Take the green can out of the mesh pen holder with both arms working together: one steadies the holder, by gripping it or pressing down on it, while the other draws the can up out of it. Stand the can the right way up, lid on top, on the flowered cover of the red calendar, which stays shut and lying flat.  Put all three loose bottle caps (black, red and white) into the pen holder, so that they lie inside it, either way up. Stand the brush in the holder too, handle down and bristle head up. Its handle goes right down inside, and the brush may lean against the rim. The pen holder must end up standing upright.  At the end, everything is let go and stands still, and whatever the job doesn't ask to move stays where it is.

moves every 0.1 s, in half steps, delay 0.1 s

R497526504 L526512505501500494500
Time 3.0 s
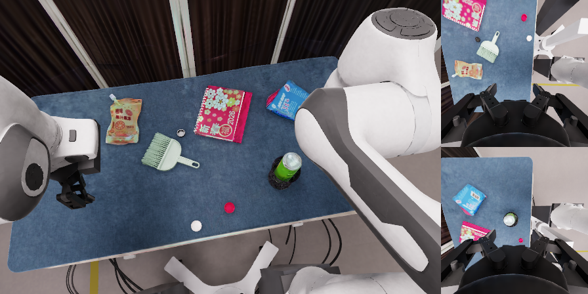C566 R557644318502600498516498401085e573558203 L432646296501600499519499402085e451560180

R494554509 L553526512503500486500
R493572513 L568536517503500484500
R491568515 L562534518503500484500
R491560513502500502500 L560530516503500484500
R491562513 L560530516503500484500
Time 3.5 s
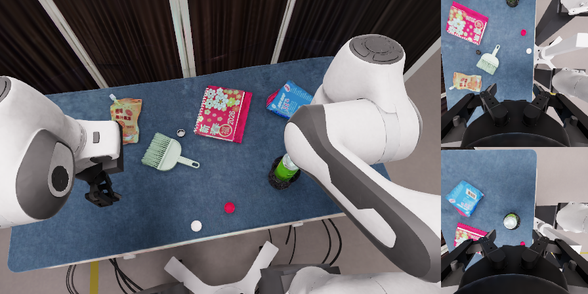C566 R556660320501600499516498401085e572556210 L447653299515599501518499402085e448558183

R491564513 L562532516503500484500
R491564513 L562532516503500484500
R491564513502500502500 L562532516503500484500
R492564511 L562530516503500484500
R495536507 L562530518503500484500
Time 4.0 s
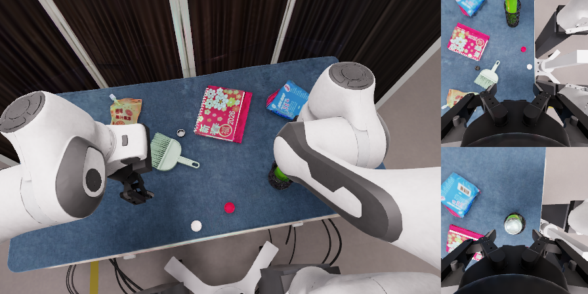C566 R555677323500600499516499401085e571553221 L463661303529596504518498402085e444556190

R497510504 L562530516503500482500
R498492502 L560532516505500483500
L560532516505500485500
L562532516503500484500
L562532516503502484500
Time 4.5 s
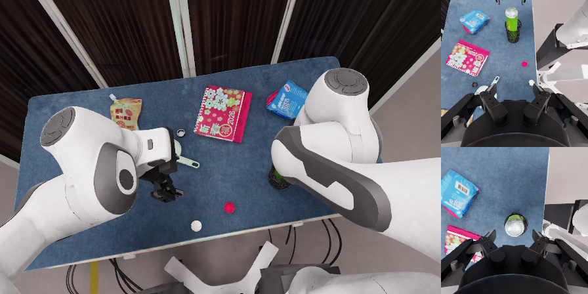C566 R554678323500600500516500401085e570552224 L478668306541591506518499402085e442553199

L559532520503500484500
L562530518503500484500
L564530518503500482500
L562530518503500482500
L560530518503500484500
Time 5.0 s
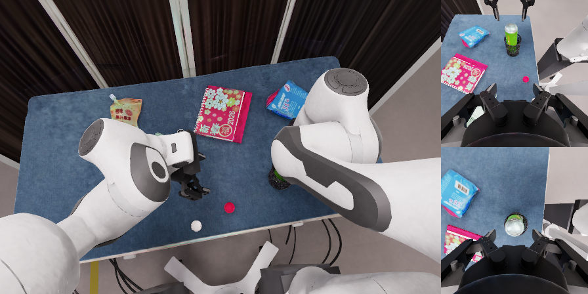C566 R554678323500600499516499401085e570552224 L496677310555583508517499401085e445552216

L561530520503500484500
L561530520505500485500
L559532520505500485500
L562530518505498485500
L564530516503500484500
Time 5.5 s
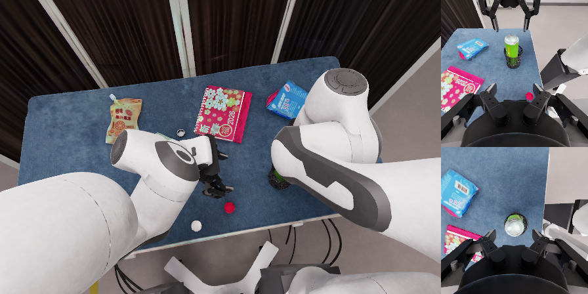C566 R554678323500600499516499401085e570552224 L512684313566574511516499401085e453553232

L562532516503500484500
L559532520503500484500
L560532518505500485500
L562532516503500484500
L556532515503498484500
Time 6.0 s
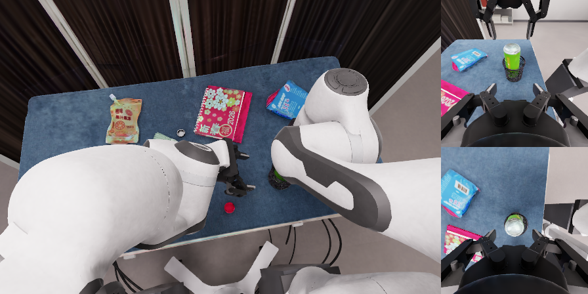C566 R554678323500600499516499401085e570552224 L528692317576564512516499401085e461558245

L546528513502500488500
L535522509504500491500
L521510506
L515510505501498496500
L517510505501500496500
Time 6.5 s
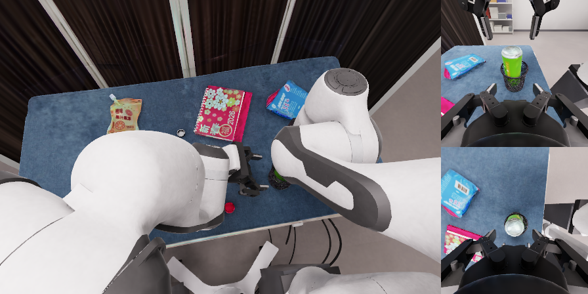C566 R554678323500600499516499401085e570552224 L536697318581558513516500401085e467563252

L521512506501500494500
L517512505
L513510505501500496500
L514508503
L514510503501500496500
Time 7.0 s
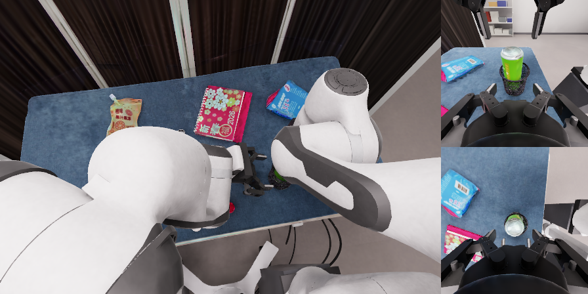C566 R554678323500600499516499401085e570552224 L540699319583554513516500401085e469565255

L513510505
L509506504
L504504503
hold
hold
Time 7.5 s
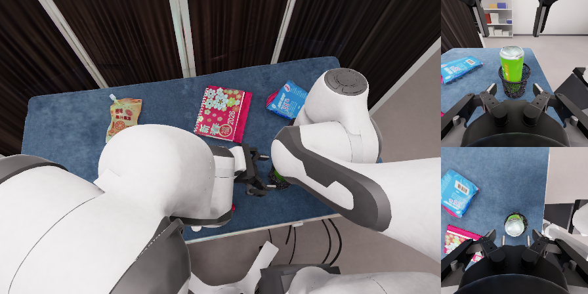C566 R554678323500600499516499401085e570552225 L542700320584553513516500401085e470567257

hold
R502526500500500500493 L520514504
R502544498500500500493 L536524505
R502548500 L540526506
R502534500 L525516507
R500524502 L511506506
R500524500 L509508504
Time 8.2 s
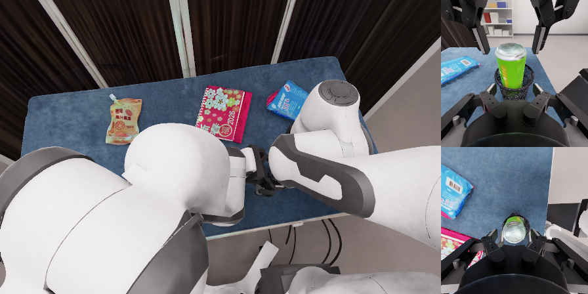C566 R554687323500600499516499401078e569551233 L549705321584553513516500401085e474571260

R500520500 L510510502
R500512500 L507506503
R500512500 L508504502
R500514500 L510506502
R500516500 L512510502
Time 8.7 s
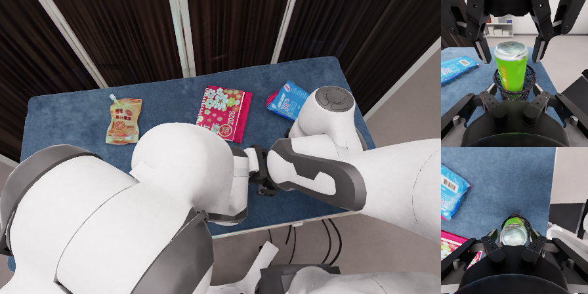C566 R554691323500600499516499401078e568551237 L551706321584553513516500401085e475572261

R500514500 L511510504
R500508500502500500460 L506504503
R500502500502500500460
R500500500502500500460 L500500500500500500460
R500500500500500500460 L500500500500500498460
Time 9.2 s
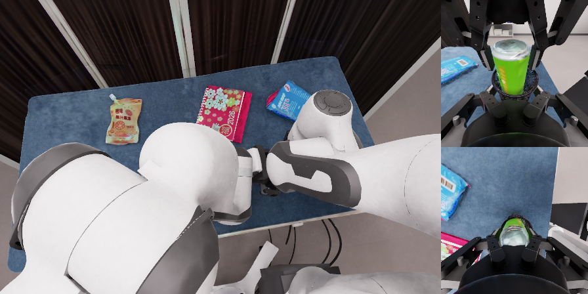C566 R554694323500600500516500401059e568551240 L552707321584553513516500401083e476573262

R500500498500500500460 L500500500500500498460
R500500498500500500460 L500500500500500500460
R500500498500500500460 L500500500500500500460
R500500498500500500460 L500500500500500500460
R500476498
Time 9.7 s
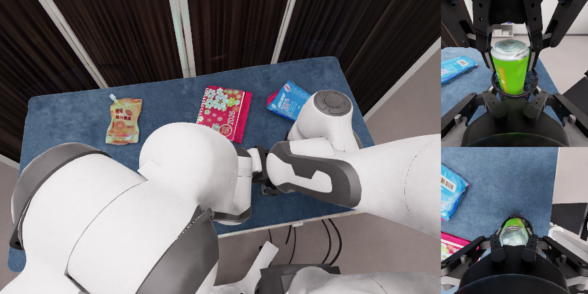C566 R554693323500600500516500401053e568551238 L552707321584553513516500401079e476573262

R500452498 L498502500
R500428502
R499424504
R502428502
R499428504
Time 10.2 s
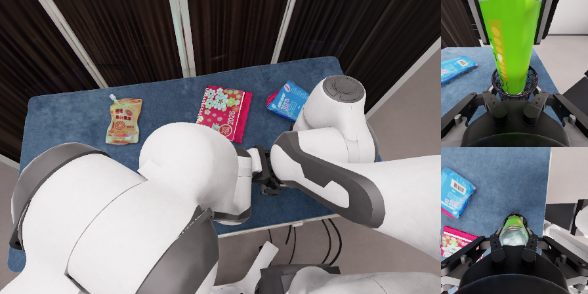C566 R554680322500600500516500401053e570552226 L552707321584553513516500401079e476573262

R499426506499500504490
R499434506
R496456511497500518490
R491476517496500532490
R489488526494500540490 L496498499500500500514
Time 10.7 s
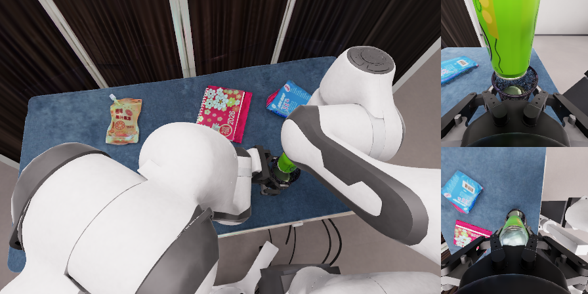C566 R553665324490600498516500401053e573553217 L552707321584553513516500401079e476573262

R488490530495500538490 L492496498500500500506
R482492531493500537490 L482490497500500500506
R484494532495500538490 L478482496
R488496532495498538490 L466464496
R486494532495500538490 L452458495
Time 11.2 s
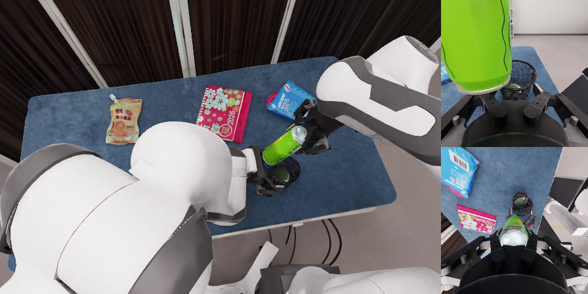C566 R550664331453588493516500401053e577552230 L547705321584553514516500401085e473571261

R486494528494500533490 L443454501502500490500
R489494526497500528490 L443454509501500482500
R492494521496500522490 L451464511501502484500
R492494523495500527490 L456466518503502486500
R488494528495498536490 L463462523503502486500
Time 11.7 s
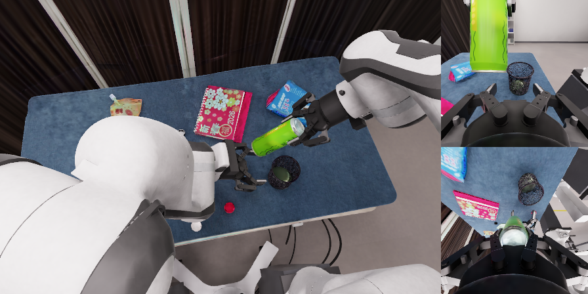C566 R547664335433574489515500401053e576552243 L534697324588545515517500401085e465566259

R490496533495500538490 L456462528503502484500
R490498533493500535490 L451464531501502484500
R486492530495500538490 L457464531501502484500
R490492531495500538490 L461466531503502484500
R492496529493500537490 L459468533503502484500
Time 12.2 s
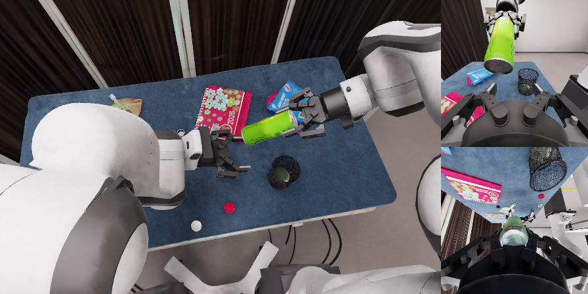C566 R543663342412546486515500401053e572556263 L522688332594531516517500401085e458566261

R490494529493498537490 L455468532501502484500
R490494531495498538490 L455466532501502486500
R490494531495500538490 L459466533503502486500
R491494527494500533490 L465456534503502484500
R494494521495498527490 L471450533501502482500
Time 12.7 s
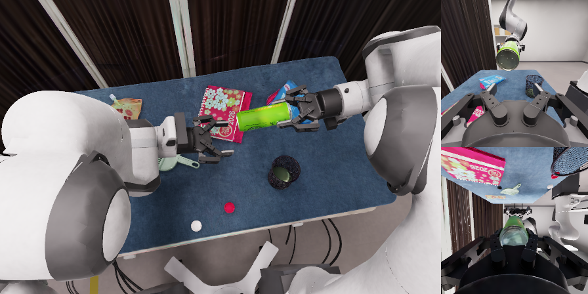C566 R540663349402513485515500401053e571567284 L510680341597517517517501401085e452568265

R495492517496498522490 L476450528501502486500
R498492512497500514490 L489472514502502492500
R501496504 L505472505501502494500
R502496500 L514468501500502492500
R502496500 L513462505500502492500
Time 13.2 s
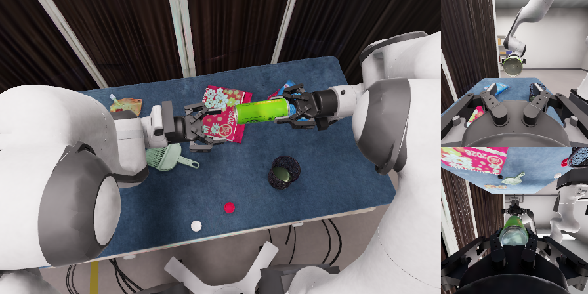C566 R539662352401500485515500401053e572573291 L506670346598506517517500401085e449568266

R502496500 L509470504
L507476503501500496500
L508478502501500496500
L506480501501500496500
L506480501501500496500
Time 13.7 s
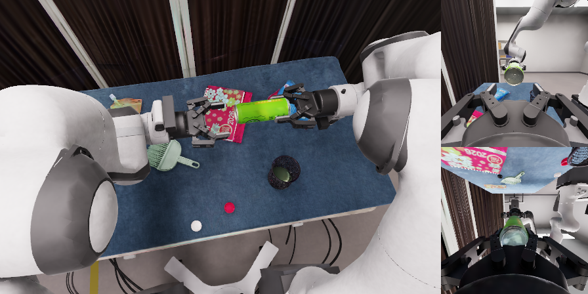C566 R539662352401500485515500401053e572573291 L508665347599503516516501401085e449567264

L506478501499500496500
L508480500499502496500
L504486499
L502492500
L502494500
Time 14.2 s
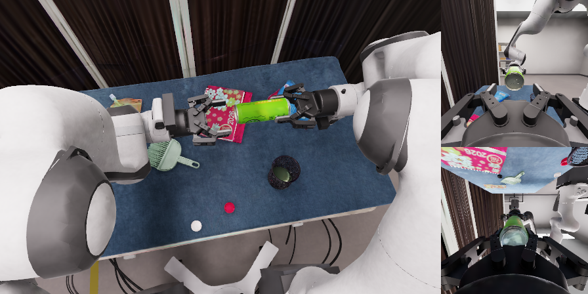C566 R539662352401500484516500401053e572573291 L508662347599500516516500401085e449567264

L504494499
L504494499
L502496498
L502496500
hold
hold
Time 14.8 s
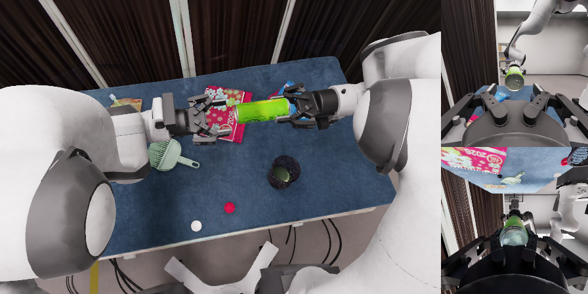C566 R539662352401500484516500401053e572573291 L509662347599500516516500401085e449567264

hold
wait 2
L520496504500500500493
L537492507500500500493
L543492510500498500495
L531498508
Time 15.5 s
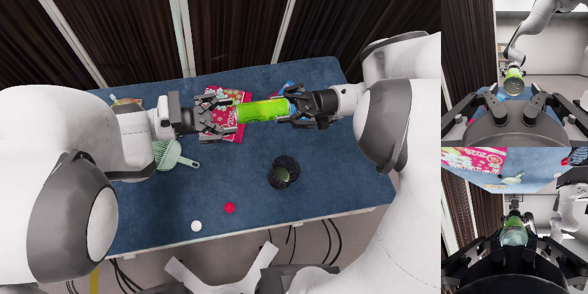C566 R539662352401500484516500401053e572573291 L514661347599500515515500401078e450567263

L519500506
L517500505
L519502508
L511502506
L509502506
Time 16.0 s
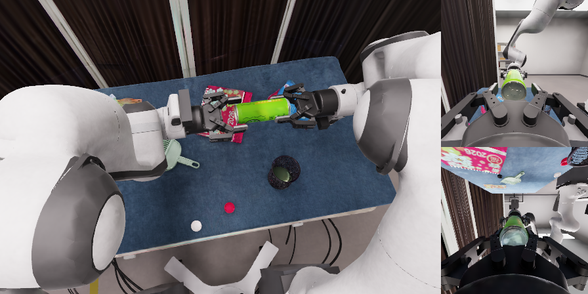C566 R539662352401500484516500401053e572573291 L519660348599500516516500401078e452567263

L511502504
L517502505
L515502505
L507502505500500500460
L499502504500500500460
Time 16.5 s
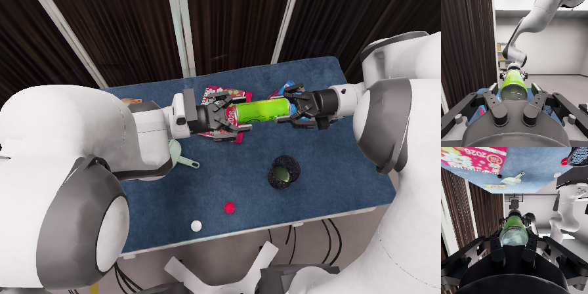C566 R539662352401500484516500401053e573573291 L522660349599500516516500401075e453567263

L499502504500500500460
L500504502500500500460
L500502502500500500460
L500502500500500500460
L500502500500500500460
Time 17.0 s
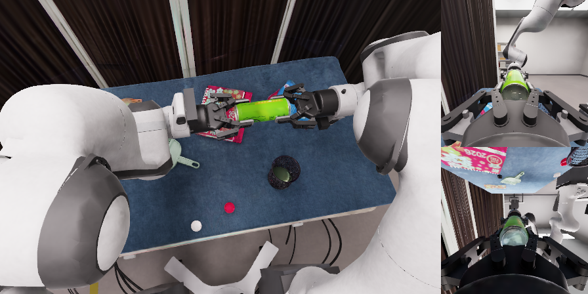C566 R539662352401500484516500401053e573573291 L522660349599500516516500401053e453567264

L500502500500500500460
R498500500500500500525
R498498500500500500525
R498498500500500500525
R502506500501500496517 L502494500
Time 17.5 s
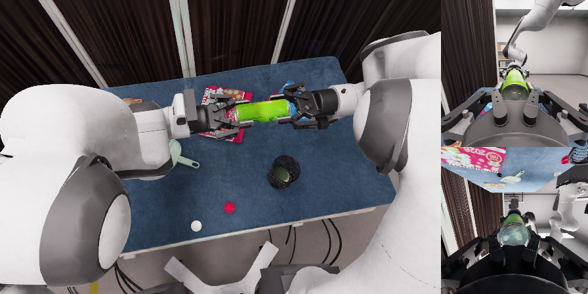C566 R539661352401499484516500401069e573574291 L522662349599501516516500401053e453567264

R524508503500500498508 L500490502
R544504504 L500494500
R559502509 L494506511497500516490
R557502509 L488514520494500531490
R535504501503498482500 L485514528494500540490
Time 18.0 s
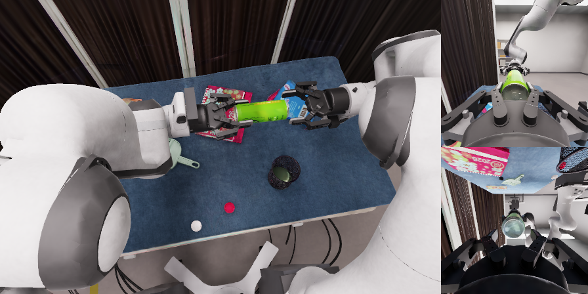C566 R548662353401500485515500401078e575574292 L521662351598508516516500401053e453567263

R519504496504498466500 L487512524495500538490
R510498492506500458500 L485522524493500537490
R510498490505500462500 L485518526493500537490
R516510489505500462500 L485514526495502538490
R516508491505500462500 L485516526495502538490
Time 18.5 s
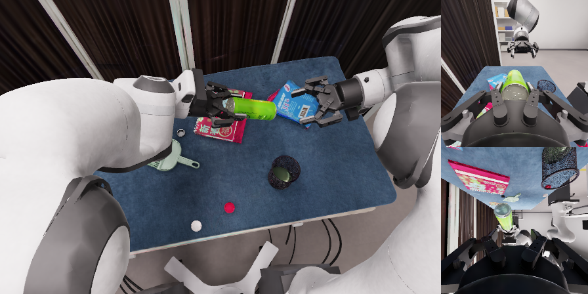C566 R554662353406529485516500401078e574566282 L516667357589542515516500401053e455563257

R514502492507500463500 L485516526493500537490
R516502491507500463500 L483518527493500537490
R518506491505500462500 L485518528494500540490
R516504491506500460500 L484518530494500540490
R516502491506500460500 L484516530494500540490
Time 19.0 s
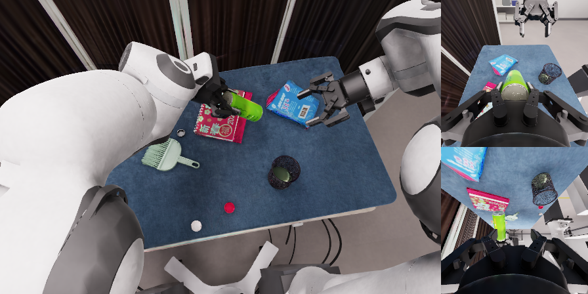C566 R559663351424564488516500401078e573557265 L512672364567574511516500401053e460564257

R518502491505500462500 L482516529493500537490
R518504491505500462500 L480518529493500537490
R518506493507500463500 L482518529494500540490
R516504491508500461500 L484516530494500540490
R518502491505500462500 L484514530495500538490
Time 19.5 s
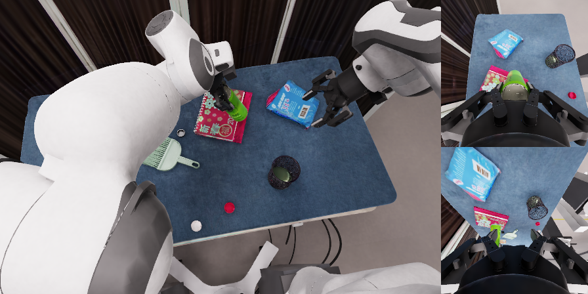C566 R563663350447585491516500401078e574553252 L508676370540591506516500401053e465568261

R520502492505500462500 L480516529495500538490
R520502494507500463500 L481520527494500540490
R518502493507500463500 L488520522495500538490
R516500493506502469500 L492518519496500532490
R515500497505502476500 L493514515497500524490
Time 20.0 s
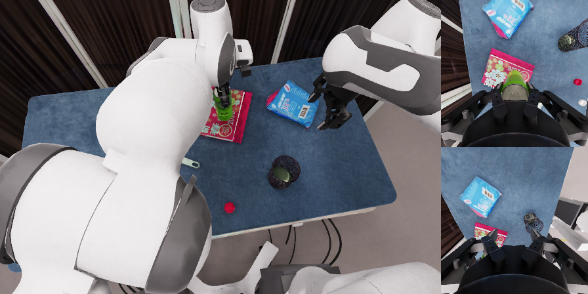C566 R567664348478598496516500401078e576552242 L504682375508600501516500401053e474575266

R513500496503500482500 L494512511498502512490
R511500498503500484500 L496512509
R509500498503500484500 L497512507
R509500498503500484500 L498514508
R509500498503500482500 L503514507
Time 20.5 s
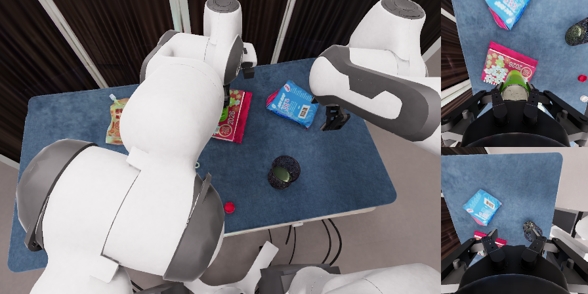C566 R570664348494600499516500401078e575552239 L502685376500600499516499401053e477579268

R506498499502500490500 L503510507
L501502506
L501498506
L501498504
hold
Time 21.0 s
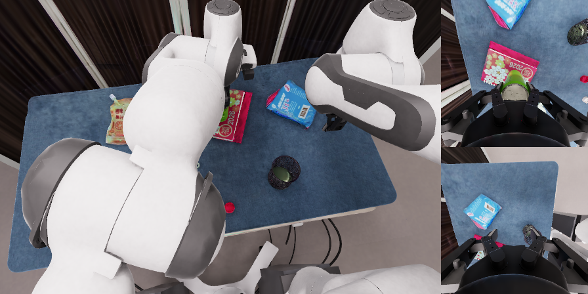C566 R571664347500600500515500401078e575552239 L502687377500600499516499401053e477579269

hold
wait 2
L500506502
L500512500
L500516500
L500512500
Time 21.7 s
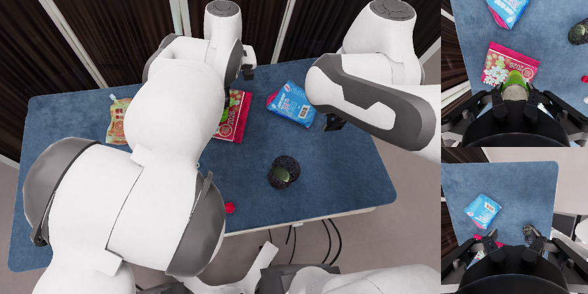C566 R571663347500600500516500401078e575552239 L503688377500600499516499401053e477580269

L502510500
L500508500
L500512500
L500510500
L500500500
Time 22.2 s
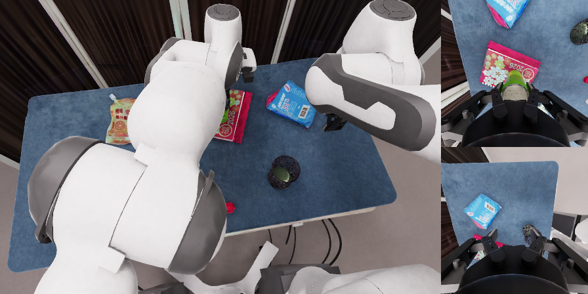C566 R571663347500600500516500401078e575552239 L503690377500600500516499401053e477581270

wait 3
L500500500500500500527
L500500500500500500527
L500502500500500500527
L498502498500500500521
R471502505505490497462 L498504498500500500512
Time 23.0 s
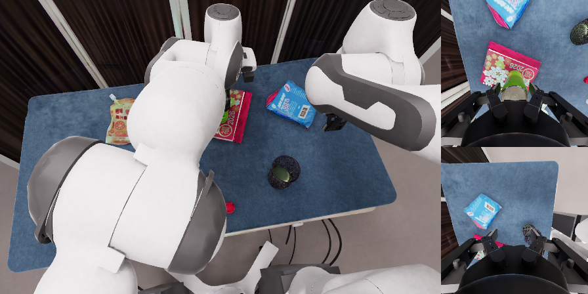C566 R571663347500600500516500401078e575552239 L503690377500600500516500401072e477580270

R442502507507482493462
R433504508508482491467 L500470500
R454506505505486493476 L500440500
R468506508507488495486 L498420498
R478506506505492497495 L496454497
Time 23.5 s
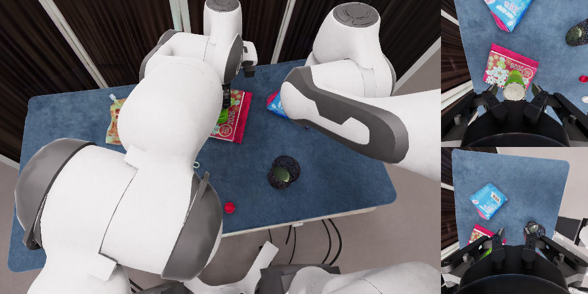C566 R558664349504600506531504405039e573551239 L503679377501600500515500401080e475577267

R471510505505492495500 L481470492500500502505
R466512508505488493500 L468462488500500502505
R454516507505486493500 L460442484
R449524509505484493500 L452456474
R449526513508482491500 L444484473
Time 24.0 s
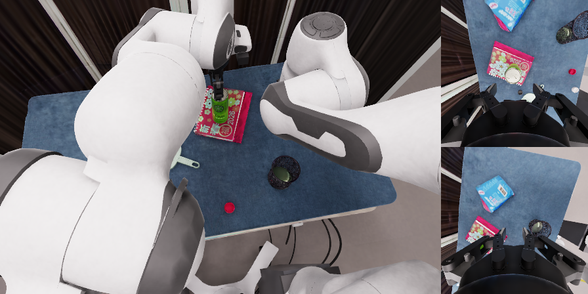C566 R547667350508599511542506410040e570552242 L495668374501600500515500401085e470570262

R439532513510480492500 L438492472
R439534511510480492500 L438482474
R443534511510480492500 L440480472
R443534511510480492500 L440484472
R439532511509480494500 L440486474
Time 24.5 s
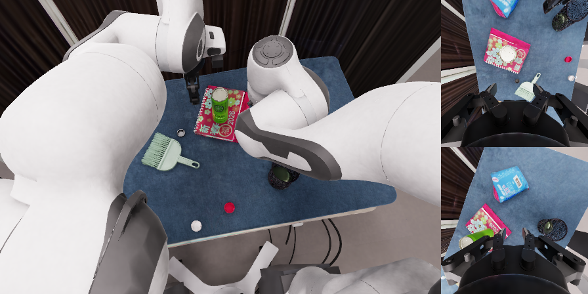C566 R532674353512597520558509419040e565552248 L481664368500600500515499401085e463564255

R441532511507480493500 L440482472
R442532513508480491500 L438482472
R439534513510480492500 L440484472
R439534513510480492500 L440484474
R441534511509480494500 L440484474
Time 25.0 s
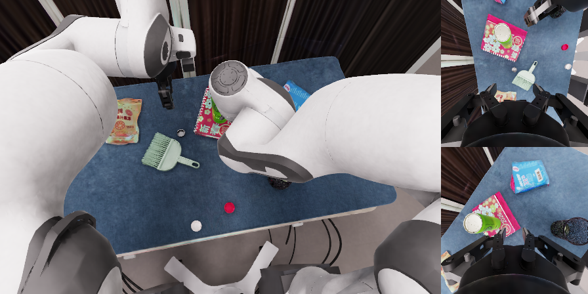C566 R514683355513594530575510435040e557556258 L463659360500600500515500401085e454558247

R440532513509480494500 L438482472
R437532512509480494500 L438482472
R437532510508480491500 L440484472
R437532512508480491500 L440484472
R439534513509480494500 L440484472
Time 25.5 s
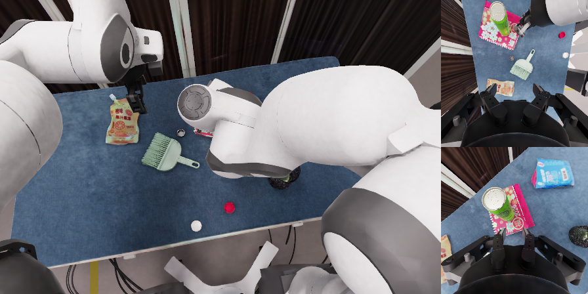C566 R499690357513591539586509450040e549560267 L448655354500600500515500401085e448555240

R439534513509480494500 L440482472
R439534511509480494500 L440482472
R439534511509480494500 L440484472
R439532511509480494500 L440484472
R439534513507480493500 L440484472
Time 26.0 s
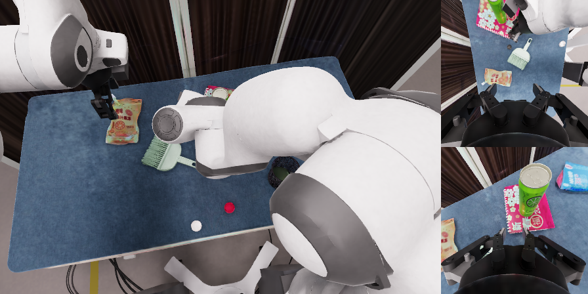C566 R483699360511587548595506469040e539567274 L432650347500600500515500401085e442553232

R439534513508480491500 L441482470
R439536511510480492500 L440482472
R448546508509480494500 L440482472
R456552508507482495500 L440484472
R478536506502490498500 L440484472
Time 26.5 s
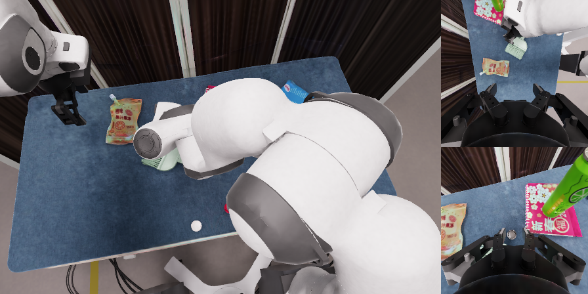C566 R468708362507582556599500487040e529576278 L416645340500600500515500401085e437552226

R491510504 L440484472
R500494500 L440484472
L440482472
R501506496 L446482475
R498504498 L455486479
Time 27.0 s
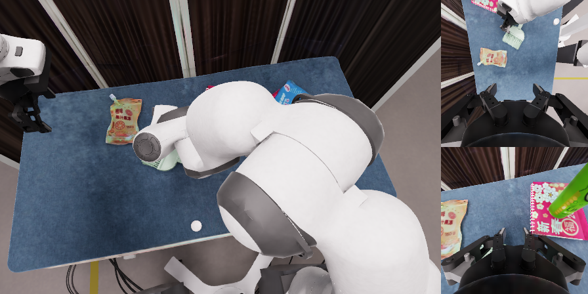C566 R466711363506582557599500490040e527579280 L400640333500600500515500401085e434552221

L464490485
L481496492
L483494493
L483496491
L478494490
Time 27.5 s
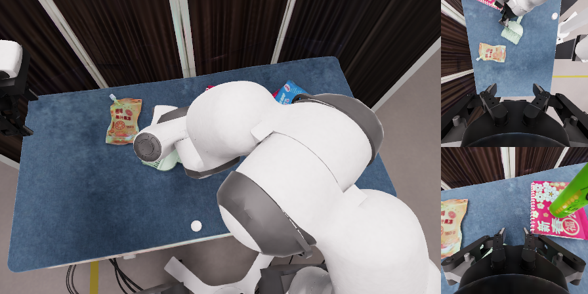C566 R466711362506582557600500490040e527579280 L393638330500600500515500401085e433552219

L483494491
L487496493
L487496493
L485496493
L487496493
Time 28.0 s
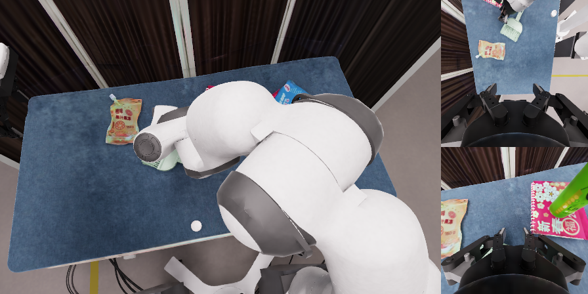C566 R466711362506582557600500490040e527579280 L389636328500600500515500401085e433552218

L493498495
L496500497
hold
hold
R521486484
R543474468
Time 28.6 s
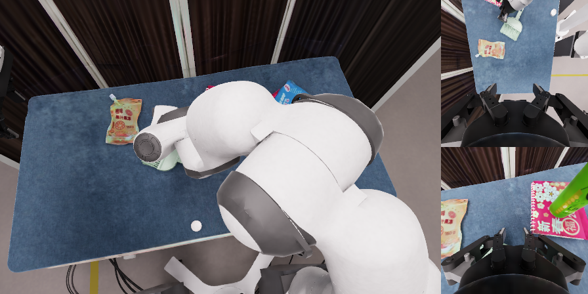C566 R467711362506582557600500490040e527578279 L388636328500600500515500401085e432552218

R543474469
R535486474
R531502477
R534502472
R522492482
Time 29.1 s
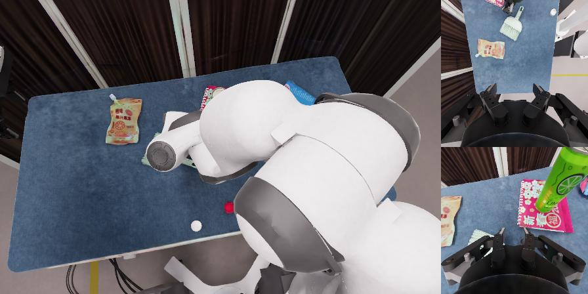C566 R476708355506582557600500490040e531573276 L388636328500600500515500401085e432552218

R514500489
R514510489
R516512489
R510506492
R507506493
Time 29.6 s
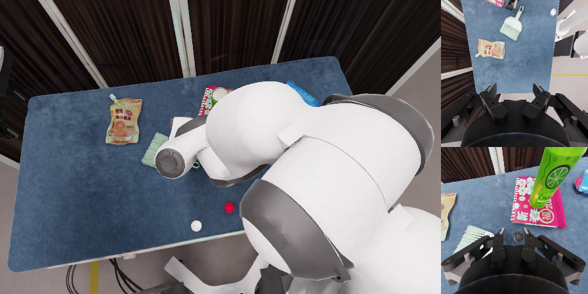C566 R480710352506582557600500490040e533571274 L388636328500600500515500401085e432552218

R510508492
R512508492
R509504494
R505502497
hold
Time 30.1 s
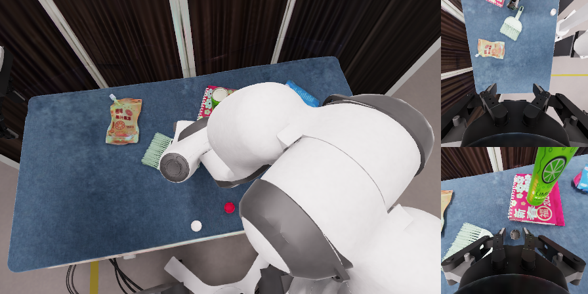C566 R482711350506582557600500490040e533571274 L388636328500600500515500401085e432552218

hold
hold
R506502499500500500480
R511504498500500500480
R511504498500500500484
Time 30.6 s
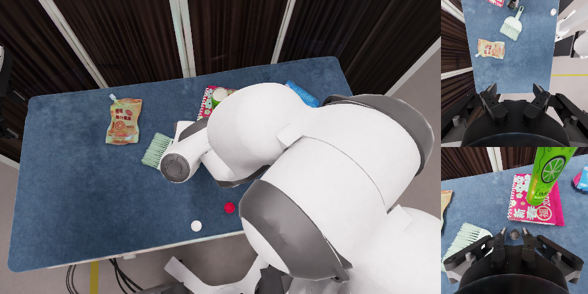C566 R483712350506582557600500490026e533571274 L388636328500600500515500401085e432552218

R510504500500500500494
R510506500
R510506500
R508508500
R508510500
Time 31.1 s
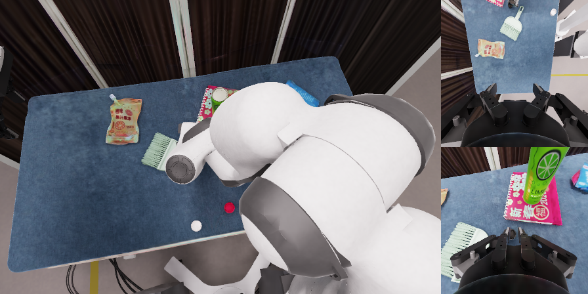C566 R485713350506582557600500490020e533571275 L388636328500600500515500401085e432552218

R508510500
R506510501
R502510502
R502512502
R502512502
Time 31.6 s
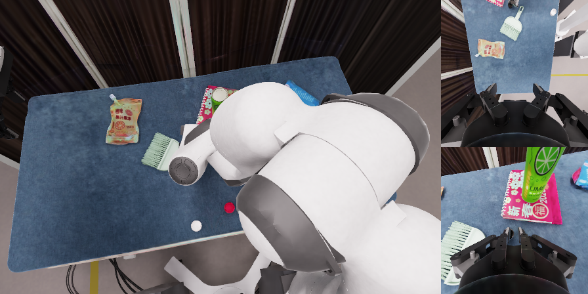C566 R487716350506582557600500490020e532572276 L388636328500600500515500401085e432552218

R500508502
R500508502
R500510500
R500514500
R500500500
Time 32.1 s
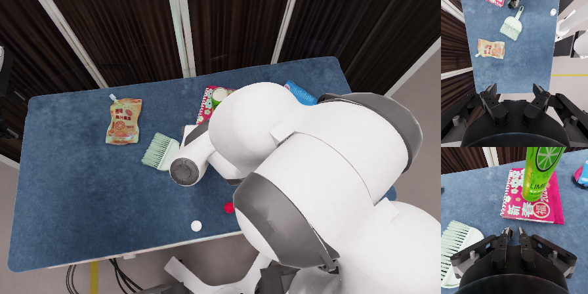C566 R487717350505582557600500490020e531573277 L388636328500600500515500401085e432552218

hold
hold
hold
hold
R502500498500500500480
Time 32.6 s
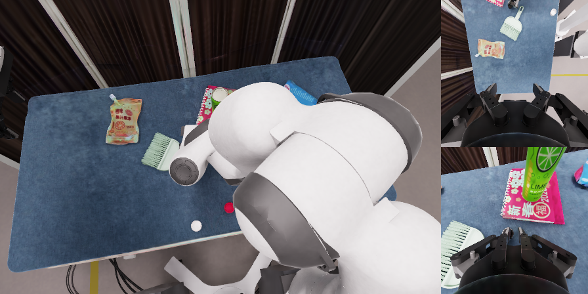C566 R487717350506582557600500490020e531573277 L388636328500600500515500401085e432552218

R503498496500502500480
R503498496500502500485
R500498498500500500494
hold
R500500502
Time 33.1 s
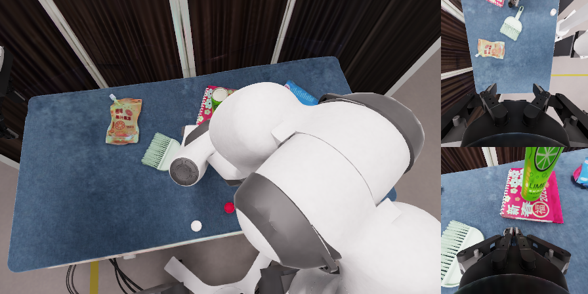C566 R487717350506582557599500490004e534571275 L388636328500600500515500401085e432552218

R524462490494502501500
R547424480487506504496
R577408468481508504496
R587426462477508506496
R588448456473510505496
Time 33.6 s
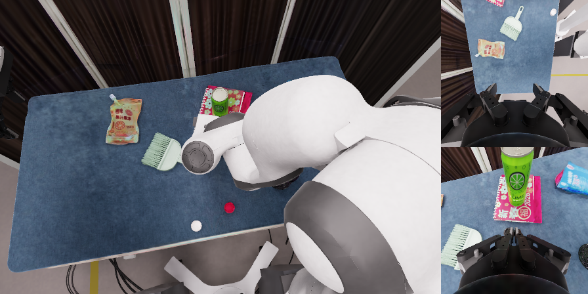C566 R498703345506588548599502485004e545562268 L388636328500600500515500401085e432552218

R585440461475510505496
R572446465479508504496
R559462467481506504496
R534480480487504502496
R538482481489504502496
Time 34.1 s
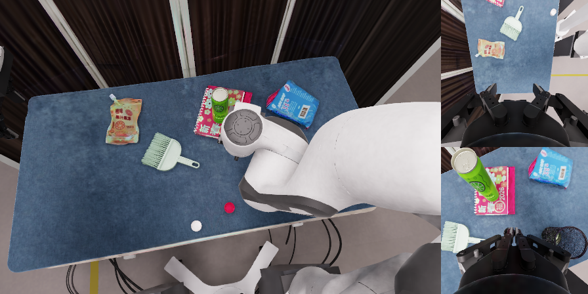C566 R518691337505595529597502477004e562553251 L388636328500600500515500401085e432552218

R549480477487506504496
R565482472485506505496
R563486471485506505496
R559496471483506503496
R559498471483506505496
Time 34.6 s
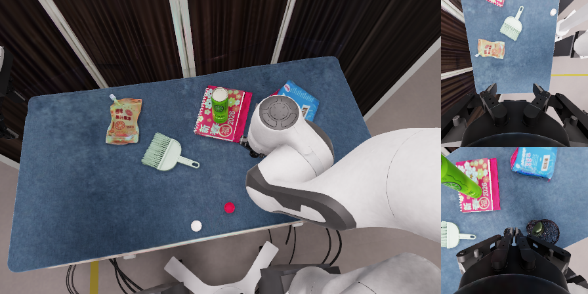C566 R534688329504599515595501470004e570552241 L388636328500600500515500401085e432552218

R532496484491502502496
R527498485493502503496
R530500483491504502496
R542498484491504504496
R522496492
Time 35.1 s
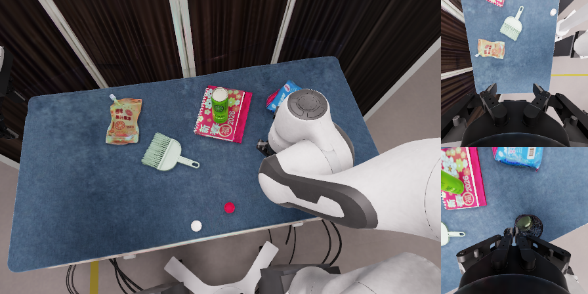C566 R544688325502600507594501467004e575551237 L388636328500600500515500401085e432552218

R514500490496502501496
R514500492494502501496
R520498494494502501496
R515496495
R511498494498502502496
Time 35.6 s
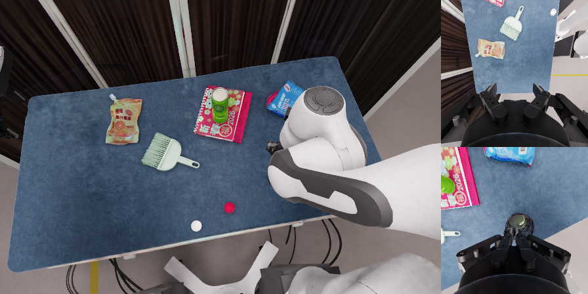C566 R549688323501600503594500466004e577552235 L388636328500600500515500401085e432552218

R511498494
R515498495496502501496
R513498494
R507498497
hold
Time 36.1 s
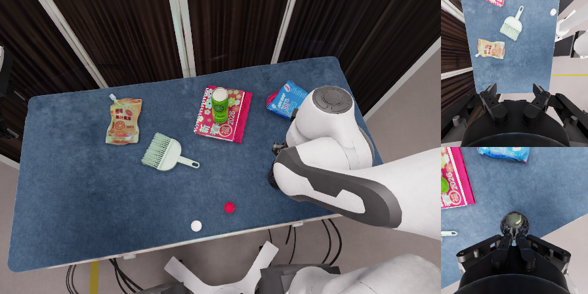C566 R552688321500600500593500464004e578552234 L388636328500600500515500401085e432552218

hold
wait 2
R502526502
R504548503
R504550503
R499536504
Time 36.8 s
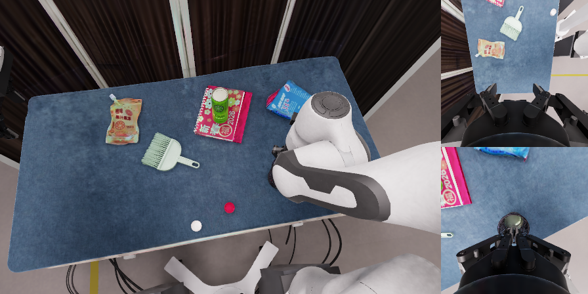C566 R553695321501600500593500464004e575552240 L388636328500600500515500401085e432552218

R497526504
R500530502
R500528502
R500516502
R500514502
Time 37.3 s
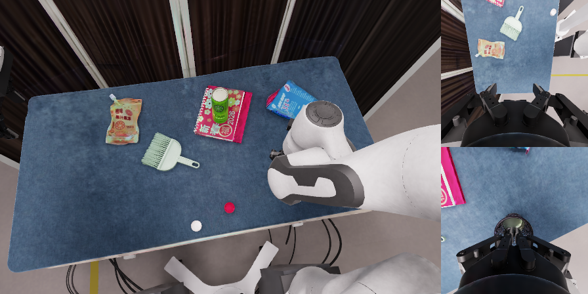C566 R553701321500600500593500464004e571552248 L388636328500600500515500401085e432552218

R500514502
R500518502
R500516502
R500512502
R500508502
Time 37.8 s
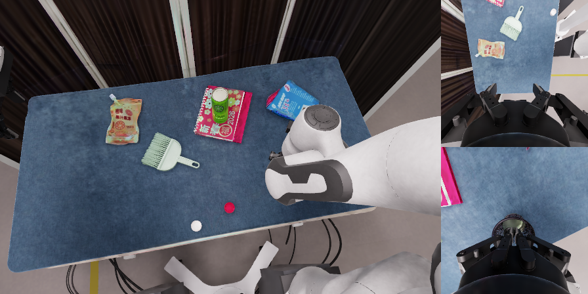C566 R553704321500600500593500464004e569553251 L388636328500600500515500401085e432552218

R502504502500500500514
R502502502500500500506
hold
R500502502500500500495
hold
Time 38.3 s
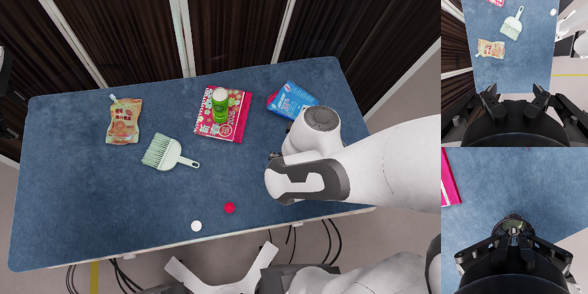C566 R553704321500600500593500464010e568553251 L388636328500600500515500401085e432552218

hold
hold
R500454500
R498406500
R480392486503508496531
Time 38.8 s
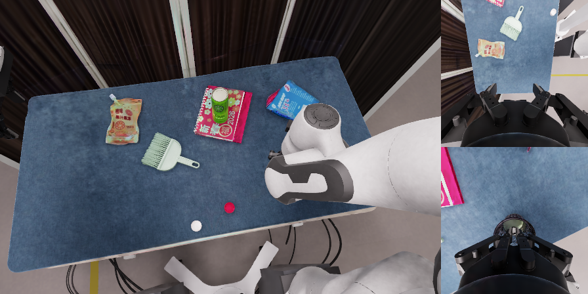C566 R552699322500600500593500464009e570553248 L388636328500600500515500401085e432552218

R463420470506514491531
R442476462509514487527
R444496465510516488518
R450506466512518490509
R447508467512518488500
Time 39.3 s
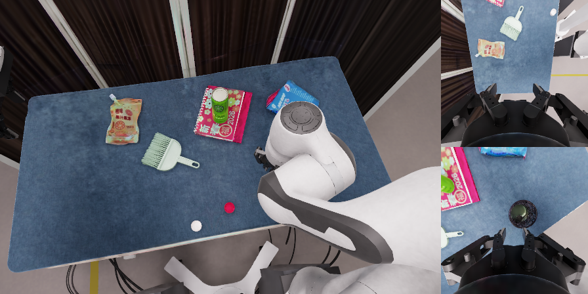C566 R540686315507600506588497453040e577552229 L388636328500600500515500401085e432552218

R449514468512518488500
R449516470510518488500
R449522470510516490500
R446520471512516490500
R446522471512518488500
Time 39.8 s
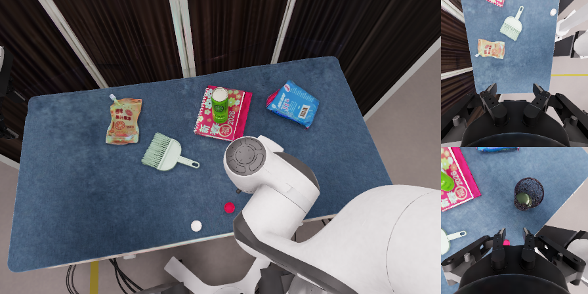C566 R524691305519597515578495437040e568552230 L388636328500600500515500401085e432552218

R446522471512518488500
R448520474510516488500
R450520474512516490500
R448520472512518488500
R446522471512518488500
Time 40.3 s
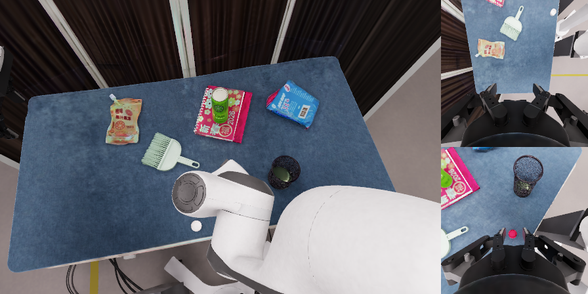C566 R510697296530593520566495425040e557553239 L388636328500600500515500401085e432552218

R444520473510518488500
R446520475510516490500
R448520474512516490500
R448520472512516490500
R470510486507510493500
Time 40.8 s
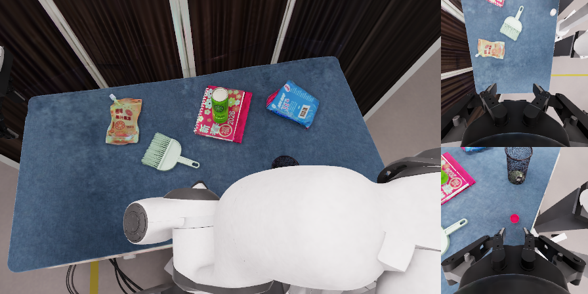C566 R497702288541588522554496416040e546556251 L388636328500600500515500401085e432552218

R473510491507508493500
R475510491509510494500
R465516481507510493500
R477508492505506497500
R489506502505504497500
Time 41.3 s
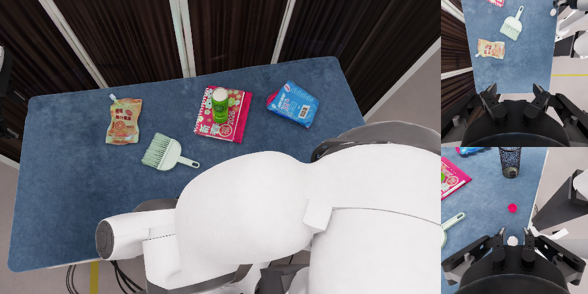C566 R488706283548585523546498411040e536562259 L388636328500600500515500401085e432552218

R492510498505504497500
R487516495505504497500
R488512500505504497500
R491508502
R492506500504504499500
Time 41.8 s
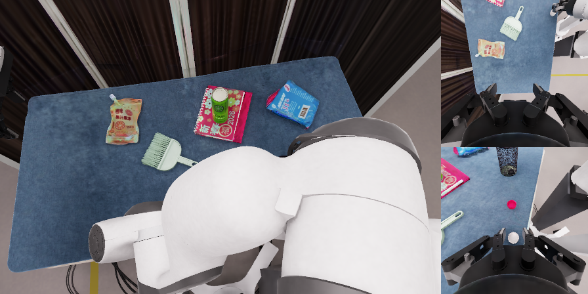C566 R486709282551583523543498410040e532565262 L388636328500600500515500401085e432552218

R492508498504504499500
R492508500
R495504503
R499498504
R501496504
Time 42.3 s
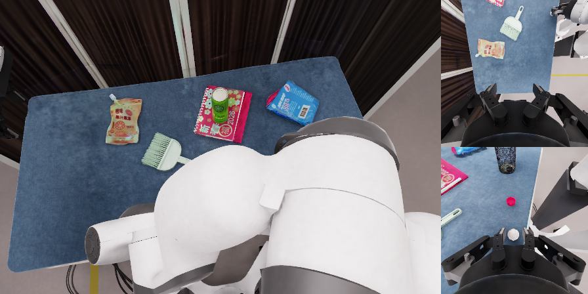C566 R485711281552582523541499409040e529567263 L388636328500600500515500401085e432552218

R501496504
R501496504
R501496504
hold
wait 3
R506508491500500500480
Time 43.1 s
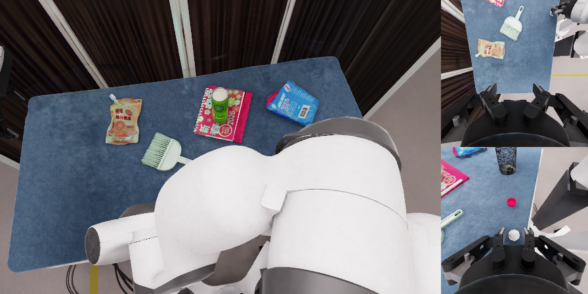C566 R485710282552582523541500409040e530567263 L388636328500600500515500401085e432552218

R509514483500500498480
R510516481500500500484
R502510490500500500493
R501508496
R500512498
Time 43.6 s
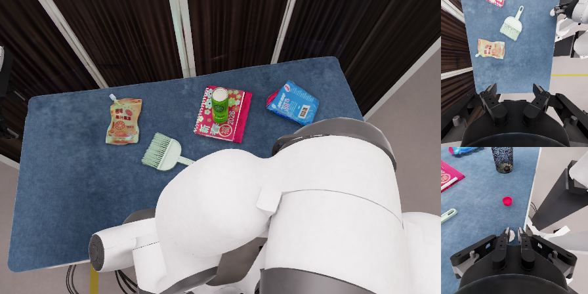C566 R487712279552582523541500409020e529567263 L388636328500600500515500401085e432552218

R501514496
R498516498
R498514500
R498512500
R498508502
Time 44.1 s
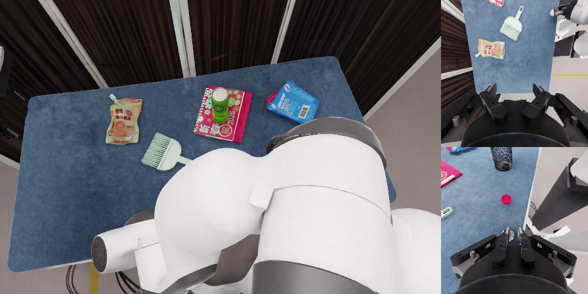C566 R487715278552582523541500409019e527569264 L388636328500600500515500401085e432552218

R496504501
R498504500
R498504500
R498504500502502500481
R498504502502502500481
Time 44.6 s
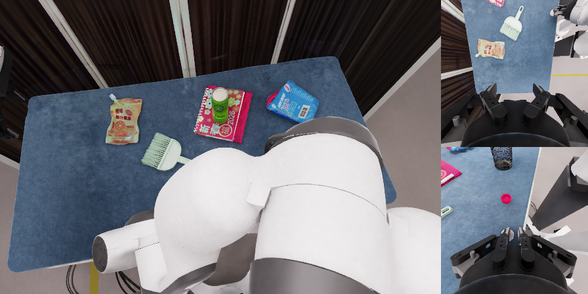C566 R487716278552582524541500409017e527569265 L388636328500600500515500401085e432552218

R498504500500500500485
R500502500500500500494
hold
hold
R520466512499504506500
R540430526498508510496
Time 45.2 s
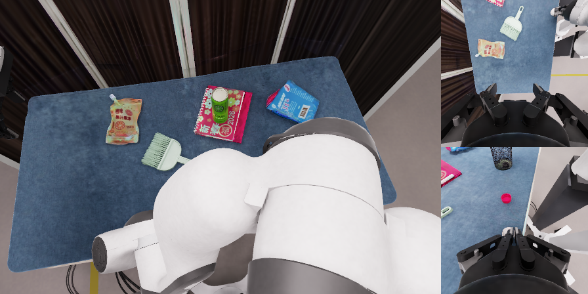C566 R487716279552582523540501408003e529568263 L388636328500600500515500401085e432552218

R565412541497512518496
R574428541496516520496
R578448537494518521496
R575446543494518521496
R568446539496514520496
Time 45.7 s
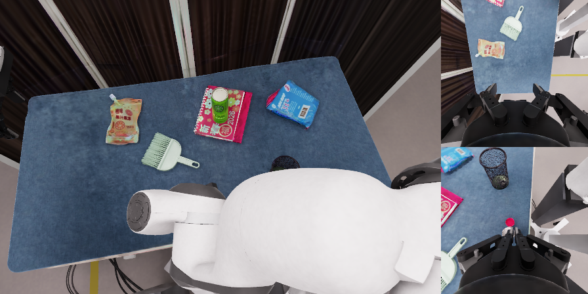C566 R504698290541590515527504404003e550555247 L388636328500600500515500401085e432552218

R565452533497512518496
R557468529497512516496
R553476533497512514496
R553484531497510514496
R552488528497510514496
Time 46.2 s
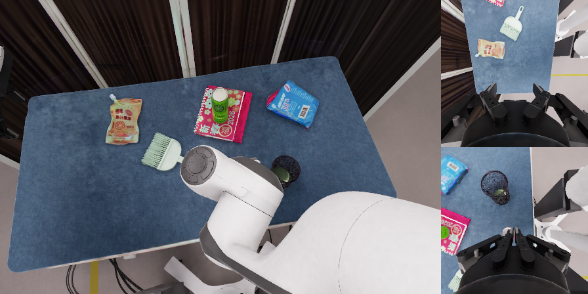C566 R519688300528596508514505401003e564552230 L388636328500600500515500401085e432552218

R555492531497510514496
R555498533497510514496
R555500533497510514496
R555500531497510514496
R551498530497510514496
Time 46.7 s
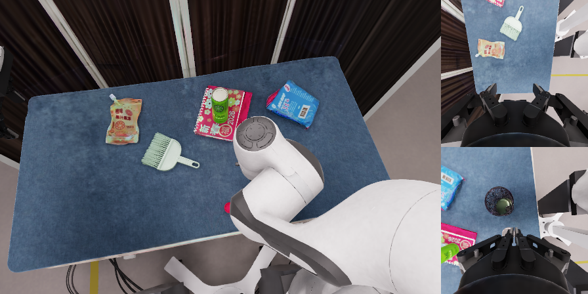C566 R534687309516599504503504400003e569552228 L388636328500600500515500401085e432552218

R553498533497510514496
R531500518498504508496
R526500515499504506496
R523500517498506508496
R534500523498506510496
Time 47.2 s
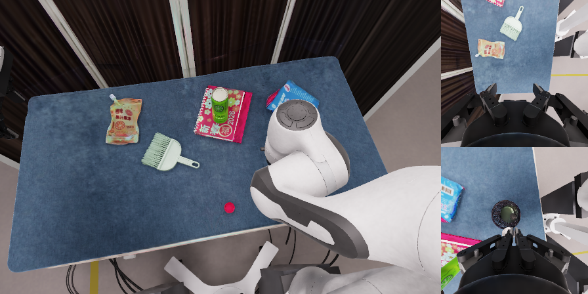C566 R544687316508600502496502400003e571552229 L388636328500600500515500401085e432552218

R520500512499504506496
R509500506
R511500508499502504496
R516500511499504506496
R515500509
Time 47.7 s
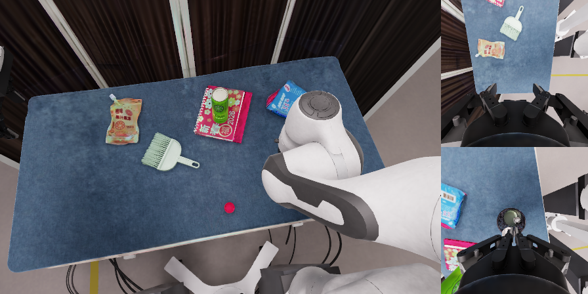C566 R549687319503600501492501400003e572551230 L388636328500600500515500401085e432552218

R509500506500502502496
R509500506499502504496
R513500509497504504496
R511500508
R504498503
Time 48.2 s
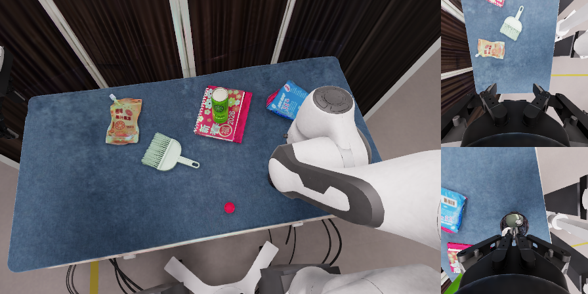C566 R553687322501600500490500401003e573551233 L388636328500600500515500401085e432552218

hold
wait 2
R498526498
R498548498
R498550500
R498536502
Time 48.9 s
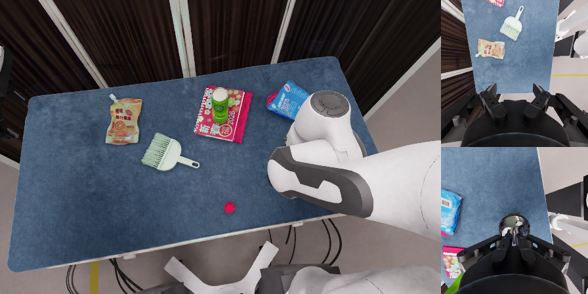C566 R553695321501600499490499401003e571551239 L388636328500600500515500401085e432552218

R498524502
R498528500
R498528502
R498516502
R498512502
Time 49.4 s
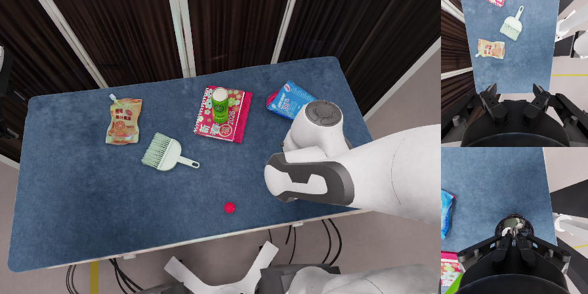C566 R553700321501600500490500401003e568552247 L388636328500600500515500401085e432552218

R498512502
R498516502
R498516502
R500512502
R500508502
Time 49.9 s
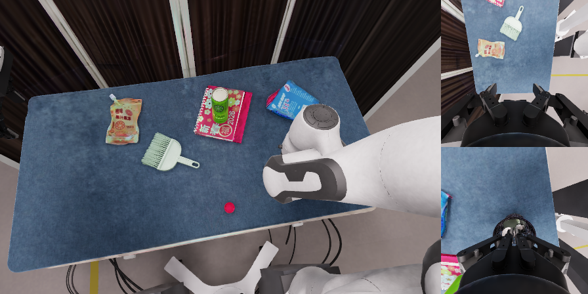C566 R553704321501600500490500401003e567553251 L388636328500600500515500401085e432552218

R498504502502500502514
R498502502502500502506
hold
R500500500500500500495
hold
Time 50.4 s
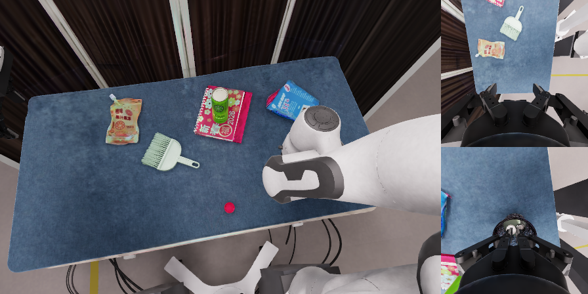C566 R553704321500600500490500401009e567553251 L388636328500600500515500401085e432552218

hold
hold
R500458500
R498414500
R482396486495506493500
R470416474492510486500
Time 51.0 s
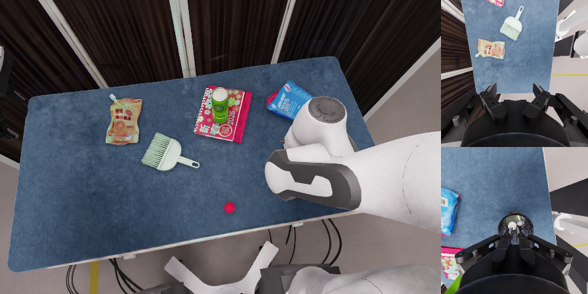C566 R551690321500600500488500401009e569552240 L388636328500600500515500401085e432552218

R453466471494512480531
R449490470494516480531
R450510466494516480527
R448512472493514482518
R452520474493516482509
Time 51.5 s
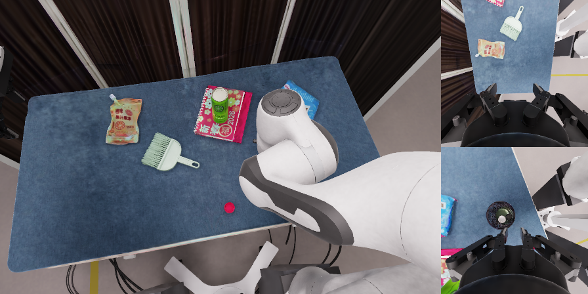C566 R538687312516598492475497403039e567552234 L388636328500600500515500401085e432552218

R454524473494516480500
R454530475494514480500
R456530475494516480500
R457532478493516482500
R457532478493514482500
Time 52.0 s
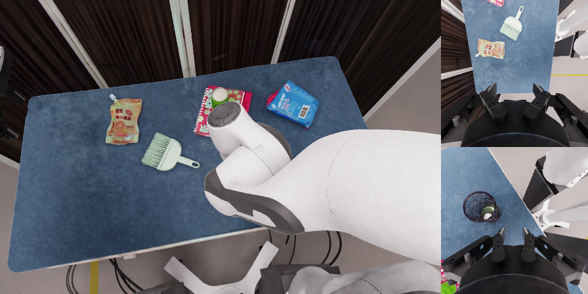C566 R527694305530594483461496408040e559553246 L388636328500600500515500401085e432552218

R454534475494516480500
R456532475494516480500
R474518489496508489500
R479514492498506491500
R482516488498510489500
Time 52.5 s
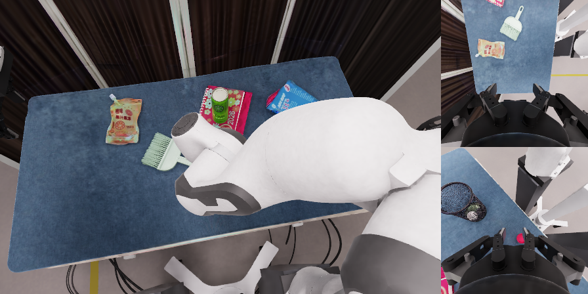C566 R517702300540588474449498414040e550558261 L388636328500600500515500401085e432552218

R473524483494508487500
R481516492497504493500
R492508500499504496500
R494508497499504496500
R491516494497504493500
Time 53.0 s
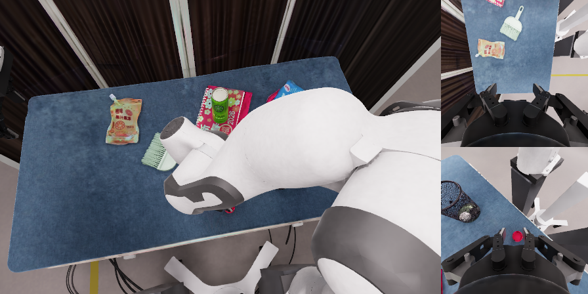C566 R513706297544584469444499417040e545562267 L388636328500600500515500401085e432552218

R491516496499504496500
R494510499499502496500
R496508497499502496500
R493512497
R494510499500502498500
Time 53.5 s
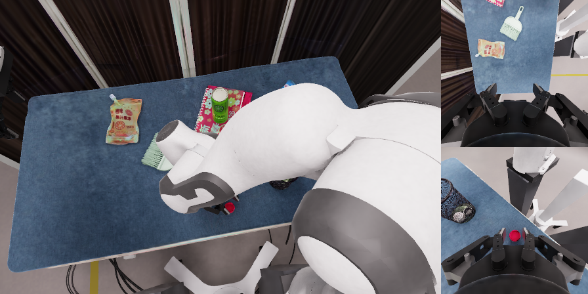C566 R511710295546582467442500418040e543564271 L388636328500600500515500401085e432552218

hold
hold
hold
hold
R494506491500500500480
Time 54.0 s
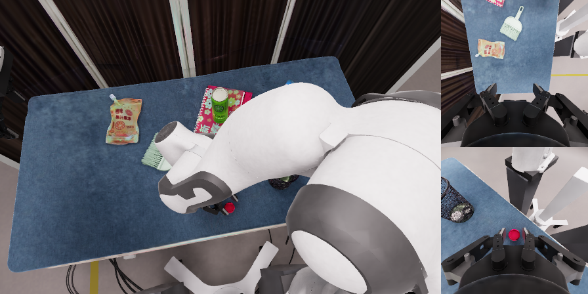C566 R510710296546582467442500419040e542565272 L388636328500600500515500401085e432552218

R491512484500500500480
R490516480500500500484
R494510489500502500494
R497508495
R496510497
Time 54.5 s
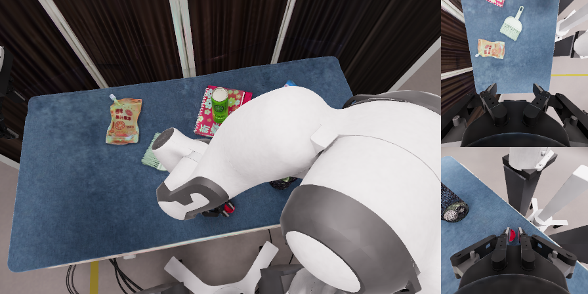C566 R509713293547582467442501419020e540566273 L388636328500600500515500401085e432552218

R497512495
R498514498
R498514500
R500510502
R500506502
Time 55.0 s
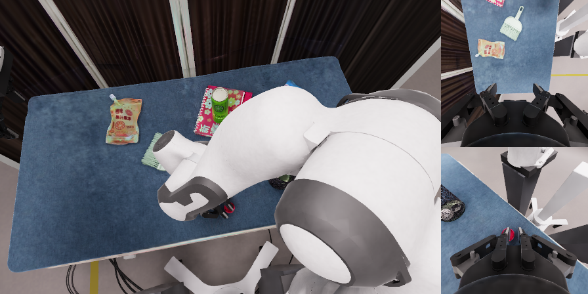C566 R509715292546582466441500419020e540567274 L388636328500600500515500401085e432552218

R500502502
hold
hold
R500504500500500500480
R500504500500500500480
R500502500500500500485
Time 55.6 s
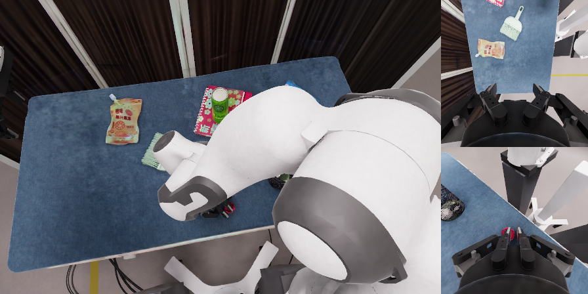C566 R509716292546582466441500419006e539568274 L388636328500600500515500401085e432552218

R500500500500500500494
hold
hold
R515460509506506503500
R529420518511510508496
R548398527515518515496
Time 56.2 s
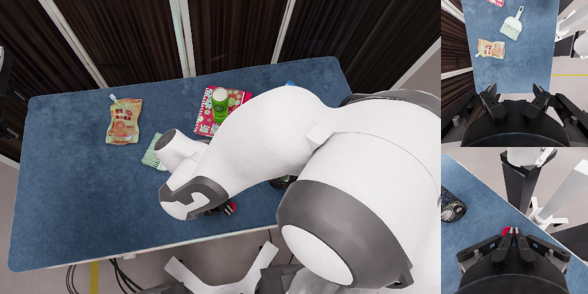C566 R510712294545583468439502421004e542565271 L388636328500600500515500401085e432552218

R556412527519522518496
R561434532521522520496
R563436534521522518496
R557450531517520516496
R554468529513516515496
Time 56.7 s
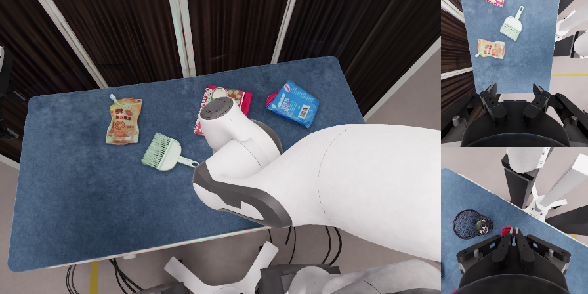C566 R525690303525594478424505435004e560552245 L388636328500600500515500401085e432552218

R551490530514514513496
R555492533514514513496
R555496531514514511496
R555500531514514513496
R531502518509506508496
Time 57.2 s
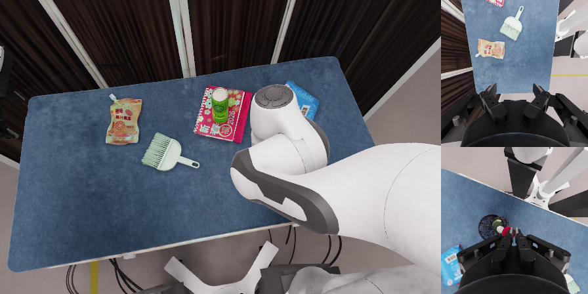C566 R540687313510599489414503449004e567551234 L388636328500600500515500401085e432552218

R526500515507506505496
R525498519507510505496
R537500521509510508496
R523502508505504505496
R511500506503502505496
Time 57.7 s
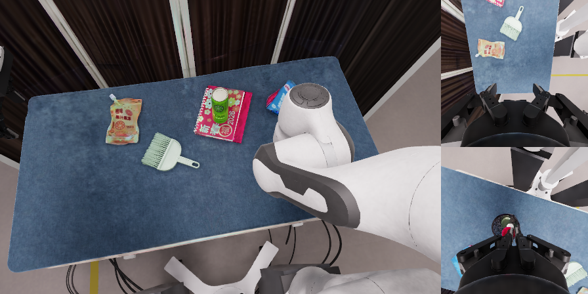C566 R547687318505600494411502454004e568551233 L388636328500600500515500401085e432552218

R513498509503504505496
R520498512505506505496
R515500507504504503496
R509500504504502503496
R511500506504502503496
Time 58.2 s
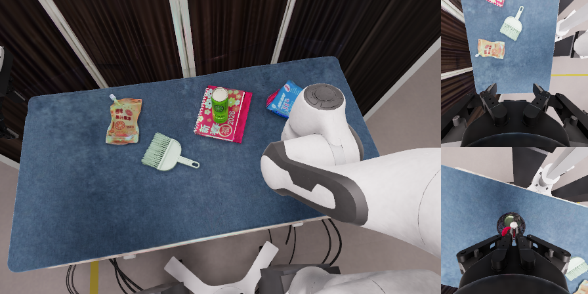C566 R550687320502600497410501457004e569551232 L388636328500600500515500401085e432552218

R515500507504504503496
R513500505504504503496
R506498501
hold
hold
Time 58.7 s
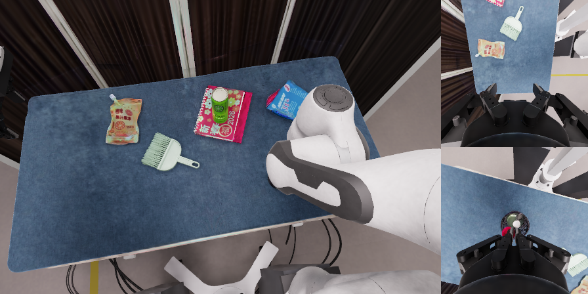C566 R553687322501600500409501459004e570551232 L388636328500600500515500401085e432552218

hold
hold
R500528498
R501550496
R502550500
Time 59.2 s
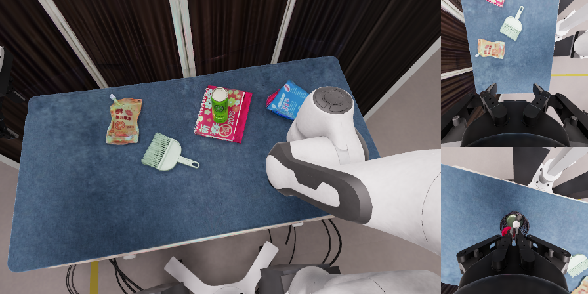C566 R553692321500600500409500459004e569551235 L388636328500600500515500401085e432552218

R501536504
R499524504
R500530500
R500528502
R502516502
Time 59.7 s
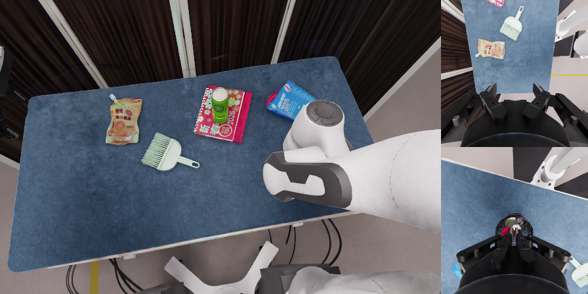C566 R553699321500600500409500459004e567552245 L388636328500600500515500401085e432552218

R500512502
R500514502
R500518502
R502518502
R502508502
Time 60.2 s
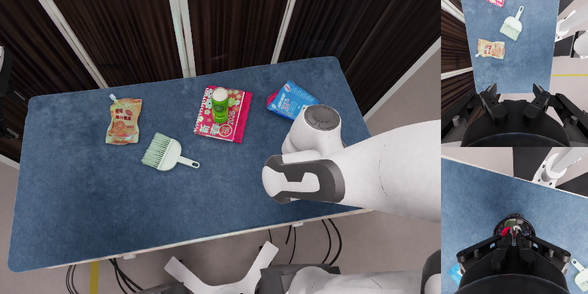C566 R553703321500600500409500459004e566552249 L388636328500600500515500401085e432552218

R500504502
R500504502
R500504502500500500514
R500504502500500500506
hold
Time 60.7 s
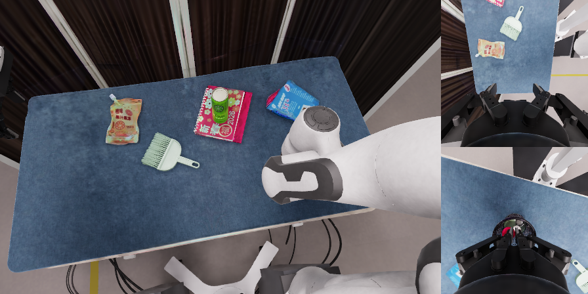C566 R553704321500600500409500459014e566553251 L388636328500600500515500401085e432552218

R500502502500500500495
hold
hold
hold
R502470502 L520500502499502496460
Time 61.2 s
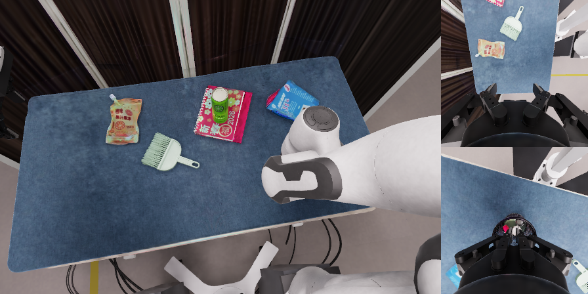C566 R553704321500600500409500459009e567553248 L388636328500600500515500401085e433552218

R502440502 L540500504500504492460
R500424498 L550500505498506491463
R511430498 L548502505500506492472
R520440502 L548506503500504490481
R524440505 L544508502500504490490
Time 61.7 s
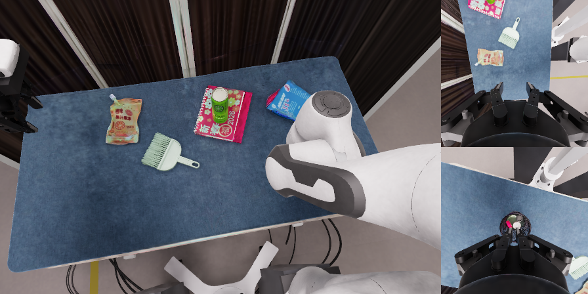C566 R555688322500600500409500459009e569551234 L399637330508600499511498401046e433552219

R535446507498500500540 L542512502500506490500
R547454509498500500540 L542516504500506490500
R557460513500500500540 L542520504498504491500
R555458513500498500540 L538526505498504491500
R551460512500498500540 L535530507500506490500
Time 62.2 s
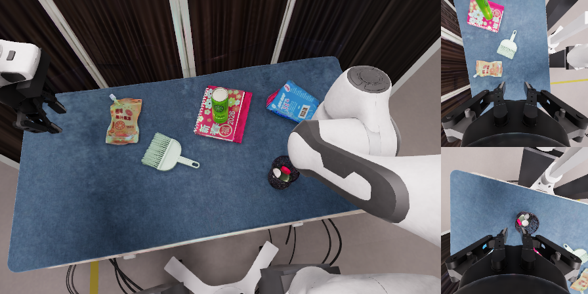C566 R565677325500600500409500459036e571552225 L409641330515599497506496400044e433552219

R552462514498500500540 L532530504500506490500
R554462514498500500536 L532532504500506490500
R555460513498500498527 L533532506500506492500
R555460513500500500518 L529534506500504492500
R553460510500500500509 L530534504500504490500
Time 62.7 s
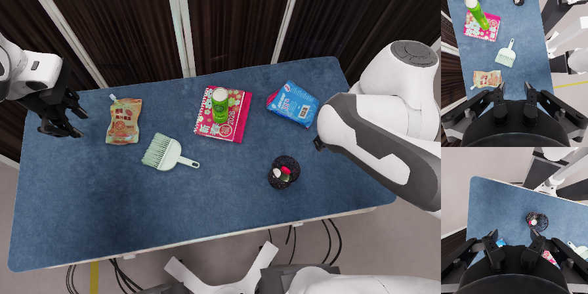C566 R579667329500600500409500459080e572552222 L418649331523597495500495400044e435552224

R553460512 L530532504500506490500
R553460512 L530534504500506492500
R553460512 L531534506500504492500
R554462514 L531534506500504490500
R554464514 L530532504500506490500
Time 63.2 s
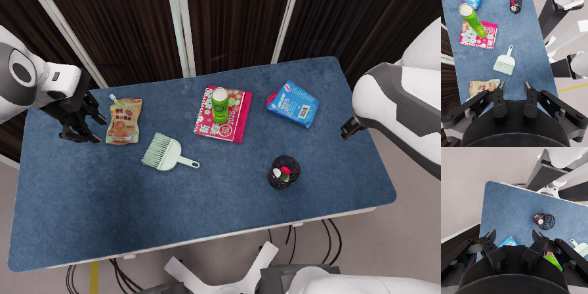C566 R594655334500600501409500460085e573552222 L426659332532595493494494400044e438553230

R554462514 L531532506500506490500
R555462513 L531534506500504490500
R552462514 L529534506500504492500
R552462514 L530534504500506492500
R554462514 L534532504500506492500
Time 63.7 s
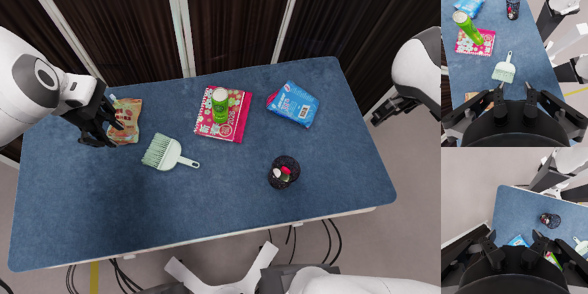C566 R607646337500600500409500460085e574552225 L433667333538592490489494401044e441554237

R555462513 L532532504500504492500
R529480506 L537538507500506490500
R504496501 L544544506501508486500
R492504498 L548552507499508485500
L545550509499508485500
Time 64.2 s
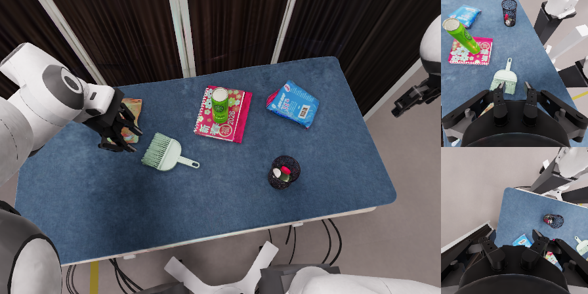C566 R615641340500600500409500459085e575552229 L444680334547587487482495402044e446558247

L545546509499508485500
L544546506499508485500
L543546508498508487500
L545546509499508485500
L545546509499508485500
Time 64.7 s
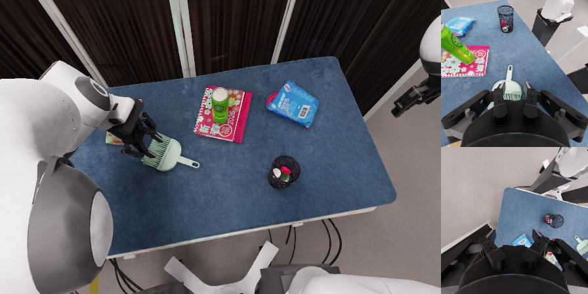C566 R615640340500600500409500460085e575552229 L455691335556581482474496403044e450564258

L543548508499508485500
L525526507500504492500
L523522506499504494500
L522520504502504492500
L527532505500504492500
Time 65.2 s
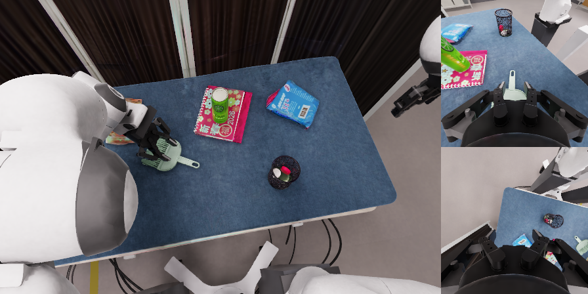C566 R615640340500600500409500459085e575552229 L464701336562575478469498405044e453570267

L515522505
L509512506499502496500
L506510503
L506518501499502496500
L508516502501502496500
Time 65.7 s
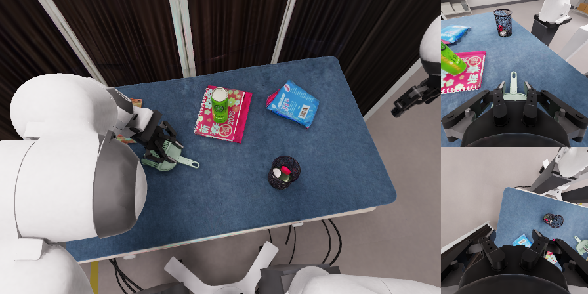C566 R615640339500600500409500459085e575552229 L467707336564573476467498406044e454575272

L507510503
L506510503500502498500
L506512503500502498500
L507510503501502496500
L504504501
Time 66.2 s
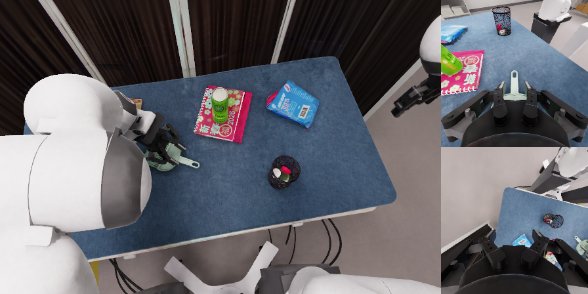C566 R615640339500600500409500459085e575552229 L468711336566571475465500406044e454577275

hold
L502496502
L502496502
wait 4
L502504498498500500489
L503512496498500502489
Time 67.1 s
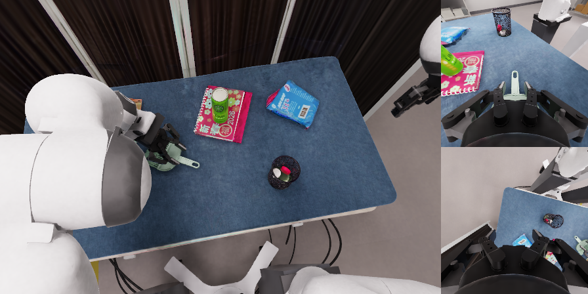C566 R615640339500600500409500459085e575552229 L469711336567570475465500406042e454578276

L503516496500500502492
L504516501
L504514501502498500500
L502514500
L500518498
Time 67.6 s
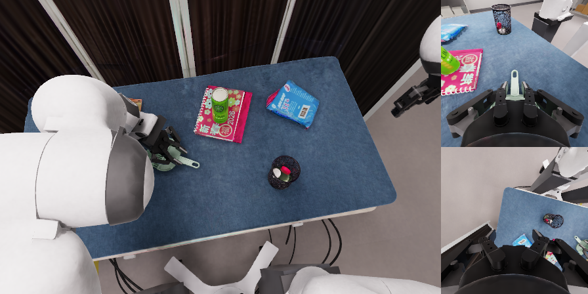C566 R615640339500600500409500459085e575552229 L469714336566571475465499406033e454579277

L502516500500498500500
L500516502
L500514502
L500512502
L502512502
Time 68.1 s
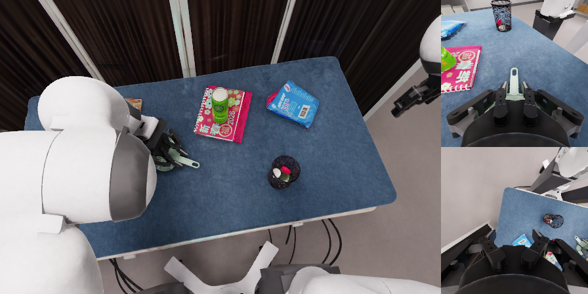C566 R615640339500600500409500459085e575552229 L469717335566571476466499406033e454581278

L502512502
L500514502
L500500500
hold
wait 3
L502498500500500500467
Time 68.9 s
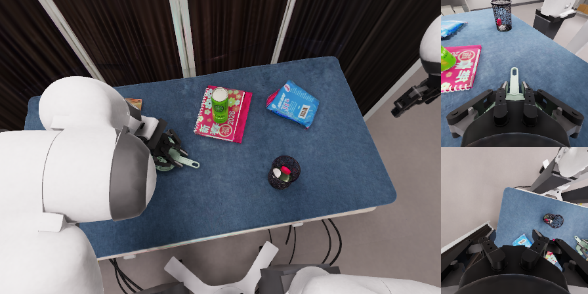C566 R615640339500600500409500459085e575552229 L469717336566571476466500406033e454581278

L502496500500500500467
L500496502500500500470
L500498500500500500479
L500500500500500500479
L500500500500500500479
L519460496
L538418493
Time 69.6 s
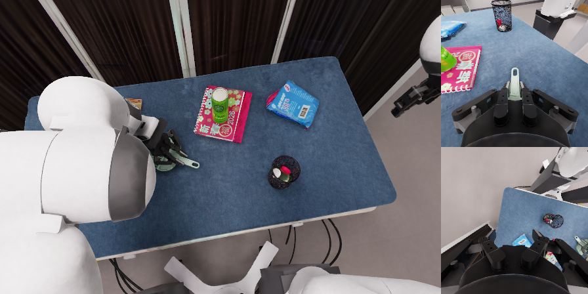C566 R615640339500600500409500459085e575552229 L471715336566571476467499406021e455578275

L555414488513512507490
L554446486522524514490
L556476484523526519490
L557470489523524517490
L553460490526524515490
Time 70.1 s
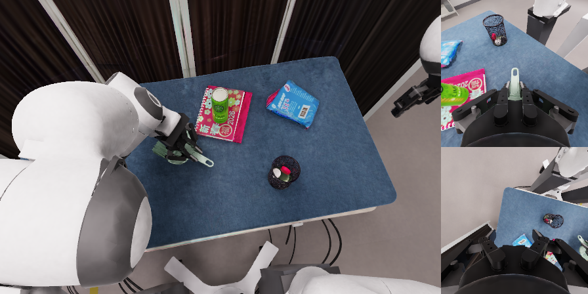C566 R615640339500600500409500459085e575552229 L485700333555580477451510414021e458567262

L552462485524524515490
L556466486523524517490
L555466488523524517490
L555464488524524515490
L553464488524524515490
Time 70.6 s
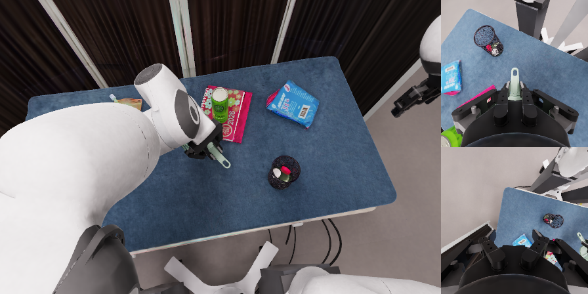C566 R615640339500600500409500459085e575552229 L502688330537592487428520434021e460559247

L553466490525524517490
L555464488525524517490
L553466488523524517490
L551468489523522517490
L555476490523522517490
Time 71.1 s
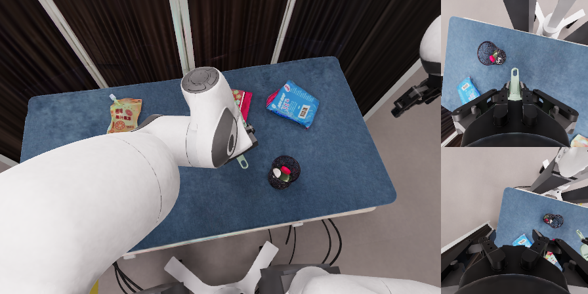C566 R615640339500600500409500459085e575552229 L515680328523597501413521456021e459556238

L561480489524524515490
L561490489524524515490
L561492491524522515490
L563500492523522517490
L564502494523522517490
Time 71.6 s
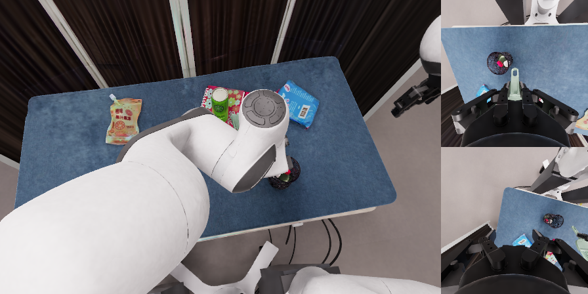C566 R615640339500600500409500459085e575552229 L534675324511597521402515485021e462555235

L560504497522520514490
L547502497518516512490
L537502499515512509490
L520502502509506506490
L518502501507506505490
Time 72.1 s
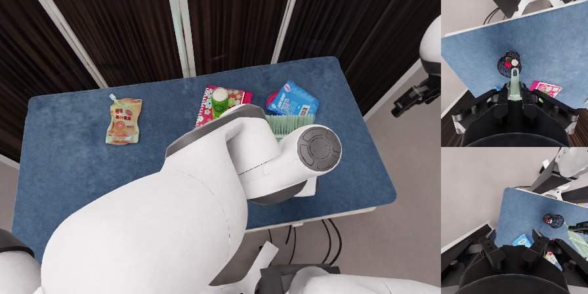C566 R615640339500600500409500459085e575552229 L546675322506594533400507500021e467557236

L516502501507508505490
L522502500507506505490
L516502501505504505490
L511502504505504505490
L512502502506504503490
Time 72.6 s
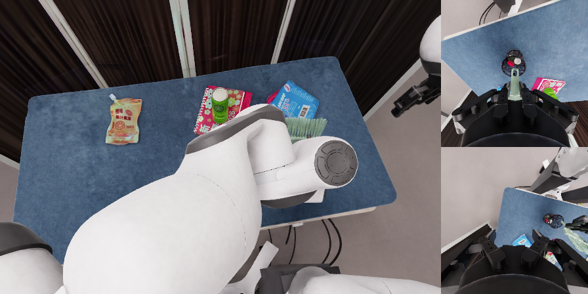C566 R615640339500600500409500459085e575552229 L550675322505592538400503507021e470558237

L514502501506504503490
L514502501506504503490
L507502503
L501502504
L499502504
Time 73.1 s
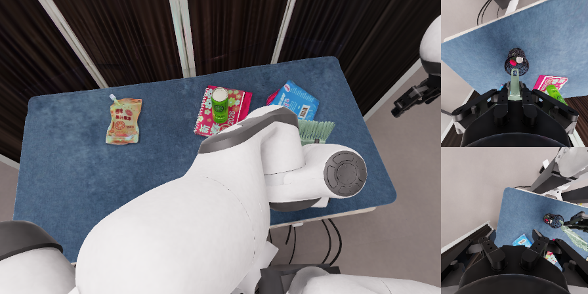C566 R615640339500600500409500459085e575552229 L553675321505591542401501510021e471558237

hold
hold
hold
hold
hold
hold
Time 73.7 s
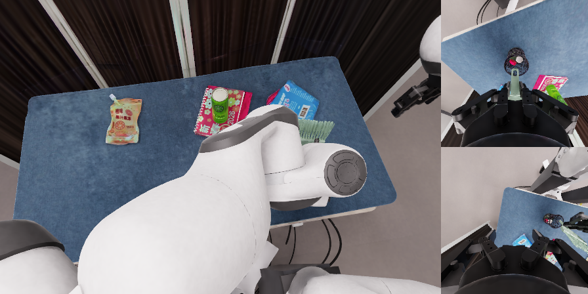C566 R615640339500600500409500459085e575552229 L553676321504591542401500510021e472559237

hold
L493524493
L489546486
L492558480
L497546483
L500528490
L498524489
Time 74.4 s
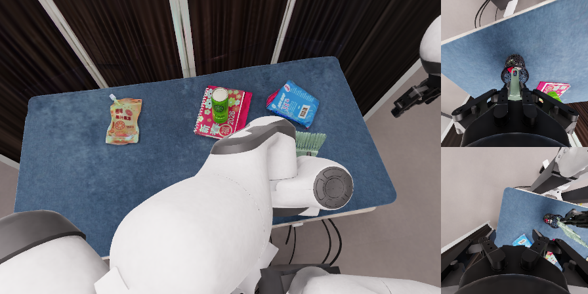C566 R615640339500600500409500459085e575552229 L551687318504591542400500510021e475561239

L498522491
L500522492
L501516494
L501510496
L499508496
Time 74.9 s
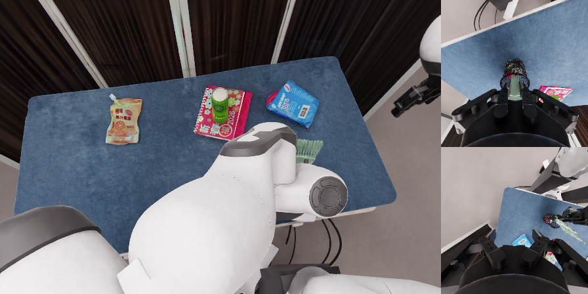C566 R615640339500600500409500459085e575552229 L551692316504591542400500510021e478562240

L499510496
L499514494
L499512496
L501506496
L500502498
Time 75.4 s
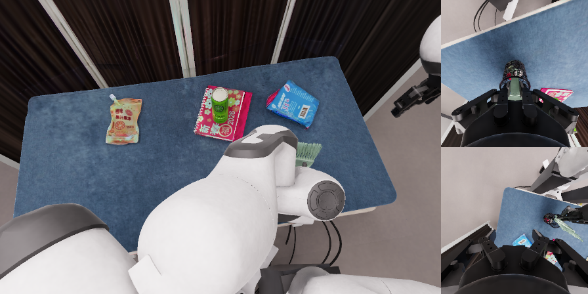C566 R615640339500600500409500459085e575552229 L551694315504591542400500510021e479563241

L500502498
hold
L498502500500500500514
L500502500500500500505
L500502498500500500505
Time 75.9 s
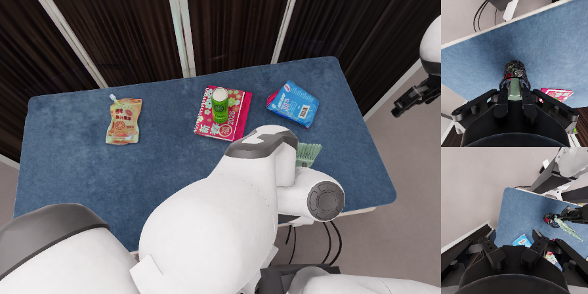C566 R615640339500600500409500459085e575552229 L551694315504591542400500510024e479563241

hold
hold
hold
hold
L499486494
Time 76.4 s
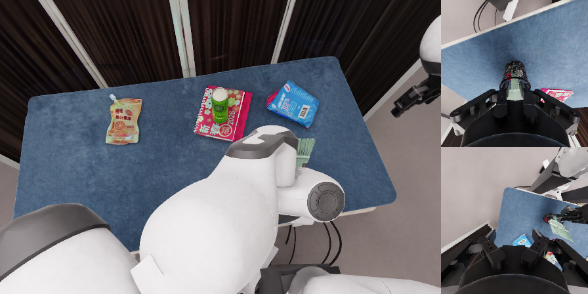C566 R615640339500600500409500459085e575552229 L551695315504591542400500510025e479562240

L498474489
L494452477
L492442468
L492428456500500500540
L493422452500500502540
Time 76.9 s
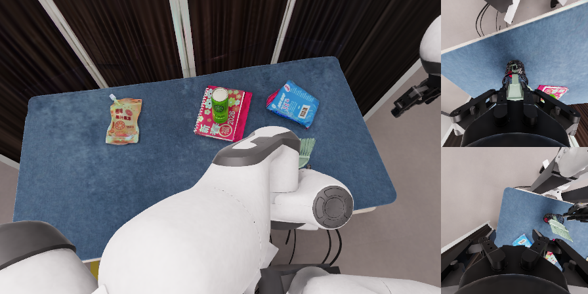C566 R615640339500600500409500459085e575552229 L551682309505590543401501510029e470558234

L492418448498500502540
L492420448498500502540
L492456468498500502539
L494490489500500502531
L500512502498500500522
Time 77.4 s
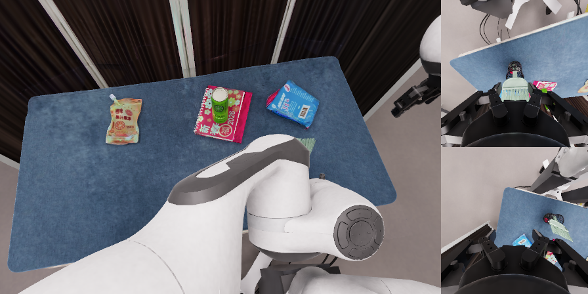C566 R615640339500600500409500459085e575552229 L549668300504591542401500510071e458553225

L502504502500500500514
L500496502500500500506
hold
hold
hold
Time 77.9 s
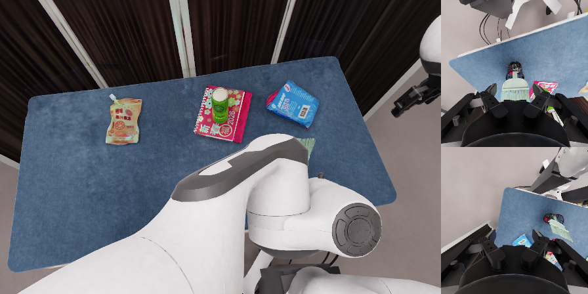C566 R615640339500600500409500459085e575552229 L550668300504591542401500510085e459553225

hold
hold
hold
hold
hold
hold
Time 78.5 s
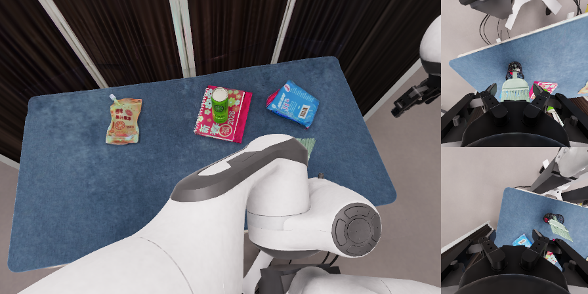C566 R615640339500600500409500459085e575552229 L549668300504591542401500510085e459553225

hold
hold
hold
hold
hold
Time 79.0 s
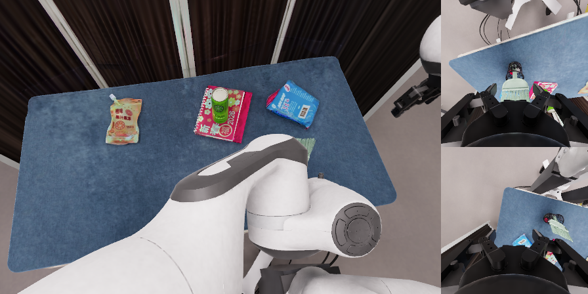C566 R615640339500600500409500459085e575552229 L549668300504591542401500510085e459553225

done
